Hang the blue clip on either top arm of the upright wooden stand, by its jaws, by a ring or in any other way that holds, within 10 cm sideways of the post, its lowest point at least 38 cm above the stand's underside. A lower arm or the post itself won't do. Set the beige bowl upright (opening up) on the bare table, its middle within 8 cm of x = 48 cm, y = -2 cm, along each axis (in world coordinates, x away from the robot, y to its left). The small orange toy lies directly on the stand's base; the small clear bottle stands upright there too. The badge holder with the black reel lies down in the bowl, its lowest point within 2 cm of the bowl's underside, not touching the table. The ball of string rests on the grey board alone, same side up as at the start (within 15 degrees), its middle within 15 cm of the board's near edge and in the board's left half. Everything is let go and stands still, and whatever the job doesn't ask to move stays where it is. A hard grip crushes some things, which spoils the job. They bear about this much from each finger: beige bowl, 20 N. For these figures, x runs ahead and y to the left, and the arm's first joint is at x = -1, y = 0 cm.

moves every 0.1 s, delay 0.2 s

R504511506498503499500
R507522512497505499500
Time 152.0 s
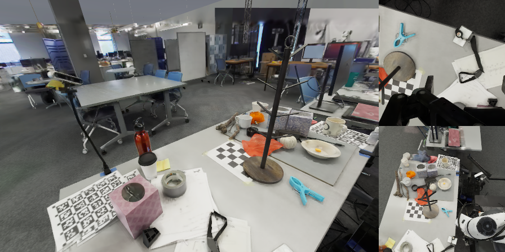C527 R572520298500599512438509422087e673449225

R511533519495508498500
R513540524494510498500
R513542525494511498500
R512543525494511499500
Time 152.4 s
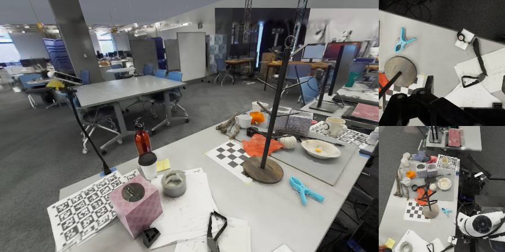C527 R575527301502600509435508425087e671449227

R512542523494511499500
R512542523494511499500
R507529516496509500500
R507529516496509500500
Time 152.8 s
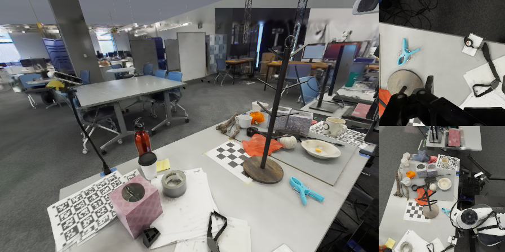C527 R579540309506600503428506431087e666448232

R508530516496509500500
R510535519496510500500
R508527515497508500500
R508530516497509500500
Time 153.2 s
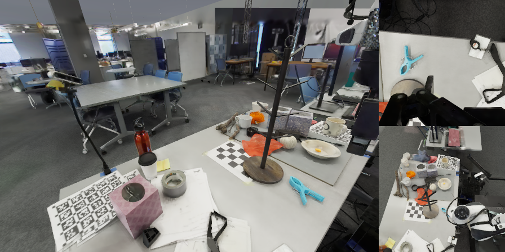C527 R582549314507600499423505436087e662447237

R508532517497510501500
R511536520497511501500
R509528516497508501500
R509530517497509500500
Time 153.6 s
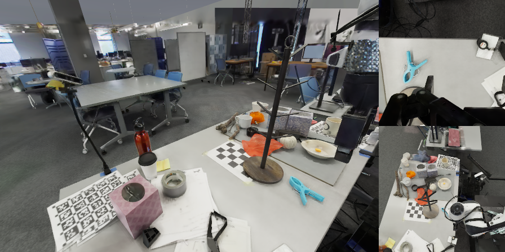C527 R585559319507600495418503442087e658447243

R509532518498509500500
R510537520498510501500
R508529515498508501500
R509531516498509501500
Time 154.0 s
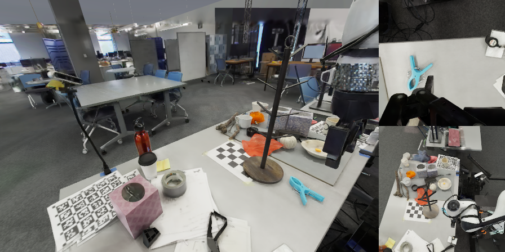C527 R589568324507599493415503448087e655448249

R509532518499509501500
R511536521499510501500
R509528516499508500500
R510530516499509500500
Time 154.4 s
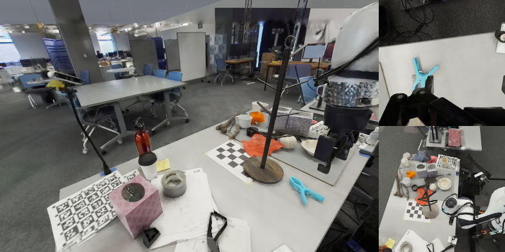C527 R592578329507599491411502454087e651449255

R510532518500510501500
R511536522501511501500
R509528517500508501500
R510531517500508501500
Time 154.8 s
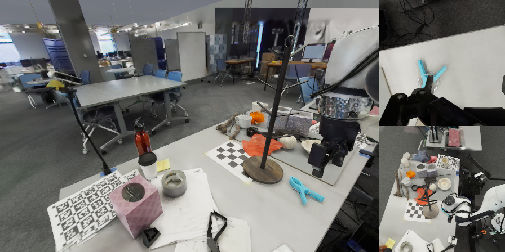C527 R596587334506599490408502461087e648451262

R509532519501509501500
R511536522501510501500
R508528518501508501500
R509530519501509501500
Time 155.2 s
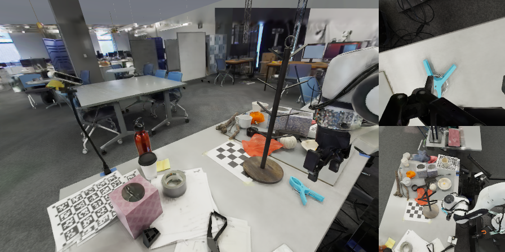C527 R600597338505599491405501468087e645454269

R507528520502509501500
R507528521502509502500
R506526520501508501500
R504520517501506501500
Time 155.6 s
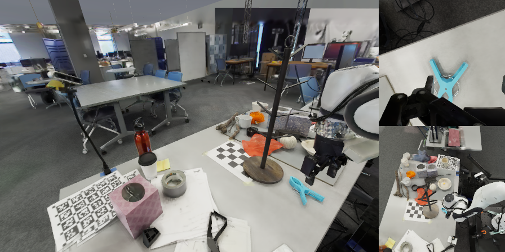C527 R603606342503600492403501474087e642458275

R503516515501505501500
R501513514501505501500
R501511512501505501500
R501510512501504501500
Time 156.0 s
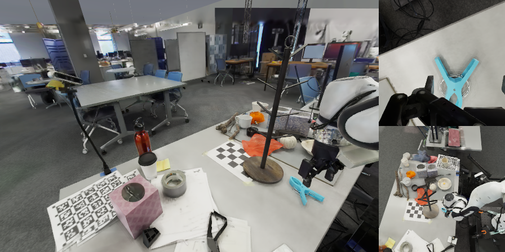C527 R605612345502600493402501478087e640461280

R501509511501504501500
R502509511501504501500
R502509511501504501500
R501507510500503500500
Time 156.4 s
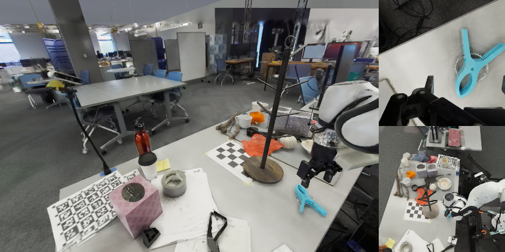C527 R606615347502600493402500480087e640462282

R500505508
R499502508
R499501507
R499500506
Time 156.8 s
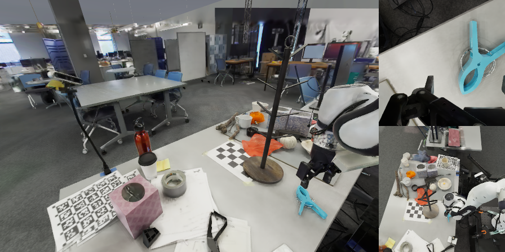C527 R607616348502600493402501481087e639463284

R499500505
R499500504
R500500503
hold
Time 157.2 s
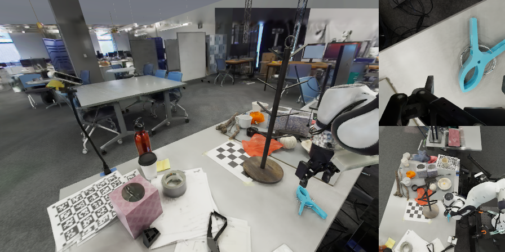C527 R606616349502600494402500482087e639464284

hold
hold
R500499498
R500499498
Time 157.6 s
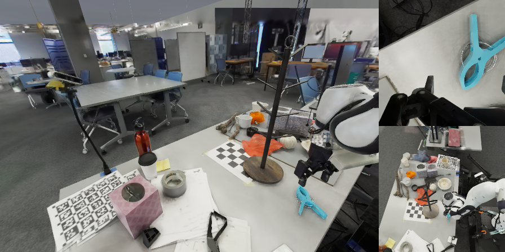C527 R606617350501600494401500483087e639464285

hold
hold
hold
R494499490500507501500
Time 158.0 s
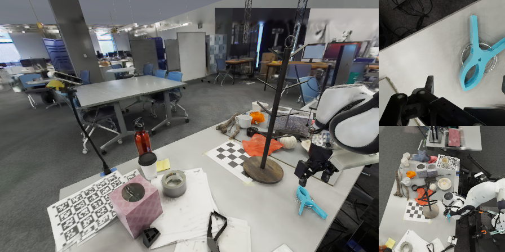C527 R606617349502600493401501483087e638464285

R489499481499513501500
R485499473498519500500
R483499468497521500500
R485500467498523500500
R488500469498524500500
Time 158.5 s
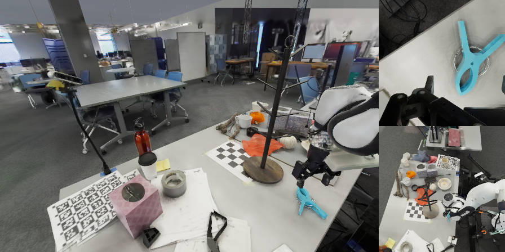C527 R602617345500600491400500499087e637464284

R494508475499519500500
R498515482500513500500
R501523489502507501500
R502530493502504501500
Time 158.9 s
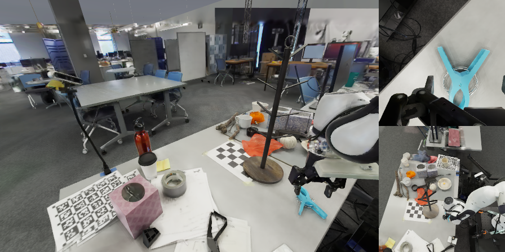C527 R598620338499599488402501519087e634465283

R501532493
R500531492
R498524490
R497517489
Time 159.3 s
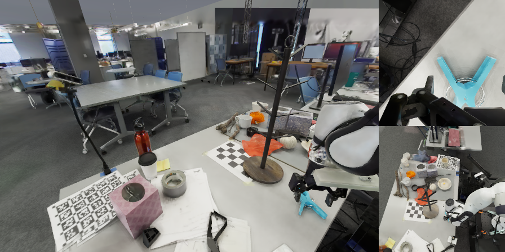C527 R599627335498599488403501523087e632468286

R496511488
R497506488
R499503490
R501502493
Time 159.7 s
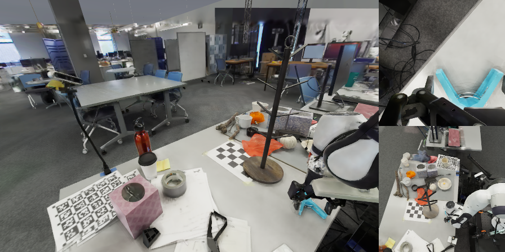C527 R597632333498599488403501523087e630470288

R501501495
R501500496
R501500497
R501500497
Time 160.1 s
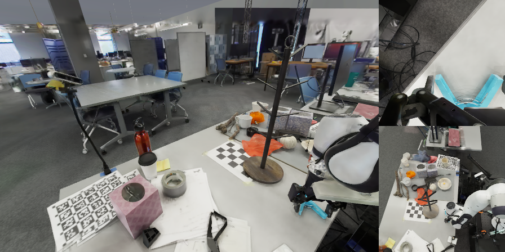C527 R597632332498599488403501523087e630470288

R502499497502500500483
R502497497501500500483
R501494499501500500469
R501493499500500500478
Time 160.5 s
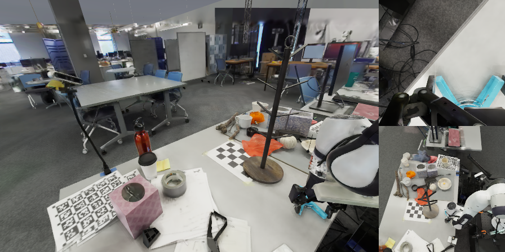C527 R598632331498599489403500523075e630470288

R501492499500499500466
R501491499500499500472
R501492499500499500465
R501492498500499499475
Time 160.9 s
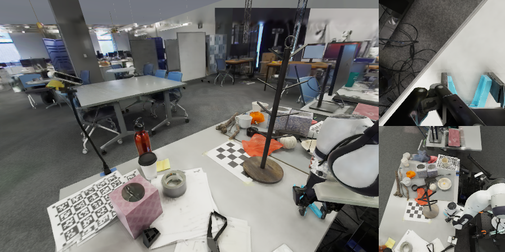C527 R597631331497599490403500523045e630470287

R501493498499499499466
R502493499499499499476
R502493499499499499480
R503493500499500499480
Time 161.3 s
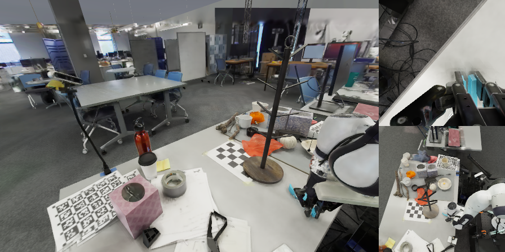C527 R597631331497599490403500523020e630469287

R503493500499500499480
R503493500
R503486499
R502479499
R502474499
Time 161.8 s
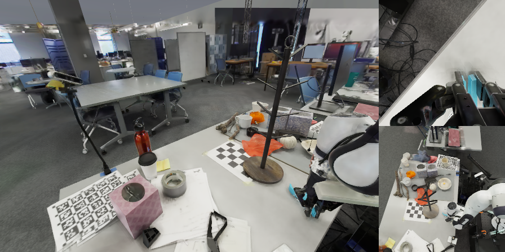C527 R597630331497599489403500523020e631468286

R502472499
R502479499
R503488498
R503495498
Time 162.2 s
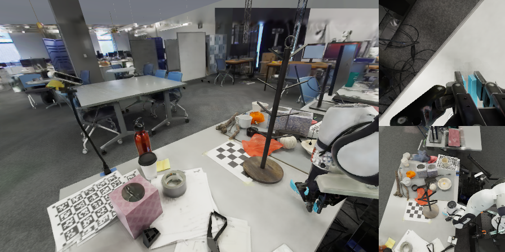C527 R597623332497599489403500523020e633465282

R503500498
R502501499
R502501500
hold
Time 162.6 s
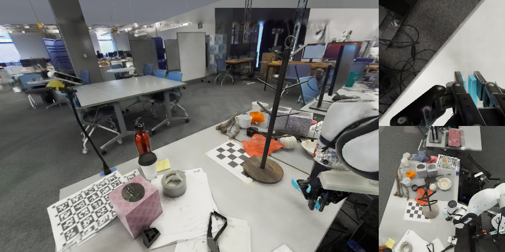C527 R597622331497599489403500523020e634463280

hold
hold
hold
hold
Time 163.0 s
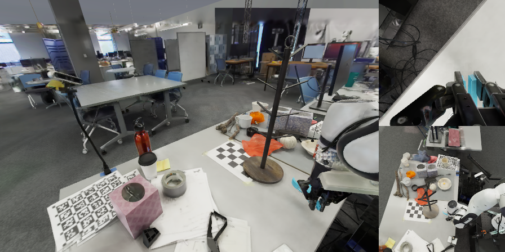C527 R598622331498599489403501523020e634463280

R490491505503502497490
R481481510506505494490
R466465517510508490490
R454452521513511487490
R449444525515513486490
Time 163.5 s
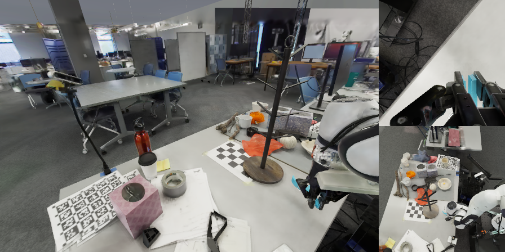C527 R595618333504600494404505526020e632462276

R448441527517514485490
R451440530517515485490
R454441532518515485490
R455441533518515486490
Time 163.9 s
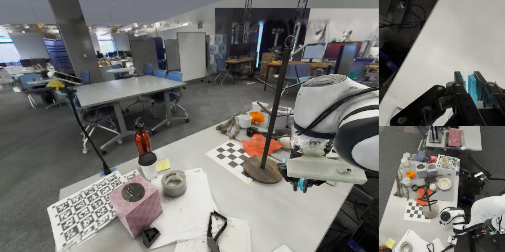C527 R581601338519598509410514540020e628460267

R455441533519515486490
R454442533519514486490
R453444534520514486490
R452446534520513486490
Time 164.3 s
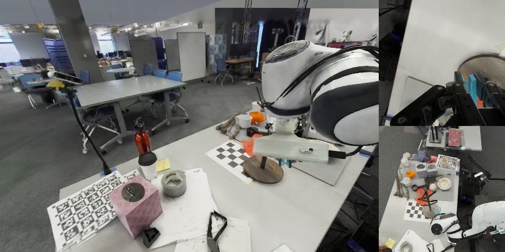C527 R570580346535591522420517557020e624460262

R451447534520513486490
R451447533520513487490
R449447533520513487490
R448447533520512486490
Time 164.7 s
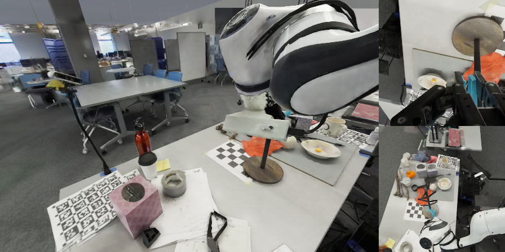C527 R560559353550580533431513572020e616466261

R448451532519511487490
R456471525514508490490
R462479524512506491490
R469484524511505491490
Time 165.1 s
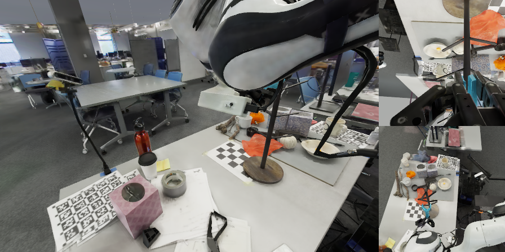C527 R551539361564566540444505582020e604478263

R476492521508503493490
R487503522504501495490
R497512522500499496490e492529517
R508516521498497497490
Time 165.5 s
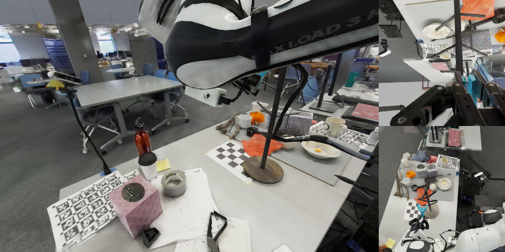C527 R546531365571557542451497587020e596491268

R515518520496497498490e506490502
R516519518495496499490
R517519514494495500490
R511518508494495500490
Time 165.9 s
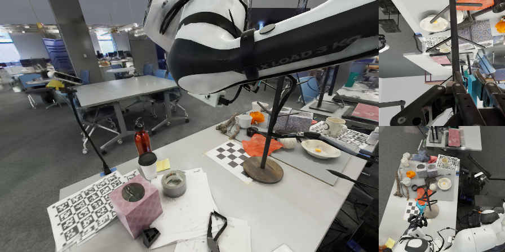C527 R551531370573553542452496588020e595493270

R509516505494495501490
R507514503495495501490
R505514503495495501490
R504513502495495501490
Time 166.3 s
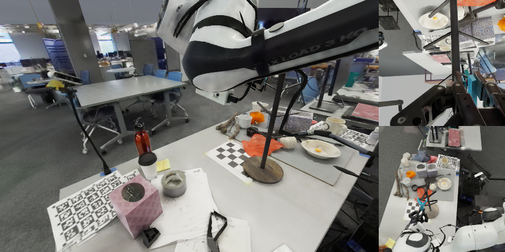C527 R556531374573553542452497588020e597489269

R503514502495495501490
R502513502496495501490
R502513502496496501490
R502513502496496501490
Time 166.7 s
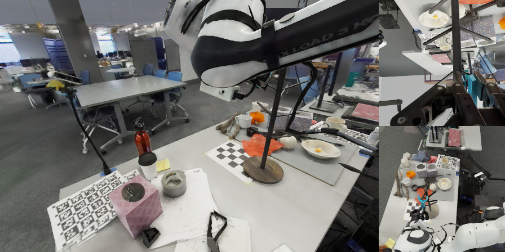C527 R559530375573554542452497588020e599486269

R499514502496496501490
R496515501496495501490
R494516500496495501490
R493516500496495501490
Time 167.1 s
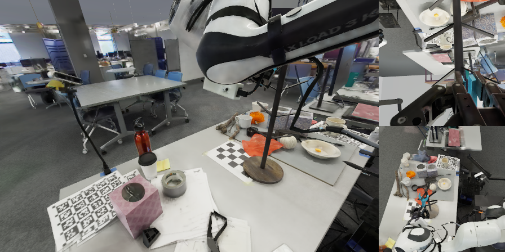C527 R561529375573554541452497588020e600484268

R493516500496495501490
R493516500496495501490
R494514499496496500490
R496510498496497500490
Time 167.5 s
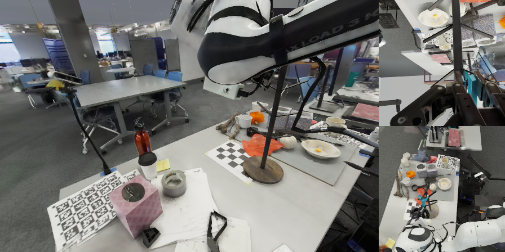C527 R560530376572554543451497587020e600484268

R497505498497498500490
R499502499
hold
hold
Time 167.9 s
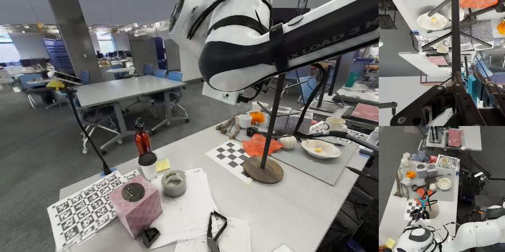C527 R559533375571555543448500586020e600483268

hold
hold
hold
hold
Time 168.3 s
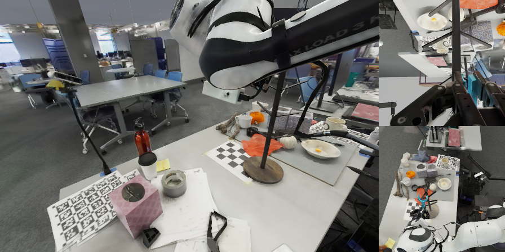C527 R560533375571556543448501586020e601483268

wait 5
R500500499
R501499497
R501499497
R501499497
R501499497500500500540
R501499497500500500540
R501499497500500500540
R501499498501500500540
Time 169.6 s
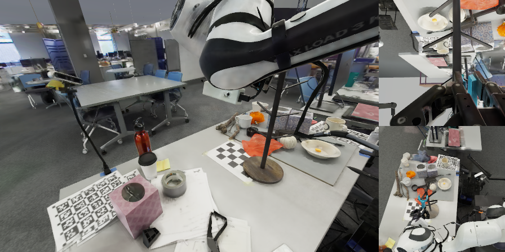C527 R560533375571556543448501586030e601483268

R501499498501500500535
R501499499501500500526
R501499501501501500516
R501499501501501500507
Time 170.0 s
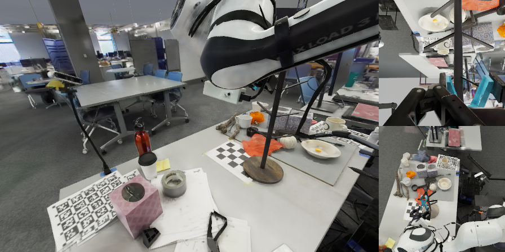C527 R560533374571556543448501585067e601482267

hold
hold
hold
hold
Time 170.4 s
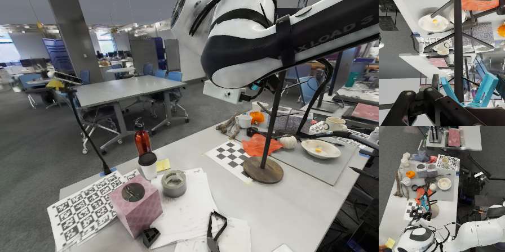C527 R560533374571556543448500586074e601482267

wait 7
R490497496500500499513
R480493491500500499513
R469489485500500500511
R461487482
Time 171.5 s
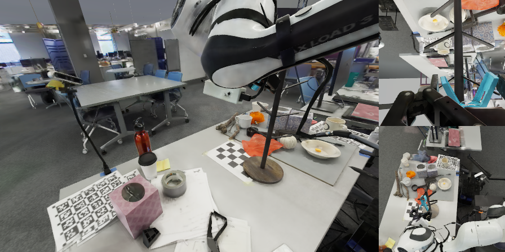C527 R560532374571556543449500586086e601483267

R460493480498497498500
R463498481496495496500
R483514487493490492500
R502527493491487488500
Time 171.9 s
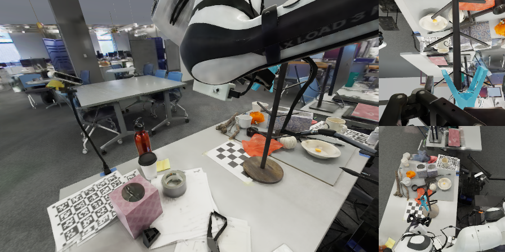C527 R550528368571555544447500585087e597487266

R511527498491488489500
R522530500491486488500
R529531498489484488500
R527524496490485491500
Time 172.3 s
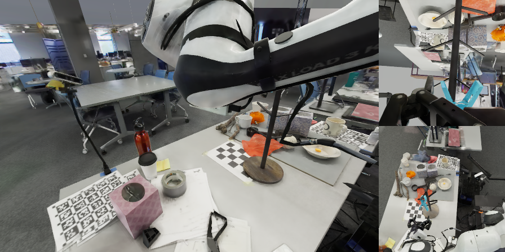C527 R550536367573549548440511579087e596488264

R530526492489484490500
R532529490488483489500
R527525490489485491500
R529529490488484490500
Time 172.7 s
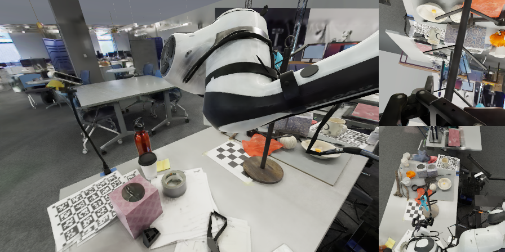C527 R557544368572544554433524570087e599481261

R530531491487482490500
R526526492489484491500
R529527492488484491500
R531528493488483490500
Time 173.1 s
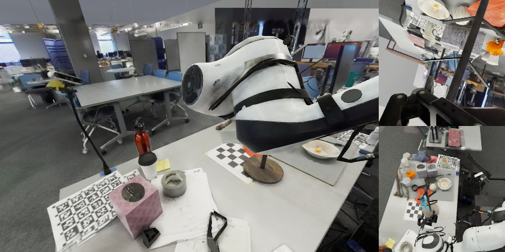C527 R565553368569541559428538558087e603476259

R527524493489484491500
R530526494488484491500
R531527495488483491500
R529524496489485492500
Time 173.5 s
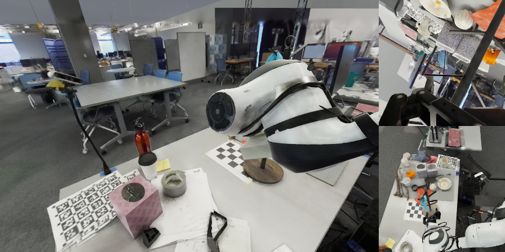C527 R573562368565539565426550545087e607472258

R532525498488485491500
R535526500487484491500
R533523501488485492500
R536524501487485492500
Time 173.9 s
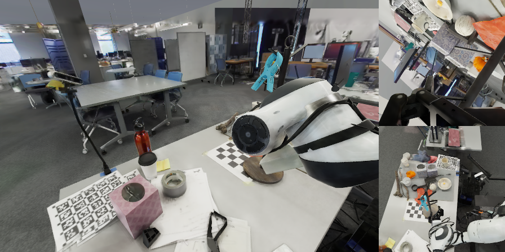C527 R582570368560538570426561530087e610469258

R537524501487485491500
R535522501487486492500
R537522503487486492500
R537522504487486492500
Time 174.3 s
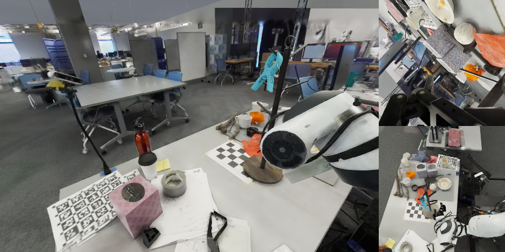C527 R593578370555540574430570514087e613467260

R538522505487486492500
R540522505487486492460
R540522505486486492460
R540522506486486493460
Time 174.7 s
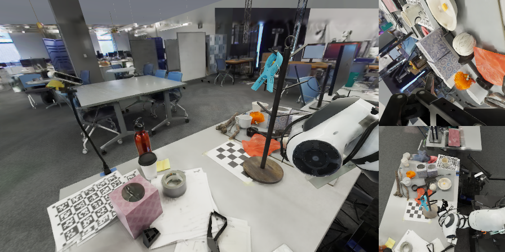C527 R604586373549542576436577498085e616466263

R529515503489490495460
R529515504490490495461
R529516505490489494471
R533520506488487493481e512499517
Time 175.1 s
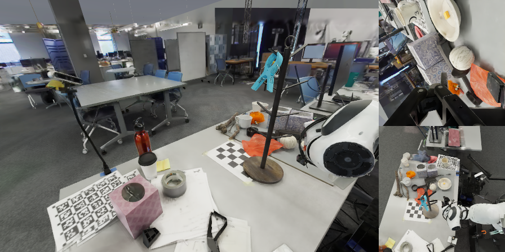C527 R616592376544547576443580484045e618466267

R528517505490490494491e510500515
R530519507490490494500
R530521508490489493500
R534525509489488492500
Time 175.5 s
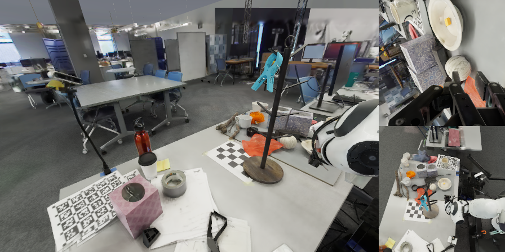C527 R625597378540551577450582472026e620466271

R528521507491491494500
R529522508491491494500
R526521510492491495500
R525521512492490495500
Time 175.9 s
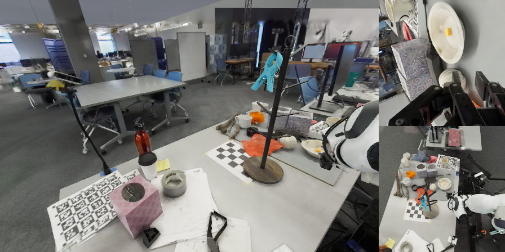C527 R635603379536555576460582459026e621468276

R524520512492492495500
R517516511494494497500
R513514510495495498500e503510517
R509513509496495499500
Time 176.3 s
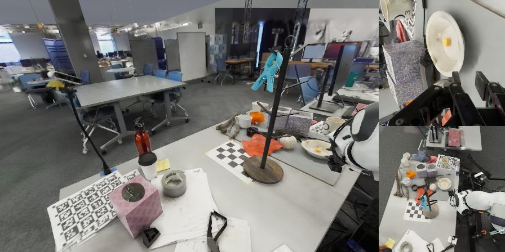C527 R644607381533558574469581451026e622470281

R507512507496495499500
R506512506496496500500
R505511506496497500500
R504511505496497500500
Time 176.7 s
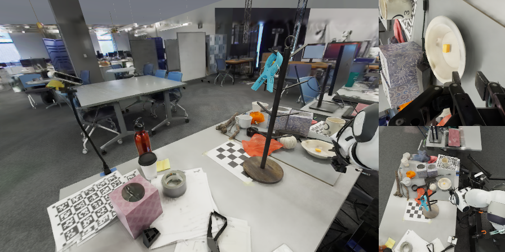C527 R647609383532559574474581447026e623472284

R504511505496497500500
R504511505496497500500
R502509505497498501500
R500507504
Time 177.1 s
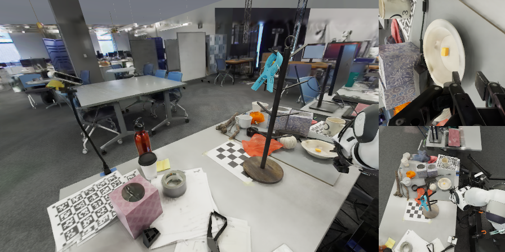C527 R650611383531560574477580445026e623473285

R498506503
R496505503
R496505503
R497505503
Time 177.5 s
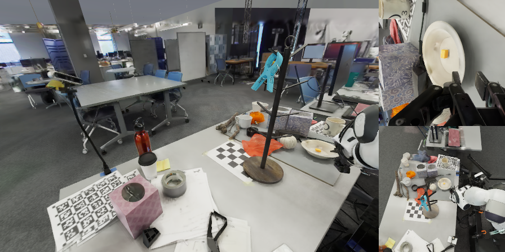C527 R651611384531560574477580444026e623474286

R498505503
R499504502
R500502501
hold
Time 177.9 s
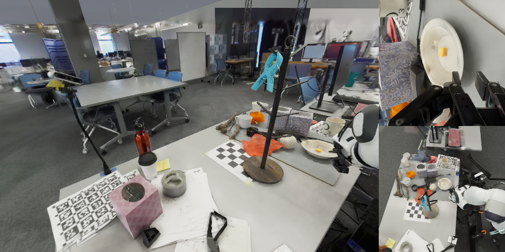C527 R650613384530562573476579443026e623474287

hold
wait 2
R503505506
R505510513
R508515520
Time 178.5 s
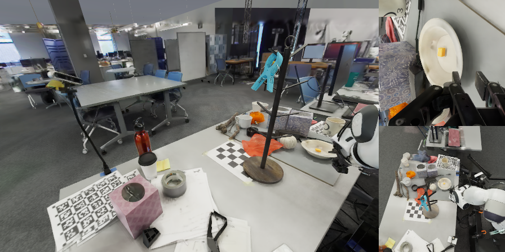C527 R650613385530562573476579443026e624475288

R510519523
R510520523
R508520521
R506518519
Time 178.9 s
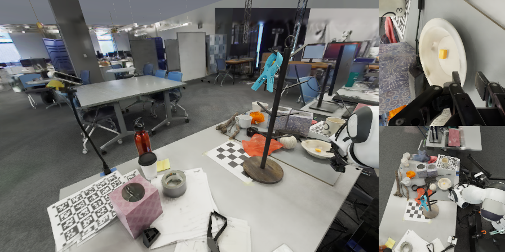C527 R652617390530562573476579443026e624479292

R505517518
R504515517
R504514516
R504513516
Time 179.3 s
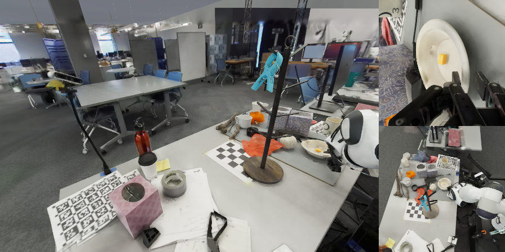C527 R655621395530562573476579443026e624484297

R505513516
R503510512
R502507508
R500503504
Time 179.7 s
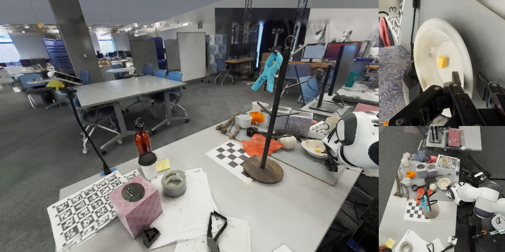C527 R656625399530562573476579443026e624488300

R499501502
R498500502
hold
R499500501500500500488
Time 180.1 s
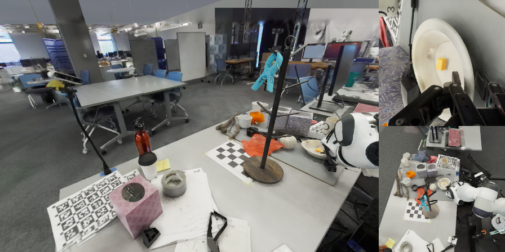C527 R656626400530562573476579443026e624489301

R500500500500500499488
R500500500500500499490
Re503498501
R501492502e506493499
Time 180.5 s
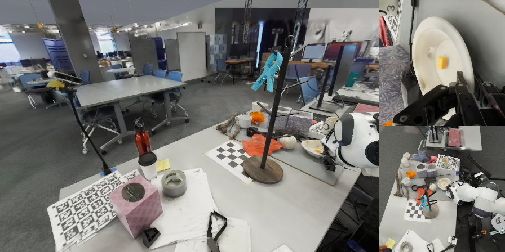C527 R656626400530562573476579443013e624489301

R503483505
R504475507
R505469508
R505472505
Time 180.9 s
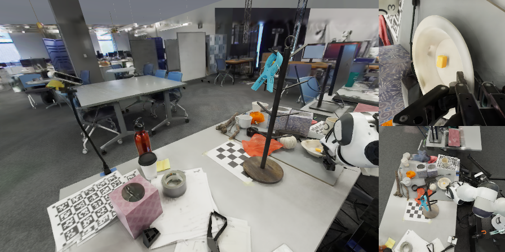C527 R656625401529562573477579443013e625489301

R504478501
R503485498
R502490496
R502492496
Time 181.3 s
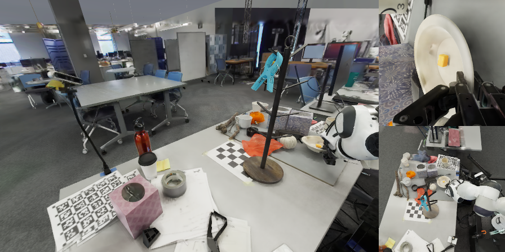C527 R656620403529562573477579443013e626487301

R502492496
R503492496
R503493496
R502494496
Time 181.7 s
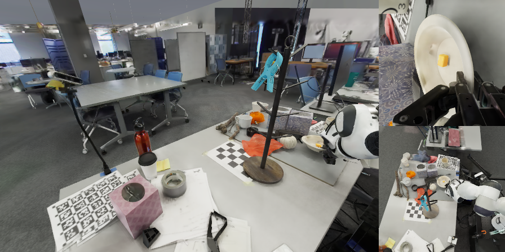C527 R656619403530562573477579443013e627486300

R501497496
R500499498
hold
hold
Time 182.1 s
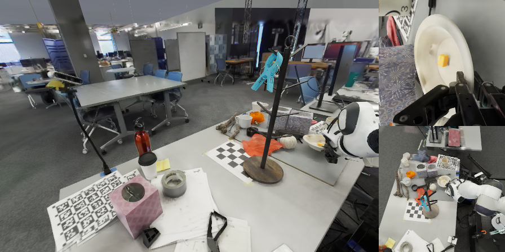C527 R657617402530562573477579443013e627484300

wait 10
R501501501
R501501501
R492500491500502500500
R482499480500503500500
R473498469500504500500
R468496461500505500500
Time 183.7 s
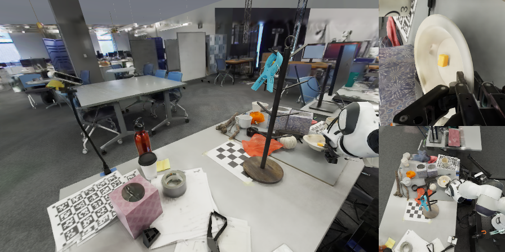C527 R655617401531562572475579443013e625484298

R468493457500506499500
R478491465500504499500
R480489465500504499500e498477476
R481488465500505500500e503475477
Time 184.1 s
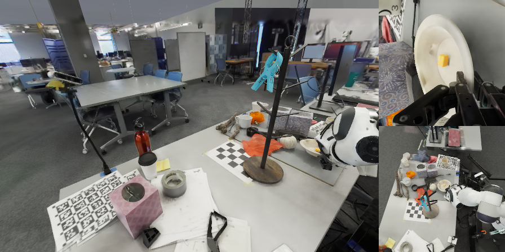C527 R644619391535562571473579445013e619483292

R478487461500507500500
R480487467500505500500
R475488465499505500500
R473490464499505500500
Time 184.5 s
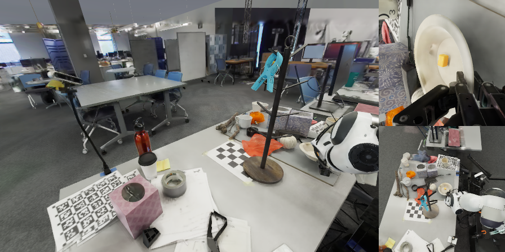C527 R638618383539561569470579447013e615480286

R470490461499506501500
R475490467500504501500
R474490467500504500500
R473491466499505500500
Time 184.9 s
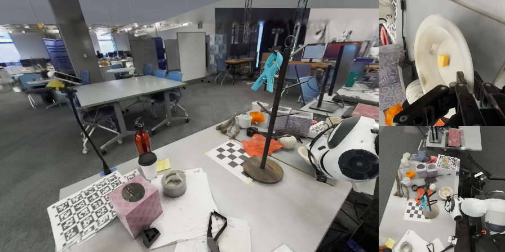C527 R629617374543561567467579449013e613477280

R470491464499506500500
R475491470499505500500
R473491470499505500500
R472491469499505500500
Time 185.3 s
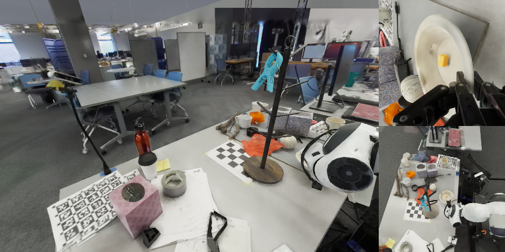C527 R620617366547561564464579451013e612475275

R468492467499506500500
R473491473500505500500
R471491474500505500500e504492492
R468492475500505501500e502494493
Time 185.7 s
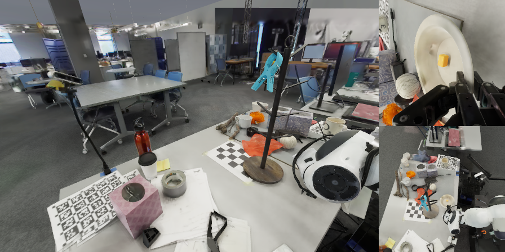C527 R612617357551561560461579453013e610474271

R463492474500506501500
R469493480500505501500
R468492480500505500500
R466493478500505500500
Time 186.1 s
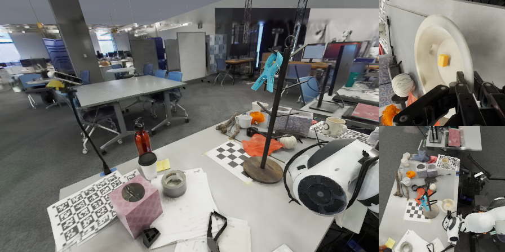C527 R603617348554562557458579455013e609474269

R463494476500506500500
R468495482501504500500
R473503486501503499500
R479511490501503499500
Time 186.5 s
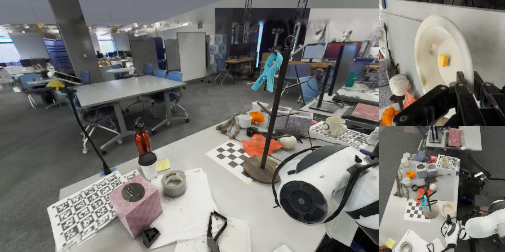C527 R594616340557562554455578457013e607475266

R483515493500503499500
R487518498
R490517501
R492515503
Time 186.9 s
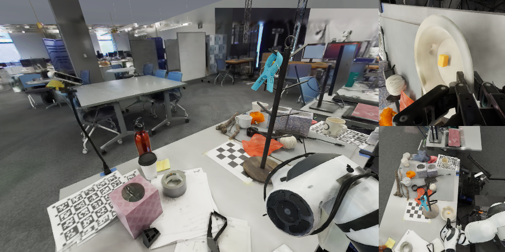C527 R590619337558562552454578458013e605477265

R493513503
R493511503
R493511503
R493511503
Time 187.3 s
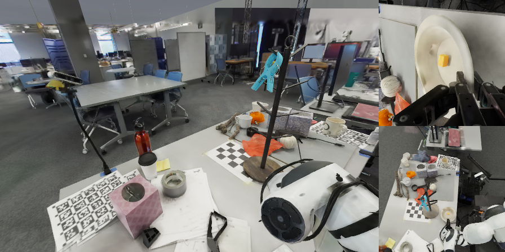C527 R590623337559562552455579458013e602480266

R492511502
R492508502
R492506502502501502500
R492504502502501503500
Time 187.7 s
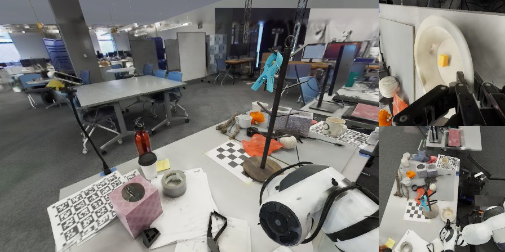C527 R590625337560561552456579458013e601482266

R492503502502501503500
R492503502
R492503502
R493503501501500502513
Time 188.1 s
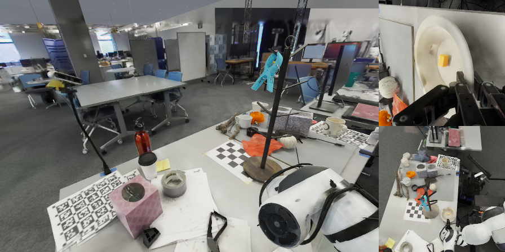C527 R590625337560561552455579459013e600483266

R496502501500500501513
R498502501500500501510
hold
hold
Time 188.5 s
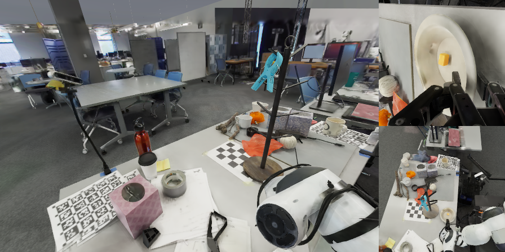C527 R588626337559561552454579460027e600483267

hold
hold
hold
hold
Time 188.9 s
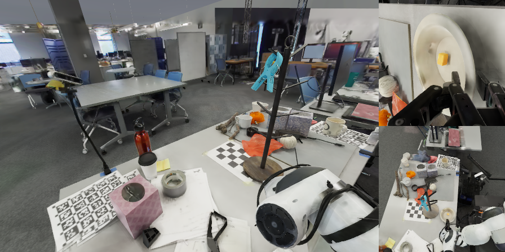C527 R588626337559562552453579460026e600484267

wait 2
R493492494
R486485488
R481476483500501500500
R479468478501503501500
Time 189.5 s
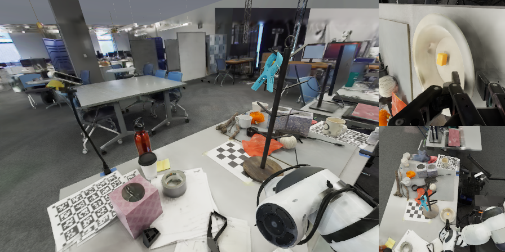C527 R587626336558562552453578459026e600483266

R486468482503510505500
R493472486505515509500
R502478493506520512500
R508483497507522513500
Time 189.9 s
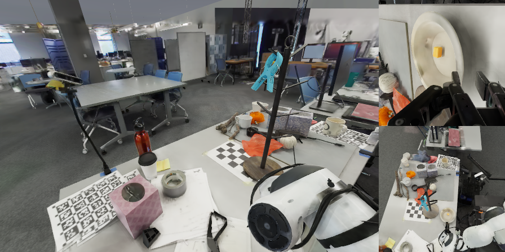C527 R580621332558564550447576464026e602481265

R513487500507523514500
R514490501507523515500
R514492501507523516500
R514493500506523517500
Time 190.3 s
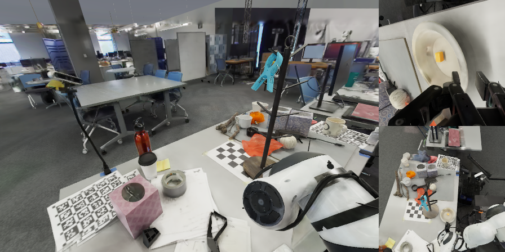C527 R581618333558569543431570482026e604478266

R515493499506523517500
R515492498506523517500
R516491498507523517500
R516491497507523517500
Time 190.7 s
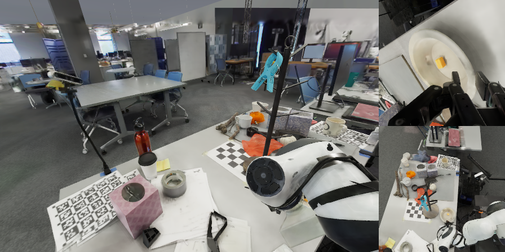C527 R583618336555575536419558504026e607475268

R516490497507523517510
R516490497507523517510
R517490498507523517508
R518489499507523517500
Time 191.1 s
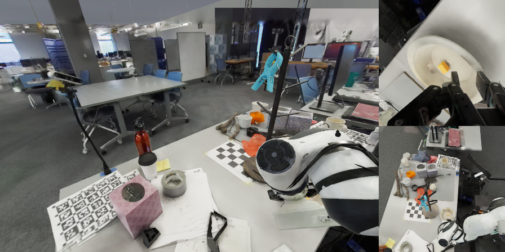C527 R586618338550581532414543527037e611472269

R519489499507522518500
R519488500507522518500
R516489496504516513500
R515489495504515512500
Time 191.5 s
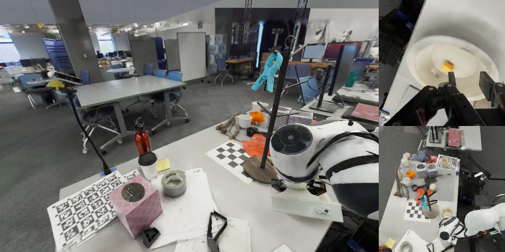C527 R589617342542586529416525548037e615469269

R513490495504514511500
R512491495504514511500
R511492494503511508500
R510491494502510508500
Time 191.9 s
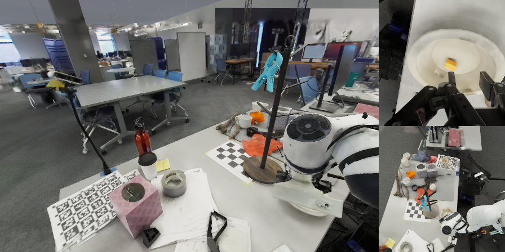C527 R592615343536589529421513560037e618467270

R510491495503511508500
R511491497503512509500
R511491497503511508500
R509492495502508506500
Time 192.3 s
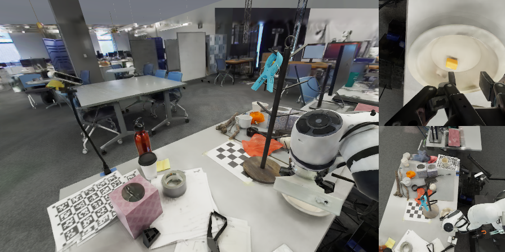C527 R594615344533590529427505568037e620466270

R507492493501505504500
R505493491500502503500
R504493491
R504493492
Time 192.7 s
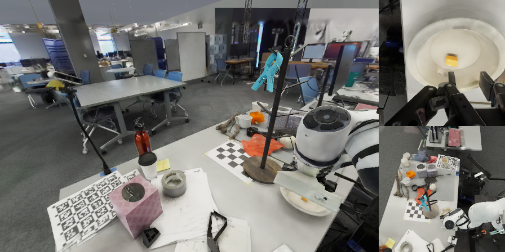C527 R595614345531591529431501572037e621465270

R505493493
R504494494
R503495495
R501497496
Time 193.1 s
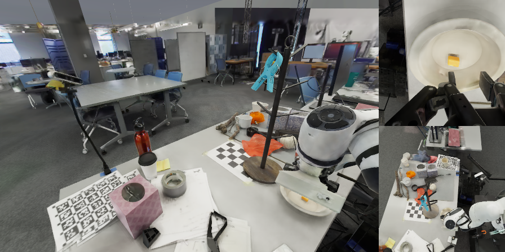C527 R596613344530591528431500572037e622464269

hold
hold
R499501502
R500502502
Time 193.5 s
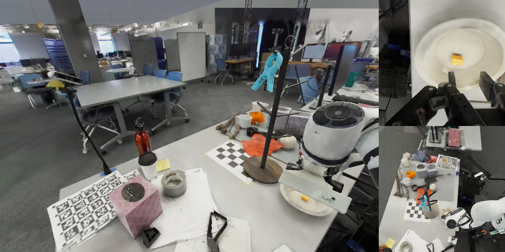C527 R596612343529592528431500572037e623463268

R500502502
R499502502
R499502502
R499502502
R499502502
R499502502
R499502502
R499502502
R499502502
R499501502
R499501502
R499500502
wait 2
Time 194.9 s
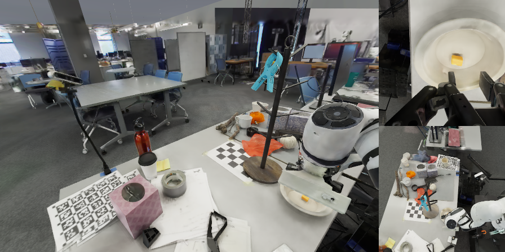C527 R596613343529591528431500572037e623463268

hold
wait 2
R504509502500506500500
R508518504500511500500
R512528507499516500500
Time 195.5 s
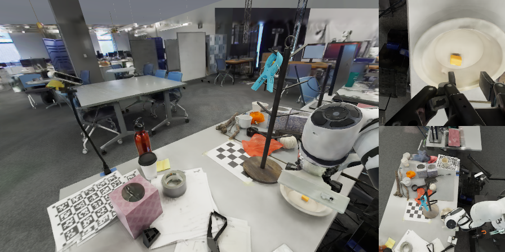C527 R596613343529591528431500573037e622464269

R514535509499519500500
R511535509499515500500
R508533508500510500500
R505528506500505500500
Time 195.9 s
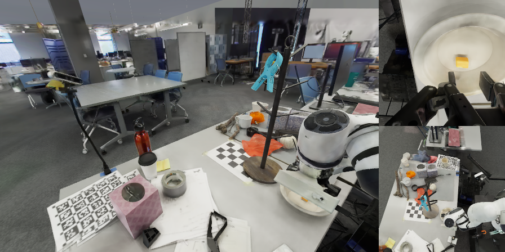C527 R601620345534591523444500583037e618468272

R504524504
R503518503
R502515503
R500509502
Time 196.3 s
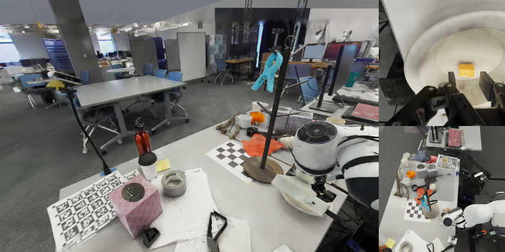C527 R603628347535591523447500585037e614473275

R499505501
R498503500
R498501499
R498501499
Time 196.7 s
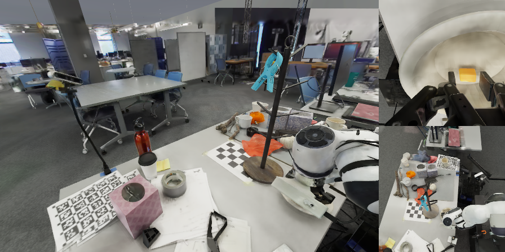C527 R603630348535591523447500585037e612475276

R499501499
R499501499499501501464
R500500499499500500464
R500500499499500500467
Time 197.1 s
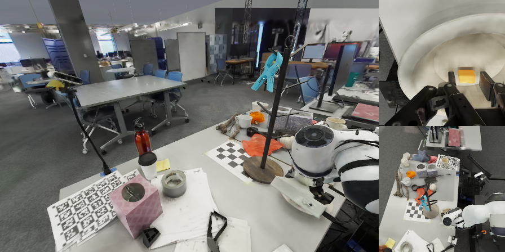C527 R603630348535591522448499585034e612475277

R500499499499499500477
R500499499499499500479
R500499499499499499479
R501490499500499500479
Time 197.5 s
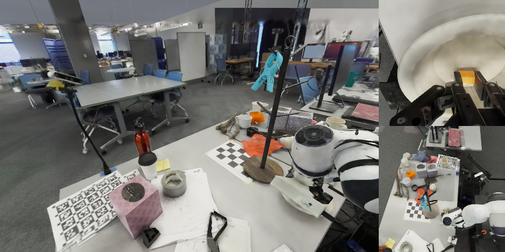C527 R603630348535591521448500586021e613475277

R501482499
R501473499
R502465499
R504469497
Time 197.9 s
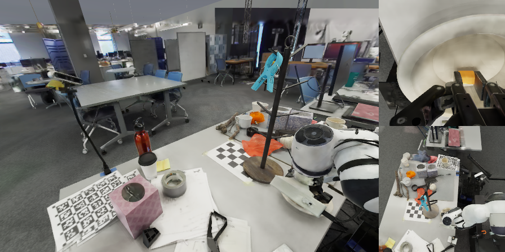C527 R602629348534592522447499585021e614474277

R506477495
R508485493
R510491492
R510493493
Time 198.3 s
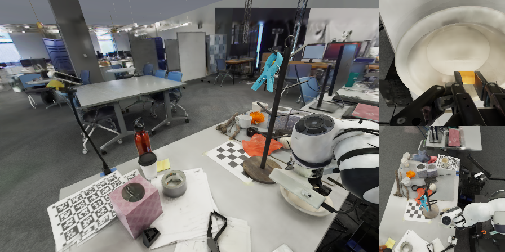C527 R600623349533592522447499585021e616471275

R509493494
R507492495
R504493496
R502495498
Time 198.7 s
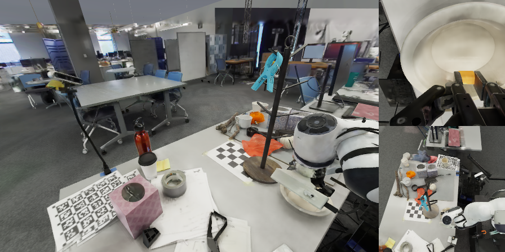C527 R602622348534592521448500585021e617470275

R500497499
hold
hold
R500502502
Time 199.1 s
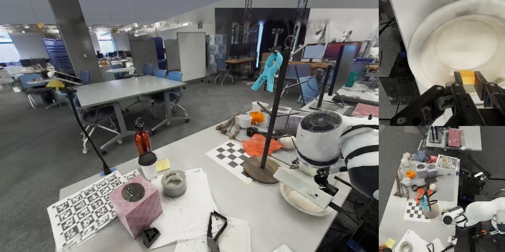C527 R603621347534592521447500585021e618469274

R500502502
R500502501
R499502501
R499502501
R499502501
R499502501
R499502501
R499502501
R499502501
R499502501
R499502501
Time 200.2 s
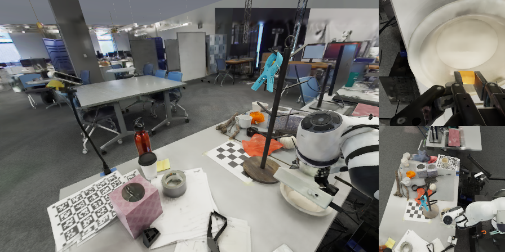C527 R603621347534591521447500585021e618469274

R499502501
R499501502
R498500502
R498500502
R498500502
hold
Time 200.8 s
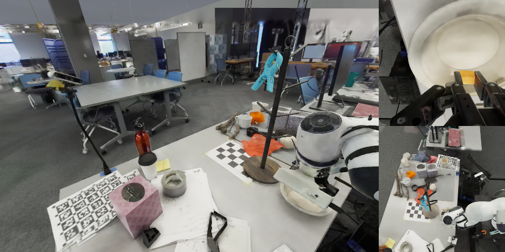C527 R603621347535591521448500585021e618469274

hold
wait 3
R495490504499496500490
R489481508500492500490
R480477518499487500490
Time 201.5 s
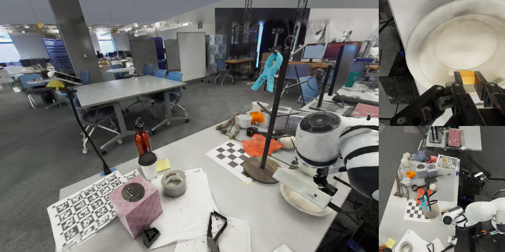C527 R603621348534591522447500585021e618469274

R475476525499484500490
R475478526499484499490
R475485529498484499490
R475492532498484498490
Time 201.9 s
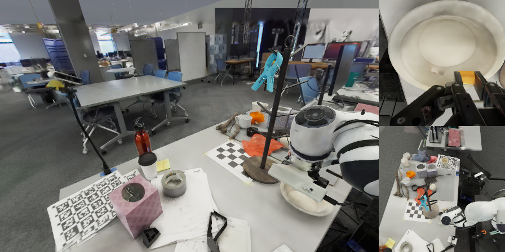C527 R595616354531591527437498577021e618469274

R475499535498485498490
R474505538498485498490
R474509538498485498490
R477510534499487498490
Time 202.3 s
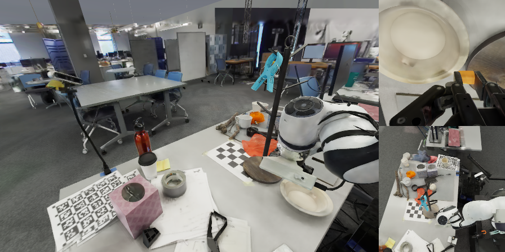C527 R587614363526591531426498567021e617471277

R483517525499490499490
R488521517499493499490
R492523511498495500490
R495521508498496500490
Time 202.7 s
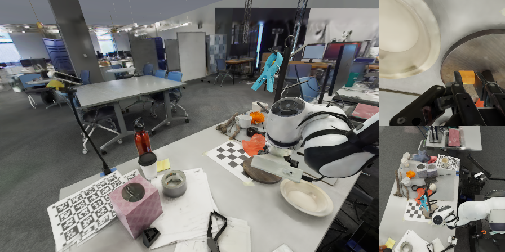C527 R581617371525591534420500559021e614477281

R497517507499497501490
R498514506
R498512504
R499508504
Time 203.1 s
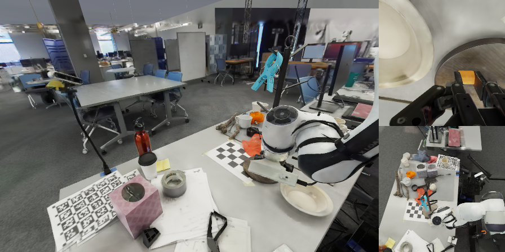C527 R580623372524591534418500558021e612481283

R499508504
R499508504
R500507504
R500505503
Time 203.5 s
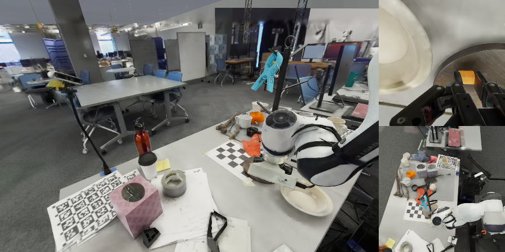C527 R580625372524591534418500557021e611483284

R500503503
R500502504
R500501504
R500501504
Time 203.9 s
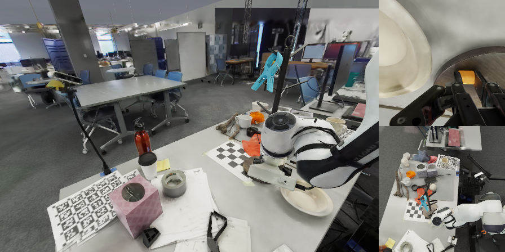C527 R580626372524591534418501557021e611484285

R500501503
R500500501499500500515
R499500500499499500515
R499500499499499500515
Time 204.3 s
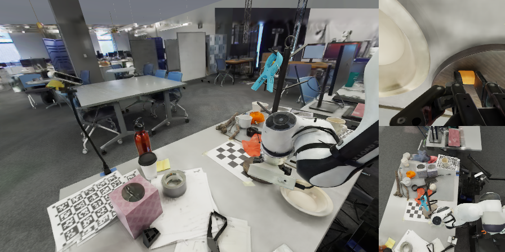C527 R580626373523591534418500557021e611484285

R499500498499500500508
hold
hold
hold
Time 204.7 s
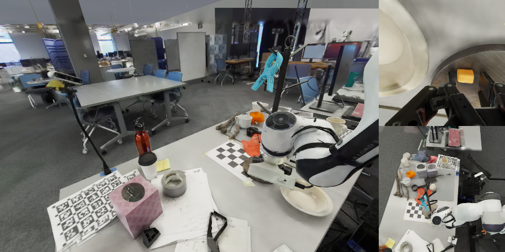C527 R580626373523591534418500557036e611484285

hold
hold
R499490496
R496480492
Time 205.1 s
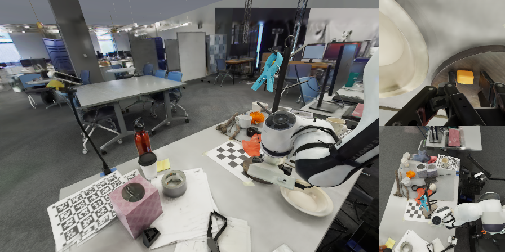C527 R580626373523591533418500557036e611483285

R496469486499501500500
R497460480499501501500
R505451467496504505500
R514445454493506509500
R523441442490508512500
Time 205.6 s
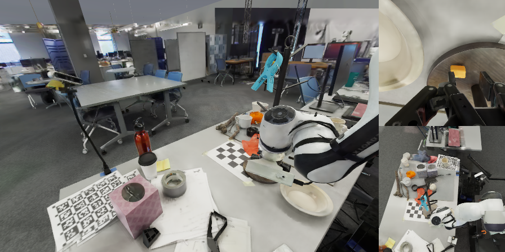C527 R577619372521592533418498557036e615478283

R523454451492506509500
R526452447492506510500
R526452442491507512500
R527448435489508515500
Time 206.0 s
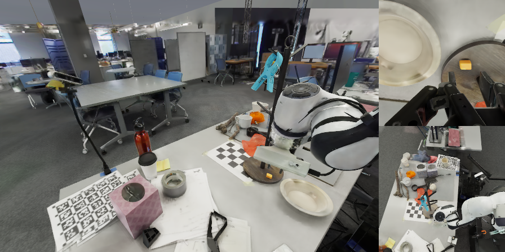C527 R580606362513596526423494563036e625466277

R523458447492506511500
R521462449492506511500
R519469448492506511500
R516475449491506511500
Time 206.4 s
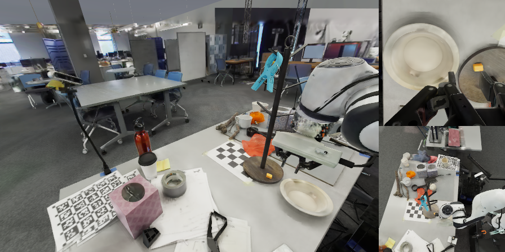C527 R584594349502599517428490569036e637456269

R513481445489507512515
R510486442488508514515
R509490452490506511513
R505500454489506511500
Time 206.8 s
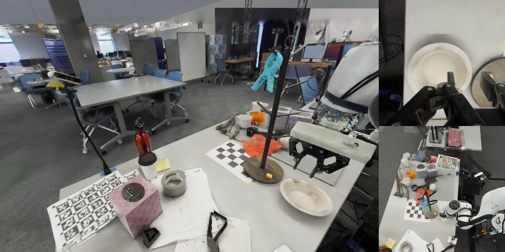C527 R585589337490599506435489575048e645452261

R500508453488506511500
R499510459489505510500
R495517461489505509500
R492523463489505509500
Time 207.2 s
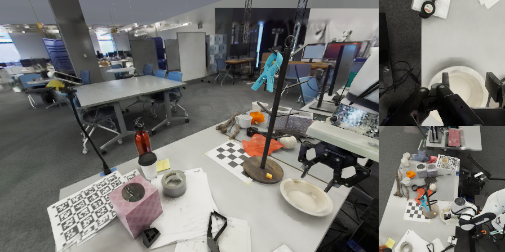C527 R584591325478597496441490580052e648450258

R489528464488505509500
R488535467488504508500
R489536471489504507500
R490534477491503506500
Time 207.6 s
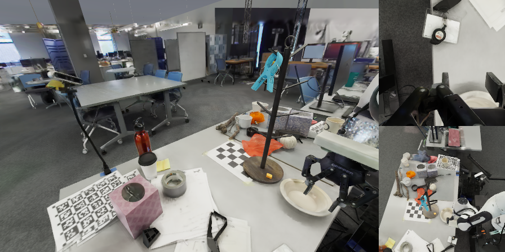C527 R580597315467593486445493583052e645451259

R490529483492503505500
R492521490494502503500
R493517493495502502500
R494514495495502502500
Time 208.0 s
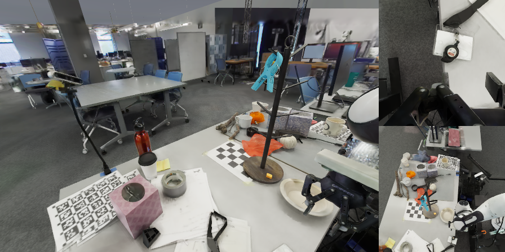C527 R577606308460589479447496585052e639454264

R496513495496503502500
R498512495496503502500
R500512496496502501500
R500511496496502501500
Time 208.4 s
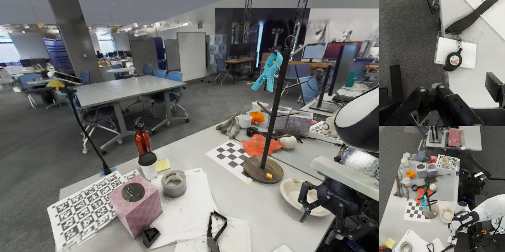C527 R574609306457587477448498586052e636456266

R500511497496502501500
R500509497497502501500
R502507499498502500500
R503505500
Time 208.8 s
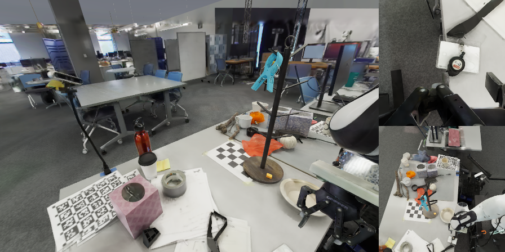C527 R573611304455586475449499586052e634457268

R503504500
R504503500
R504503500
R504503501
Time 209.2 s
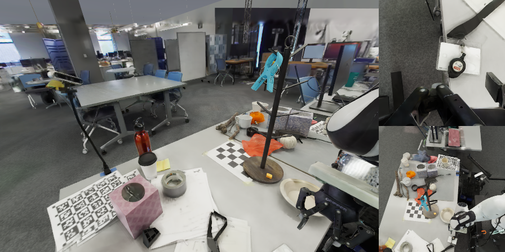C527 R573612304455586474449499586052e633458269

R504502500
R503501500
hold
hold
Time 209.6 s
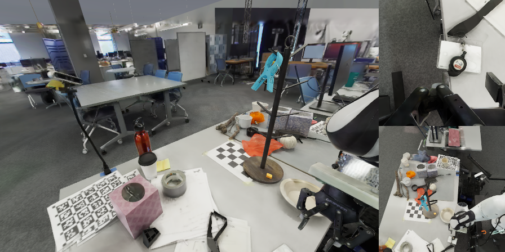C527 R574612304455586474450500586052e633458269

hold
R495510496500505500500
R490520492500509500500
R486530489500510499500
R484537488501509498500
R484536492502505497500
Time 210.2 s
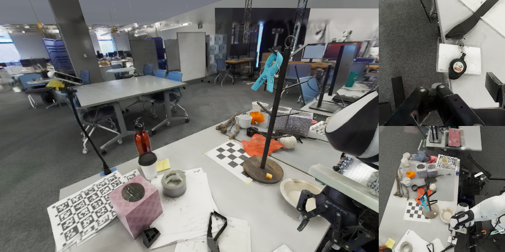C527 R572615303452584477458501591052e631460271

R485534495502502497500
R488527499503500498500
R490522501503499498500
R494515502503498498500
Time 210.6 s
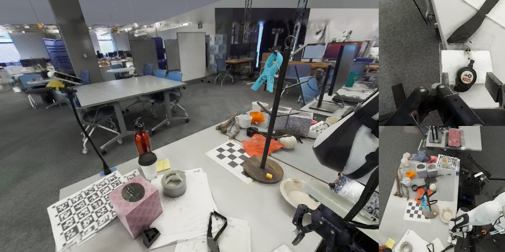C527 R567623299451585478463503593052e624465274

R497509503503498498500
R498505502503498498500
R499503502504498498500
R500503501503498498500
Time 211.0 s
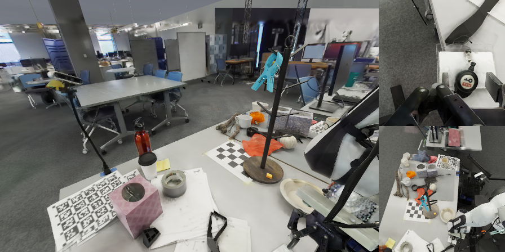C527 R566626299451585478463503593052e622467276

R501503500503498498500
R500503500502499499460
R500502500502499499460
R500502500501500500460
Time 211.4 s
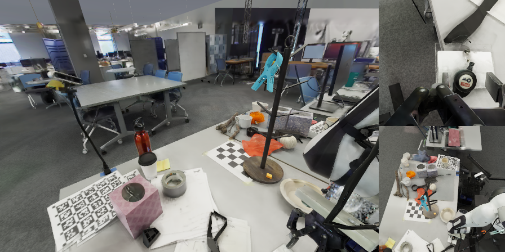C527 R566627300453586479462501592049e621468275

R500501500501500500462
R501500500500500500469
R501500500500500500469
R501492500500500500469
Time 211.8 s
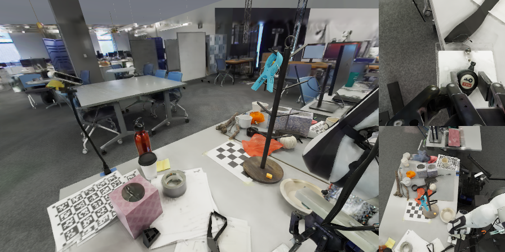C527 R566627300453586480461500592031e621467275

R501483500
R501474500
R501466500
R502468498
R504474495
R507481493
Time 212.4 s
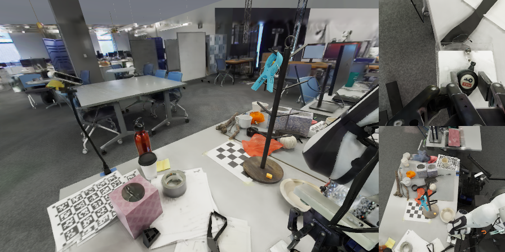C527 R564623301453586481461499592031e622466274

R508487492
R507489492
R507490493
R505490494
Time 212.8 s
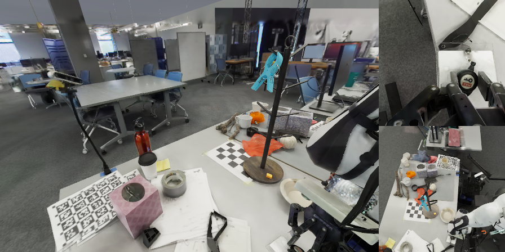C527 R565621301453586481461499592031e624464272

R503491496
R501494498
R500497499
hold
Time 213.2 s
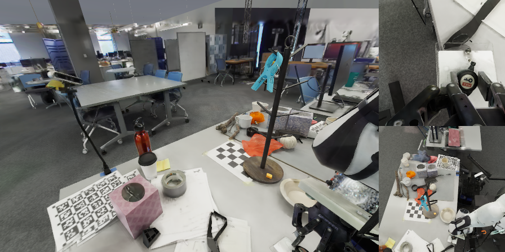C527 R566618300453586481462500592031e626462271

R499502500
R498503500
R498503500
R499503501
R499503501
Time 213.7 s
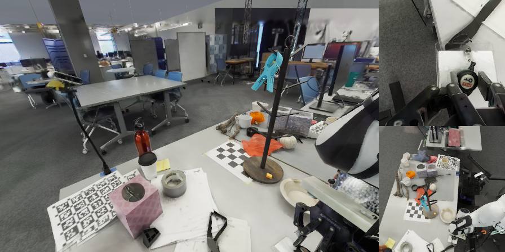C527 R566618299453586480462500592031e627461270

R499503502
R499503502
R499503502
R499503502
R499502502
R498502502
R498501502
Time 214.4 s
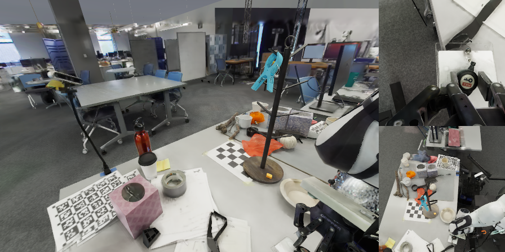C527 R566618299453586480462501592031e627462270

R498500501
hold
hold
hold
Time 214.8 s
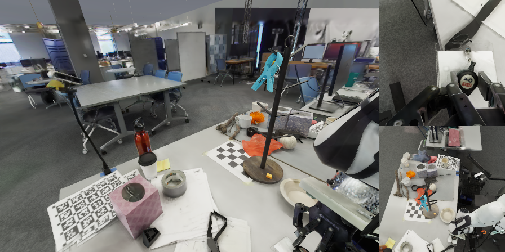C527 R566618300453586480462500592031e626462270

hold
R509497510
R517494520
R525490530
R529486536
R530482538500502502490
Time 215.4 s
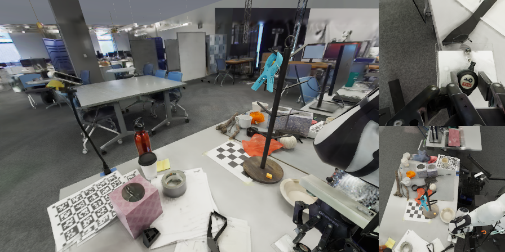C527 R569619304454586480460500592031e627462271

R521483527500502502490
R521481525500502502490
R521481525
R525480529
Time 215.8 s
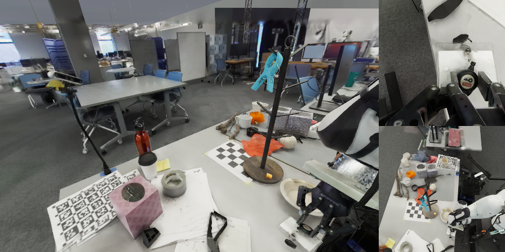C527 R578617315453586481460499592031e631461274

R520482524
R521483526499502502490
R523484527
R526485531
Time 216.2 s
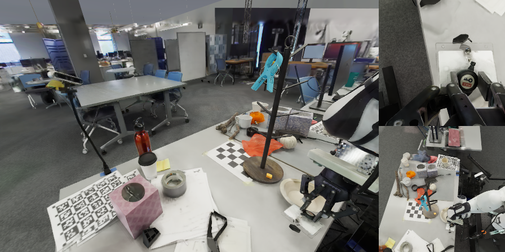C527 R585614323453586481460498591031e635460275

R520486524
R521488526
R523491527
R527492532498501500490
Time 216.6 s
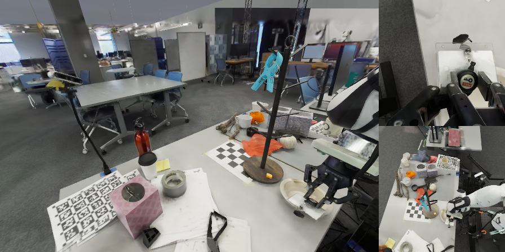C527 R592611331453586481460498591031e638460278

R521495526
R521503527497501500490
R520510525497501500490
R515512520497501499490
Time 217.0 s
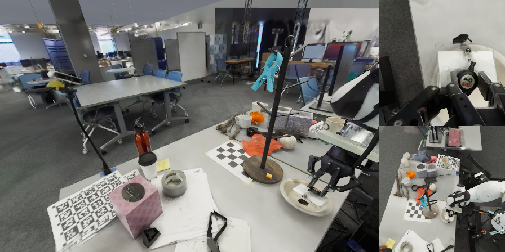C527 R600609339453586481459498591031e640461280

R509519514
R504523509
R500523505
R498522504
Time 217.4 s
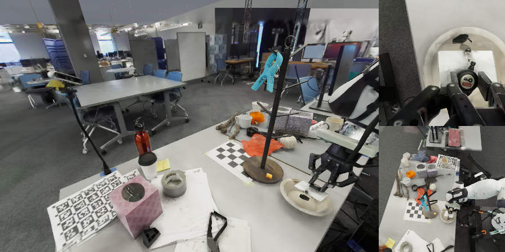C527 R605614344454586480460500592031e639464285

R496519504
R495515505
R495512505501502503490
R495510505501502503490
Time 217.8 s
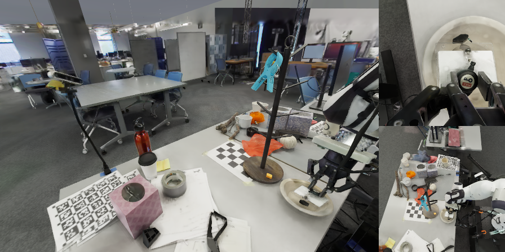C527 R605620344455587478459502591031e637468288

R496509505
R496509505
R496509505
R496506504
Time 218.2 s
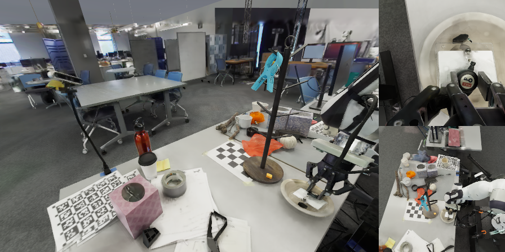C527 R605623344454586478459502591031e636470290

R496504504
R496502504
R496501505
R496501505
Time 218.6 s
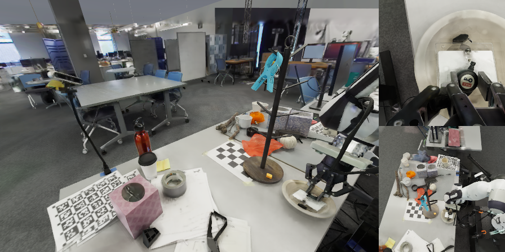C527 R605624344454586478459502591031e636471292

R498501504
R499501503501501500520
R500501501500500500520
R500500500500500500520
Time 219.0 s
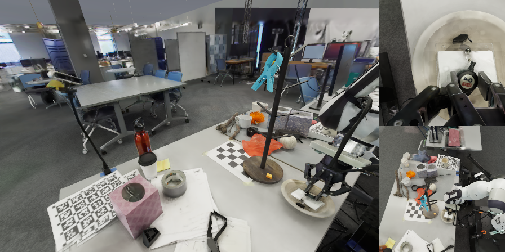C527 R604624345453586479460500592031e636471292

R500500500500500500513
hold
hold
hold
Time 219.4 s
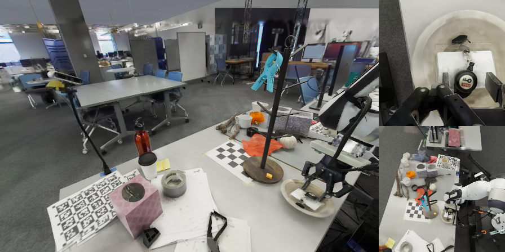C527 R604624345453586479461500592051e636471292

R505491502
R510482504
R516473509
R520465512
R519465522499501500500
R516468530
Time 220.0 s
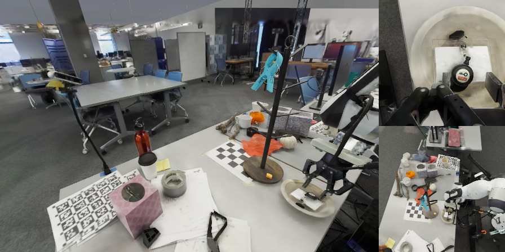C527 R607622348453586481460499592051e638470292

R512474530498501500500
R511481533498501499500
R511486536498501499500
R511490540498502498500
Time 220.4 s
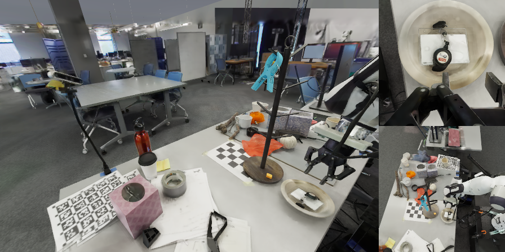C527 R611614359452586483462496592051e641469292

R513493543498503497500
R514495545497503496500
R514496545497503496500
R514497546497505494536
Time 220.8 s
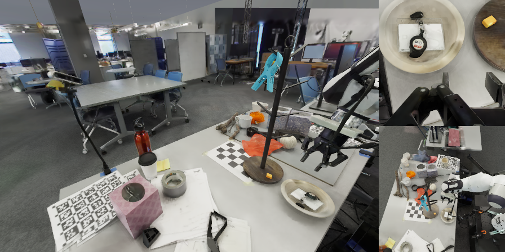C527 R615611372453587487464495593051e642471295

R515497546497506493536
R515497546497507492534
R515497546497508491524
R515497547497509490515
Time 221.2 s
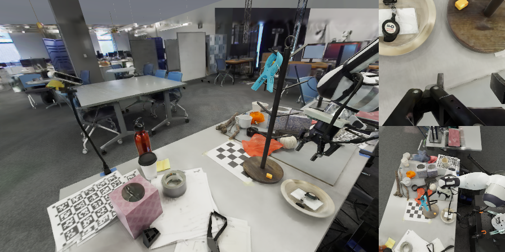C527 R618609386456589491470495595072e641476299

R516497547496510490505
R516497547496511489500
R517498547497512488500
R517498547497512487500
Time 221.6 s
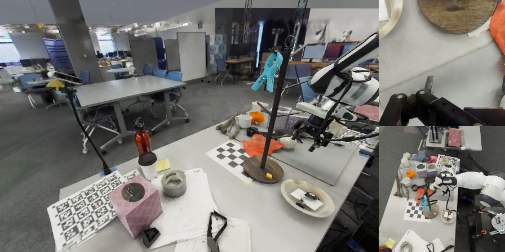C527 R623608400462593495479497598087e640482304

R516498546497512487500
R515498543497511488500
R513499538497510489500
R511499532497508490500
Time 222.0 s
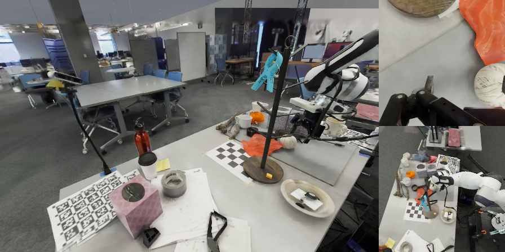C527 R627607414471596499491498600087e639488308

R509499524497506491500
R508499519497505492500
R507498516497504493500
R507497513497504494500
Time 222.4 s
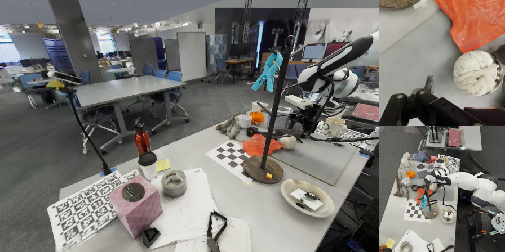C527 R629607422477597501498498600087e638495311

R507497512497504494500
R507497510497504494500
R507497510497503494500
R507496509497503495500
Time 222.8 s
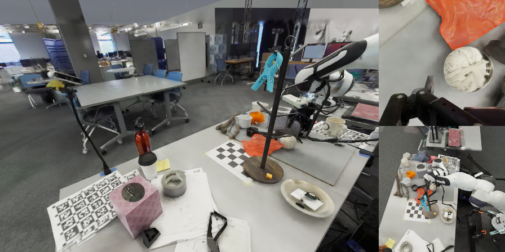C527 R630607426480598502502498600087e638499313

R506496507498503495500
R506496504498502496500
R505497501497501496500
R504497500497501496500
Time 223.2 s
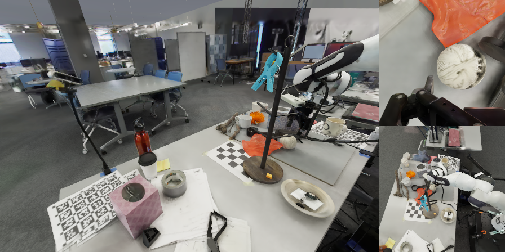C527 R631607429482598502504498600087e639501314

R504496499497501497500
R504496499497501497500
R503496499498501497500
R502497500
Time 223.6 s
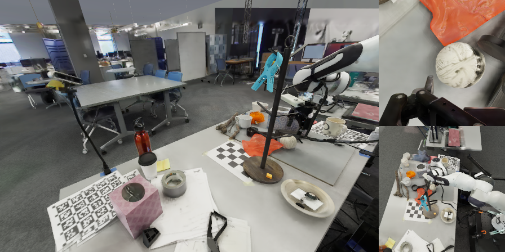C527 R632607429483599501504500600087e639502314

hold
hold
hold
hold
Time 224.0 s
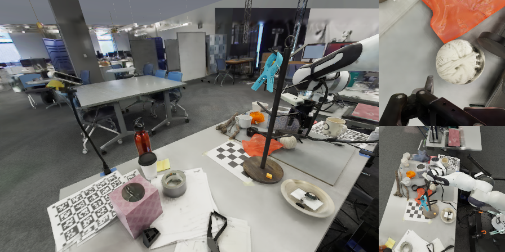C527 R632606429485599500505501600087e639502315

hold
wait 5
R498509499500502501500
R497518499500504501500
R495527499500505501500
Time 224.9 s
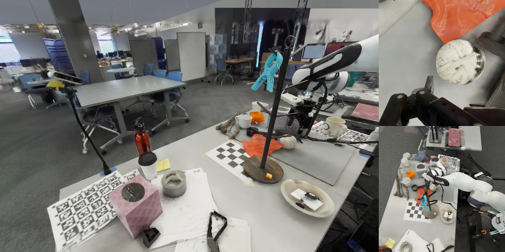C527 R632606429485599500505501600087e638503315

R494532500501506501500
R492531502502505501500
R491527504502504502500
R491523504502502502500
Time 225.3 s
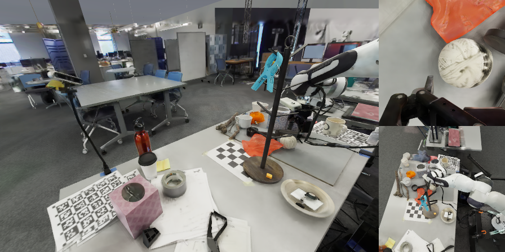C527 R632614427487599499509502600087e638506315

R491521505502501503500
R492519507502501503500
R492519508503501503500
R492519508503501503500
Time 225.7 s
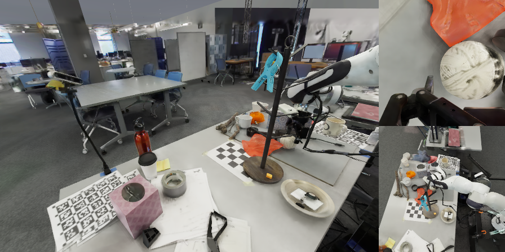C527 R631620427488599499510502599087e637509316

R492520507502501504500
R493515506502501504500
R494510507502501504500
R495505508502501504500
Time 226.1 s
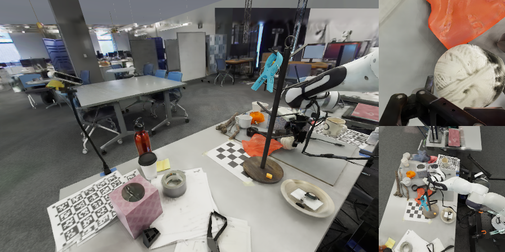C527 R630625427488599499510502599087e637512317

R495502508502501504500
R495501507502501504500
R495501507502502504500
R497501506502501503460
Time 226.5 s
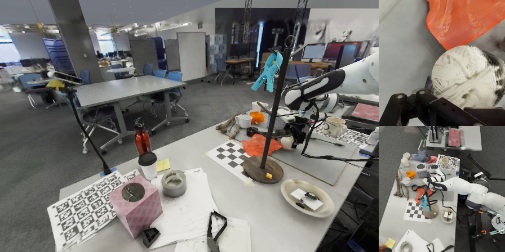C527 R630626427488599500510502599087e637514317

R498501504501501502460
R499501502501500501460
R499502500500500500460
R499502499500499500460
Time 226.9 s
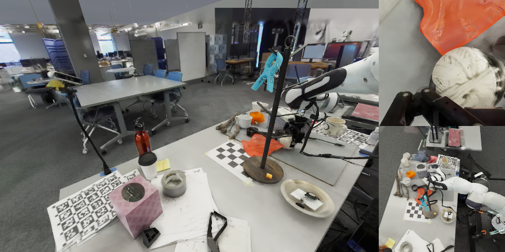C527 R629626429485599501512501599079e638514317

R500501499500499500460
R500495499
R500488499
R500482499
R500476499
R501477498
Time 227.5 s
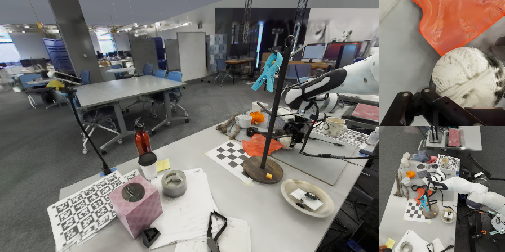C527 R629626429485599502512500599079e638514318

R502480496
R503484494
R503487493
R504488492
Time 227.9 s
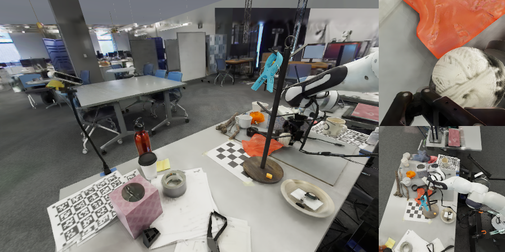C527 R628623430484599503512499599079e638513317

R504488492
R504489492
R504491492
R503495492
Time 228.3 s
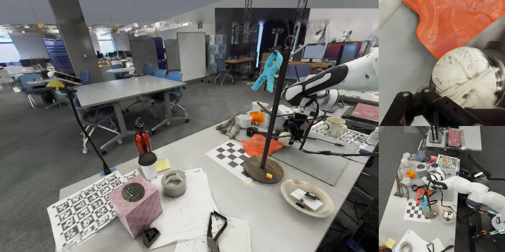C527 R628622430484599503511499599079e638512317

R502499494
R500501496
R500502498
hold
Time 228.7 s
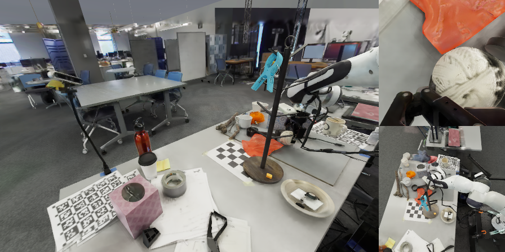C527 R629620428484599501511501599079e638510317

R500501502
R500500503
R500500503
R500500503
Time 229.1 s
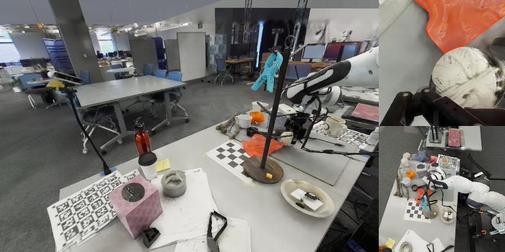C527 R629620428485599501511501599079e638509316

R500500503
R500500503
R500500503
R500500503
R499500503
R499501502
R499501502
hold
R509499495500498500490
R519498488500496500490
R531496479500493499490
R540494471499492500490
R542492466499492500490
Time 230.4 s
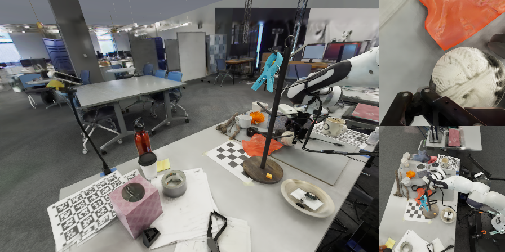C527 R632620428486599501507500600079e638508316

R541491462499493501490
R539491461499494501490
R534492461499495501490
R523493468499496501490
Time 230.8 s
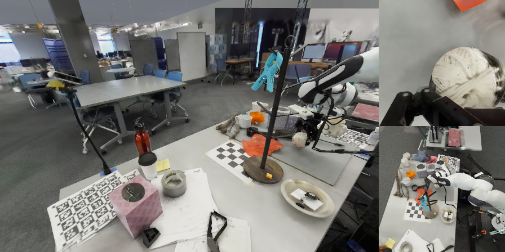C527 R645619421486599500499499600079e641501315

R518499472499497502490
R514504476
R512508479
R507511484
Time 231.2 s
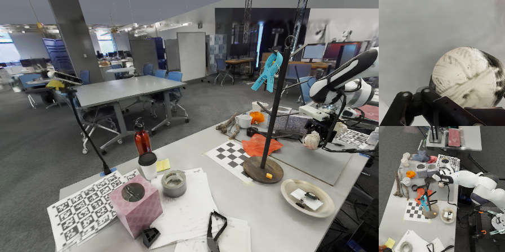C527 R653619415486599499495500600079e643496313

R502511488
R499510492
R498509495
R498507496
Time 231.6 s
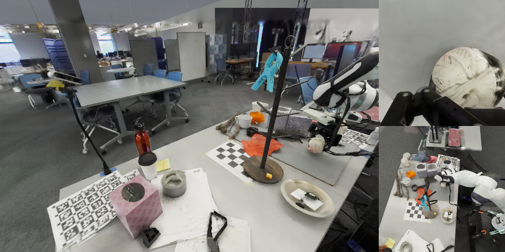C527 R655622412487599498495501600079e644495313

R499509497
R499511498
R500511498
R500510499
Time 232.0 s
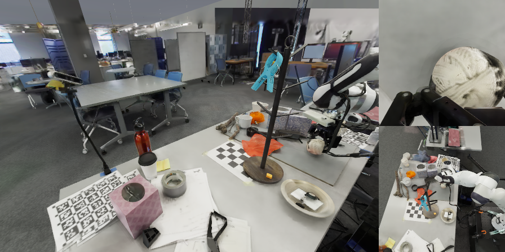C527 R655623411486599498494501600079e644495313

R500508499
R500507499
R499506500
R500506500
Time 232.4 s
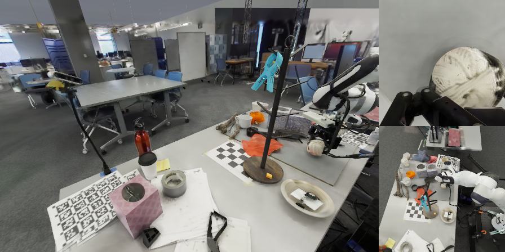C527 R655624411486599498494501600079e644496313

R500505499
R500503499500500501514
R500501499500500500508
R499500500500500500508
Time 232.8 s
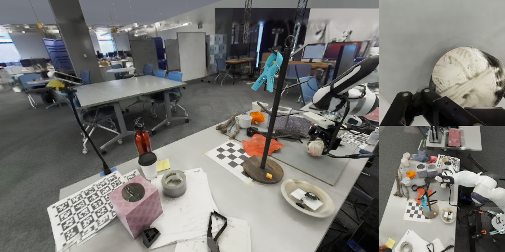C527 R655626411485599499495501600079e644496314

hold
hold
hold
R501489500
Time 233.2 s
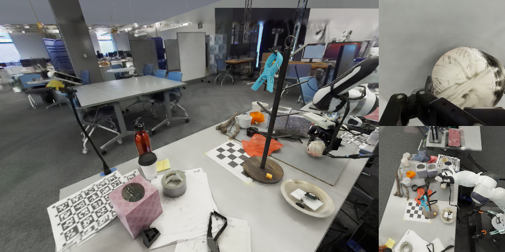C527 R655626411485599499495500600087e645496313

R503478500
R505466500
R507457499
R513455495500499498500
R519457491500498496500
R531471488503497491500
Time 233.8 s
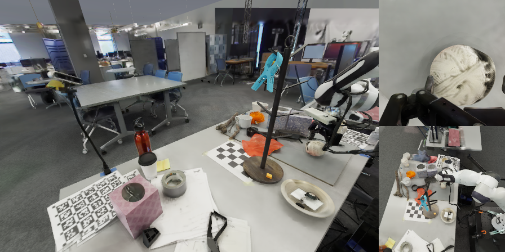C527 R656618414484599502495497600087e645492312

R540485487506496486500
R536495487506496487500
R538502487508495485500
R541503489509494484500
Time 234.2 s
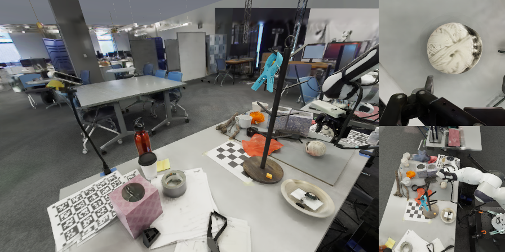C527 R666611414493599508493491599087e645488309

R535500491508495486500
R538499491508495485500
R542499494508495484500
R536498494507496486500
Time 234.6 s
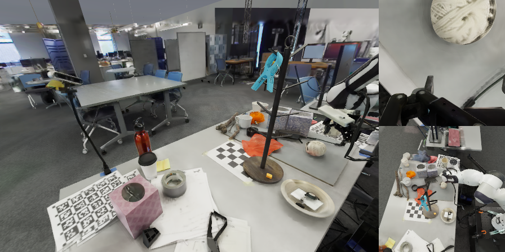C527 R676614414506598518487483598087e644487309

R539499496506496484500
R543501500505497482500
R539501502504497483500
R542503505502499481461
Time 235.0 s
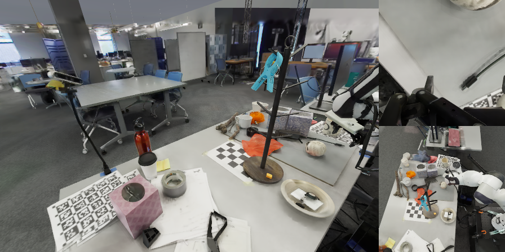C527 R688614413519595527482477595087e642488309

R545503508502500479461
R538501510501501481463
R539501515500503479474
R541500520499504478484
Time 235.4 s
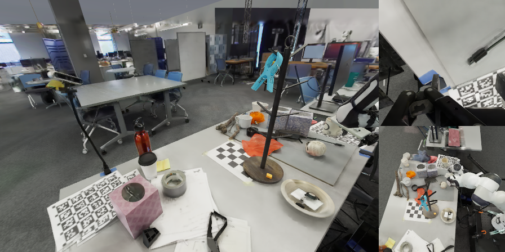C527 R701615413534590529477478595064e638493310

R533498520499504481493
R535499522497505480500e476558509
R535498523496507479500
R528497522496506482500
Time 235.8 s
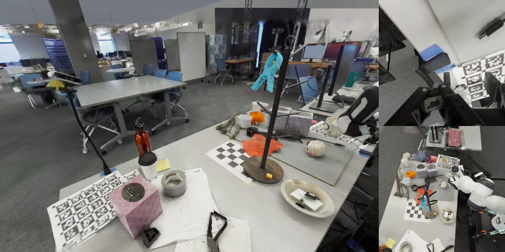C527 R711616415549583526478483596048e632504312

R526497523496506482500
R524497522495506483500
R524496520495506484500
R519495519496504486500
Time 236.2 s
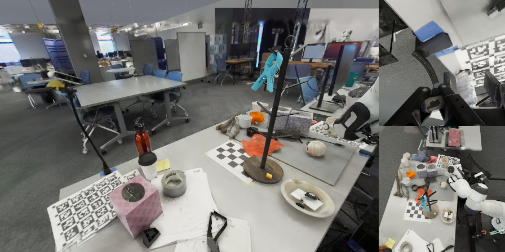C527 R719616418562576519483490598048e629517314

R515496518497504488500
R513496516497503489500
R512495515497503490500
R512495514497503491500
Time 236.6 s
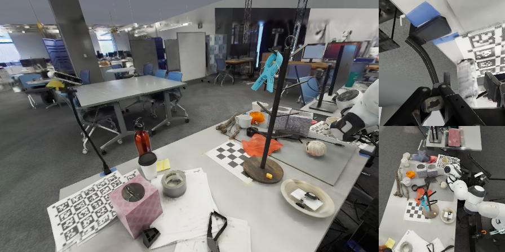C527 R724616421570570513486495599048e630525316

R511494513498503491500e516514507
R511494513498503492500e517512507
R510494512498503492500
R506495511498503494500
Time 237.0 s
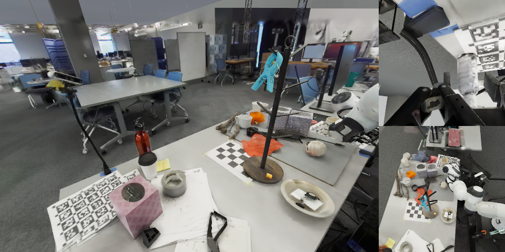C527 R728615423575565510488498599048e632530317

R503495510499502495500
R500495509499501496500
R500494508500501496500
R500494507500501496500
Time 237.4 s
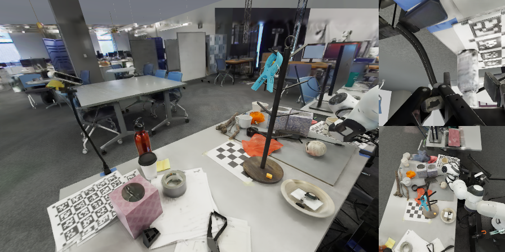C527 R730616424576564508490500599048e634531318

R500494507500501496500
R500495506
R500497504
R501499502
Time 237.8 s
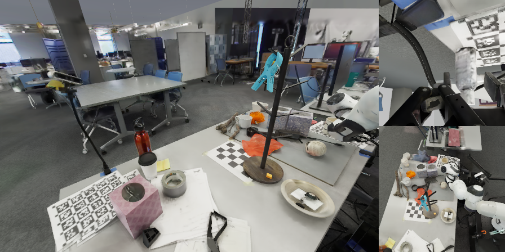C527 R729614425578562507491500600048e635532318

hold
hold
hold
hold
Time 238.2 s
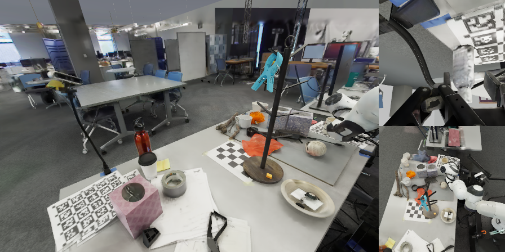C527 R730614425579561507491500600048e636533318

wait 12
R508504503
R517508506
R525512508
R531517511
R531520510e539511510
R529522510e539510509
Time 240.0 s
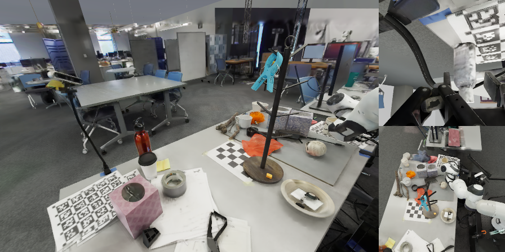C527 R734615426579561507492500600048e639534319

R524519510
R520515511
R512511510
R506510508
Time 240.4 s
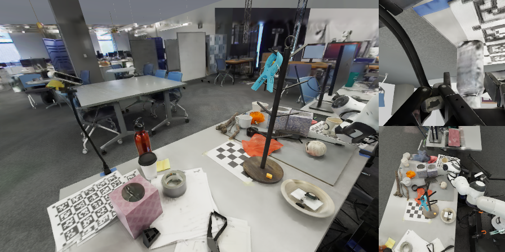C527 R743619427579561506492501600048e647536321

R502510506
R500510505
R500510504
R500509504
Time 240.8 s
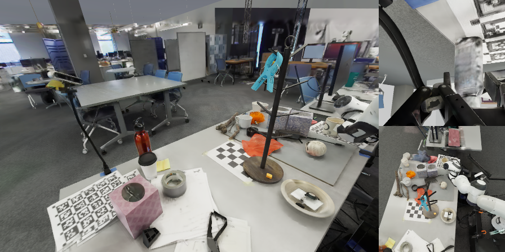C527 R744619428579561506492501600048e650536321

R501508503500499501460
R502505503500499501460
R502502502500499501460
R501501501500499500462
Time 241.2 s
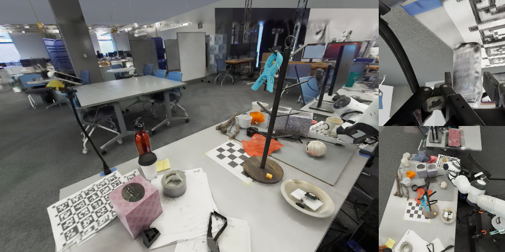C527 R744621428579561507491501600039e651537321

R500501500500499500462
R499501500500499500462e501495501
Re501495501
R499501499
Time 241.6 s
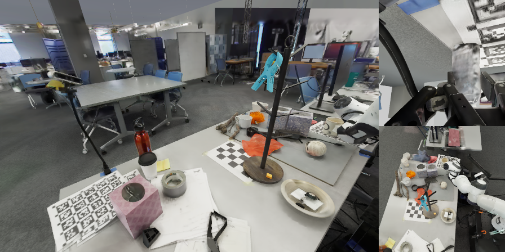C527 R745621429579561508490500599038e652537322

R493495498
R488490499
R482484499
R478479499
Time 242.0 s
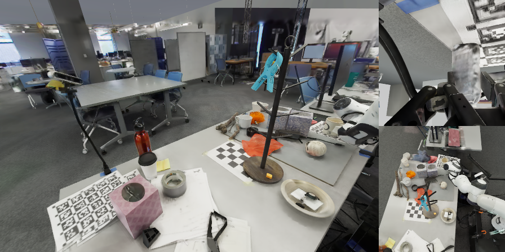C527 R744621430579561508489500599038e651537322

R477474497
R478472494
R485477491498503500490e484475498
R491482488497503499490e488479498
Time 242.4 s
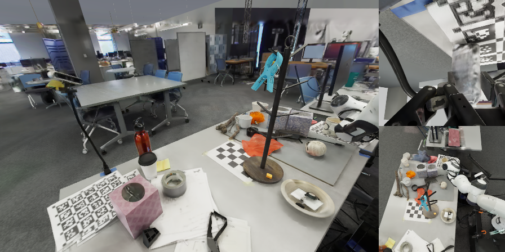C527 R738617432578562511488498599038e649534322

R497487487497503499490
R499490487498503500490
R500492488498503500490
R499492489498503500490
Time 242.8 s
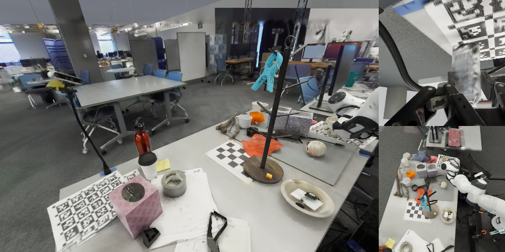C527 R736615432578562510488499599038e648531321

R499492491
R497493493
R497496496
R498499498
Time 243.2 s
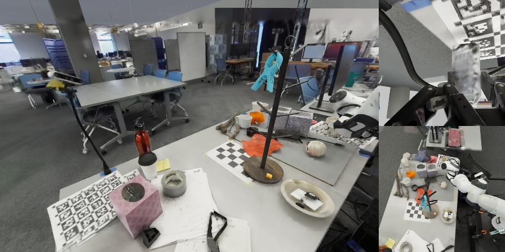C527 R737613430578562508490500599038e647529321

hold
R502501500
R503501501
R502500502
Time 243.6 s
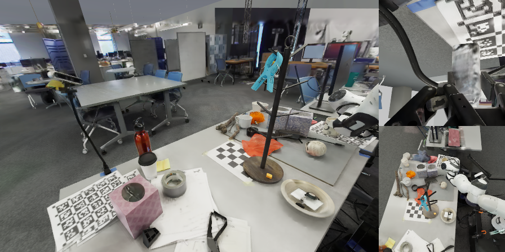C527 R736613429578562507491501600038e646528321

R502500503
R501500503
R501500503
R501500503
R501500503
R501500503
R501500503
R501500503
R501500503
R501500503
R501500502
hold
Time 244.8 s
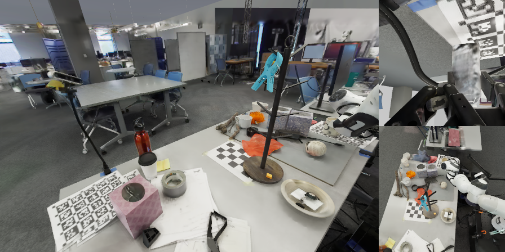C527 R736612429578562507491501600038e646528321

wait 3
R488500493501496499490
R476498486501493498490
R465495476501490498490
R457491465501490498490
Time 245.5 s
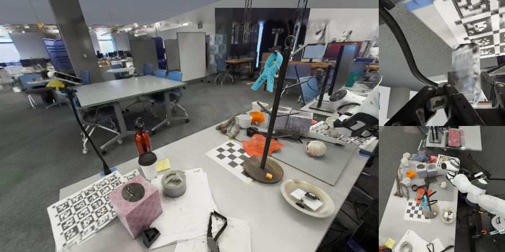C527 R735613431578562511486499599038e643528320

R454487458501490499490
R464486460501494500490
R466486458501494500490
R467485458501493501490
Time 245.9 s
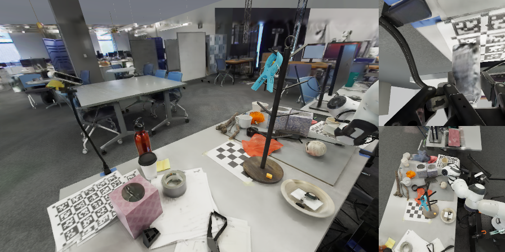C527 R722613427578559523473498596038e631525316

R464485457501492501490
R471486461501494501490
R468486460501494501490
R466486460501493501490
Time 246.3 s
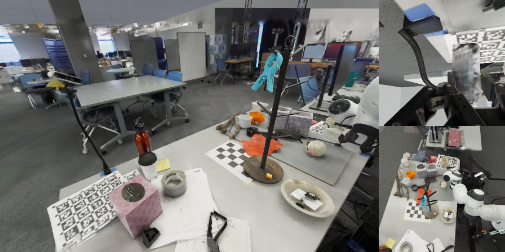C527 R712611420576557531464497593038e619520309

R463485459501491501490
R471486464501494501490
R469486463501494501490
R467486464501493501490
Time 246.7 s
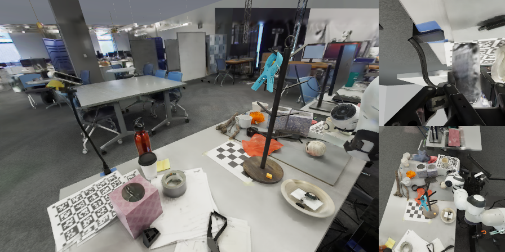C527 R701609414573556540454497589038e610518302

R463486464501492501490
R470487468501494501490
R469487468501494501490
R467486468501493501490
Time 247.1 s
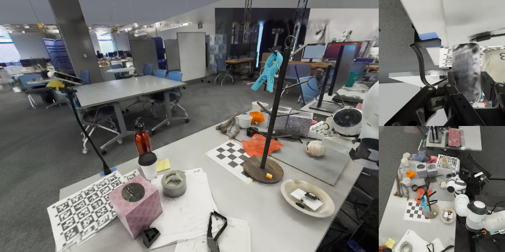C527 R690608408569555547446496584038e602517294

R463486468501492501490
R471486471500494502490
R469487471500494502490
R467487472500494502490
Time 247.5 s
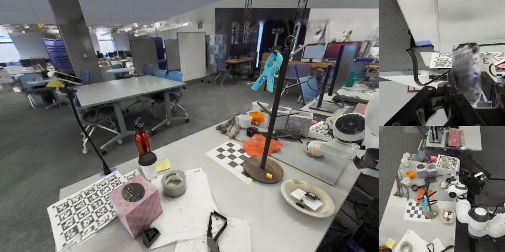C527 R679607403564554554438496578038e596516285

R463487472500493502490
R471488474500494502490
R469488474500494502490
R467488475500494502490
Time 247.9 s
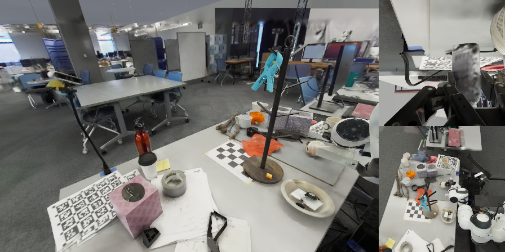C527 R668607399559554560431497572038e591515277

R463488475499493502490
R471488478499495502490
R469489478499495502490
R467489478499494502490
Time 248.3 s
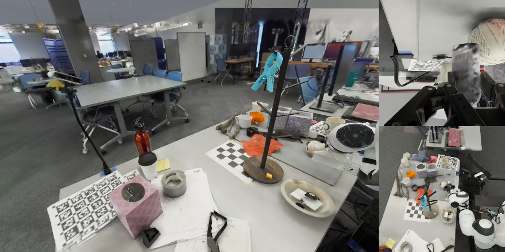C527 R656606395554554564425497566038e587515269

R463490478499493502490
R471490480499495502490
R470490481498495501490
R468491482498495502490
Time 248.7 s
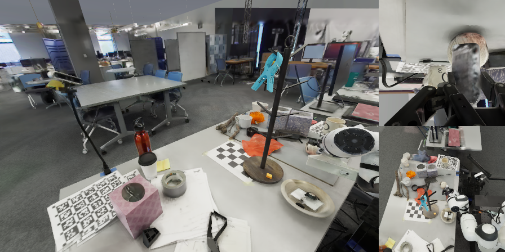C527 R644606392548555568419497559038e585514262

R463491482497494502490
R471491484497496502490
R469491484497495501490
R468492484497495501490
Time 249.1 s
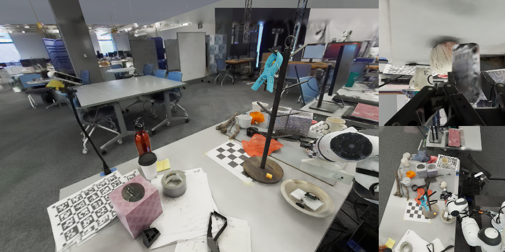C527 R632607389543555572415498553038e584513256

R463493485496494501490
R470493487496496500490
R468494487496495500490
R466494487496495500490
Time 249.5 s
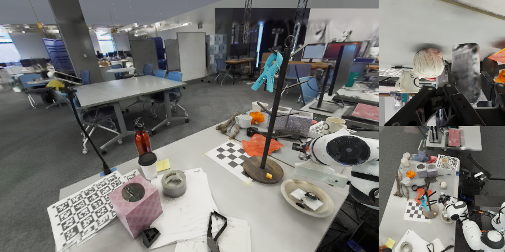C527 R620607387537557574411498546038e584512251

R461495487496494500490
R469496488496496500490
R468497487495496500490
R466497487495495500490
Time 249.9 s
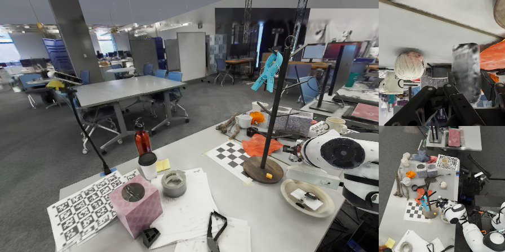C527 R608606385531557576408498539038e583511247

R463497487495495500490
R471497488495496500490
R477503488495498500490
R483509489496498499490
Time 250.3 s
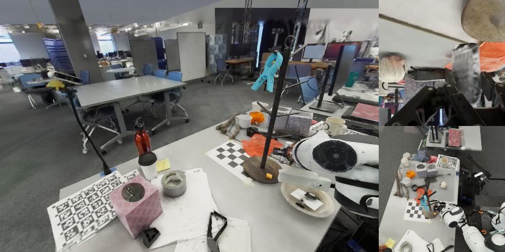C527 R597607384525559577405498532038e584510245

R488511490496499499490e501497498
R494513493497500499490
R500512496
R504511499
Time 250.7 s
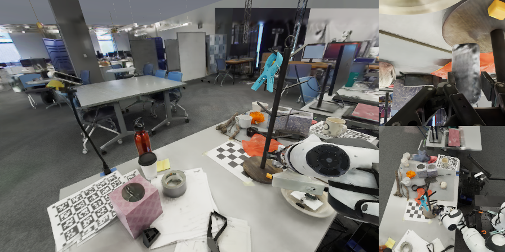C527 R591611381522561576404499528038e583510244

R507509501
R507508502
R507507502
R506507501
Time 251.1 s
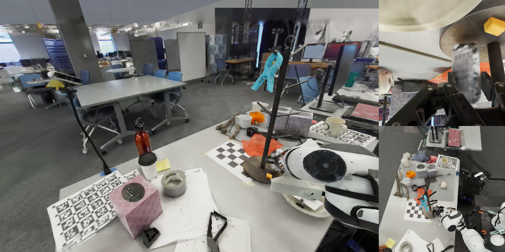C527 R590615381522562576404500528038e583512244

R505506501
R505503501
R505500501
R505499501
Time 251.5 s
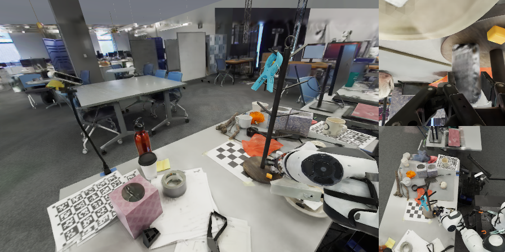C527 R590617381522562576404501528038e583514245

R505499500
R505499500
R504499500
R503499499499501499521
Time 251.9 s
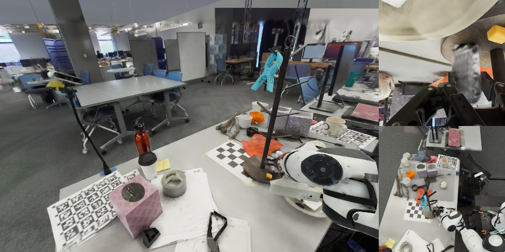C527 R591617381523561576404499529038e583514245

R502499499499500499521
R501499499499500500521
R500499499500500500513
hold
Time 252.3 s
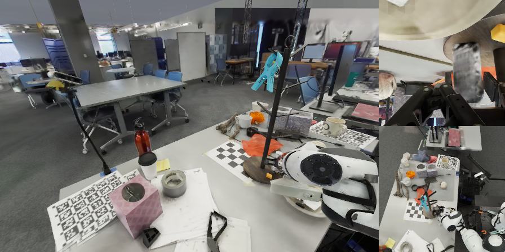C527 R592617381524561575405500530054e583514245

hold
hold
hold
hold
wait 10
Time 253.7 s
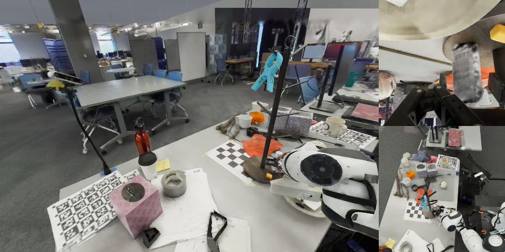C527 R592617381524561575405500530058e583514244

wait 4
R499494492
R496488485
R493481478
R492477473
R493475471
R495474470
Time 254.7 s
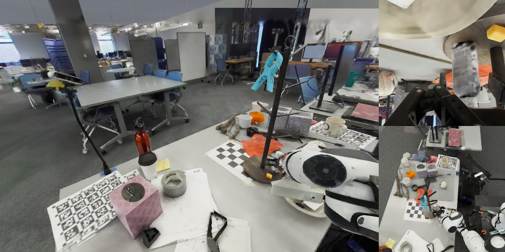C527 R590613377524561576404501529058e583511239

R502470470
R507466471
R512466474499500501529
R514467476498500501529
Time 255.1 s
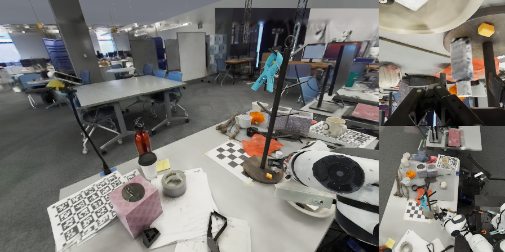C527 R589606368524560576405500530058e586505230

R510477484498500501527
R506485490498500501517
R501492496499500501508
R498494501
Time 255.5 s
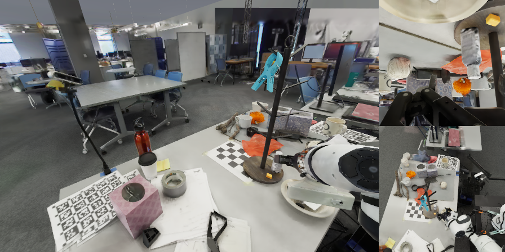C527 R593599362524561575405500531088e589499224

R496495503
R495494504
R495495503
R495496503
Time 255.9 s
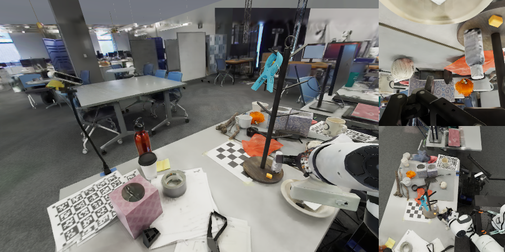C527 R593598362525562575405500531087e590497223

R496498502
R496499502
R497500501
R498501501
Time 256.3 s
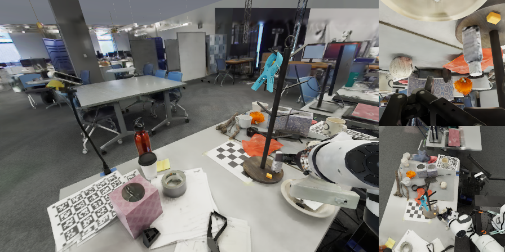C527 R593597362524562575405500530087e590496223

hold
hold
hold
hold
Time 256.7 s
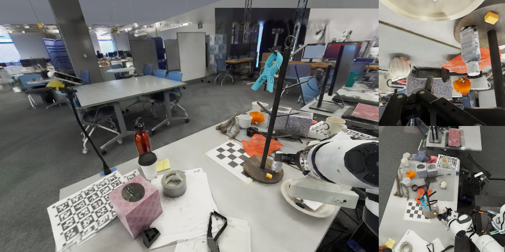C527 R592597362524562575405500530087e590496223

hold
hold
hold
hold
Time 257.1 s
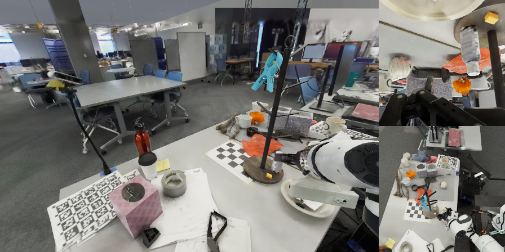C527 R592597362524562575405500530087e590496224

hold
hold
hold
hold
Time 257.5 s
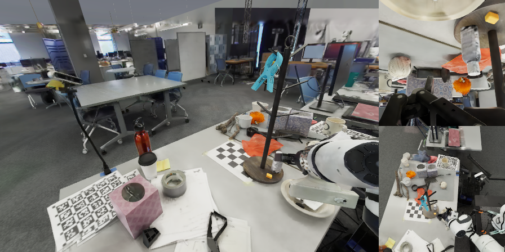C527 R592597362524562575405500530087e590496224

hold
hold
hold
hold
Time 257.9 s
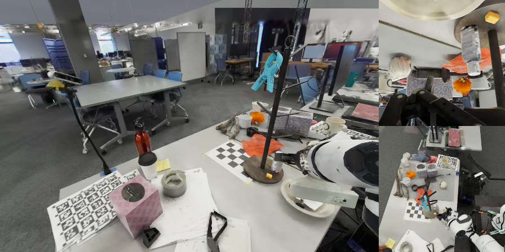C527 R592597362524562575405500530087e590496224

done
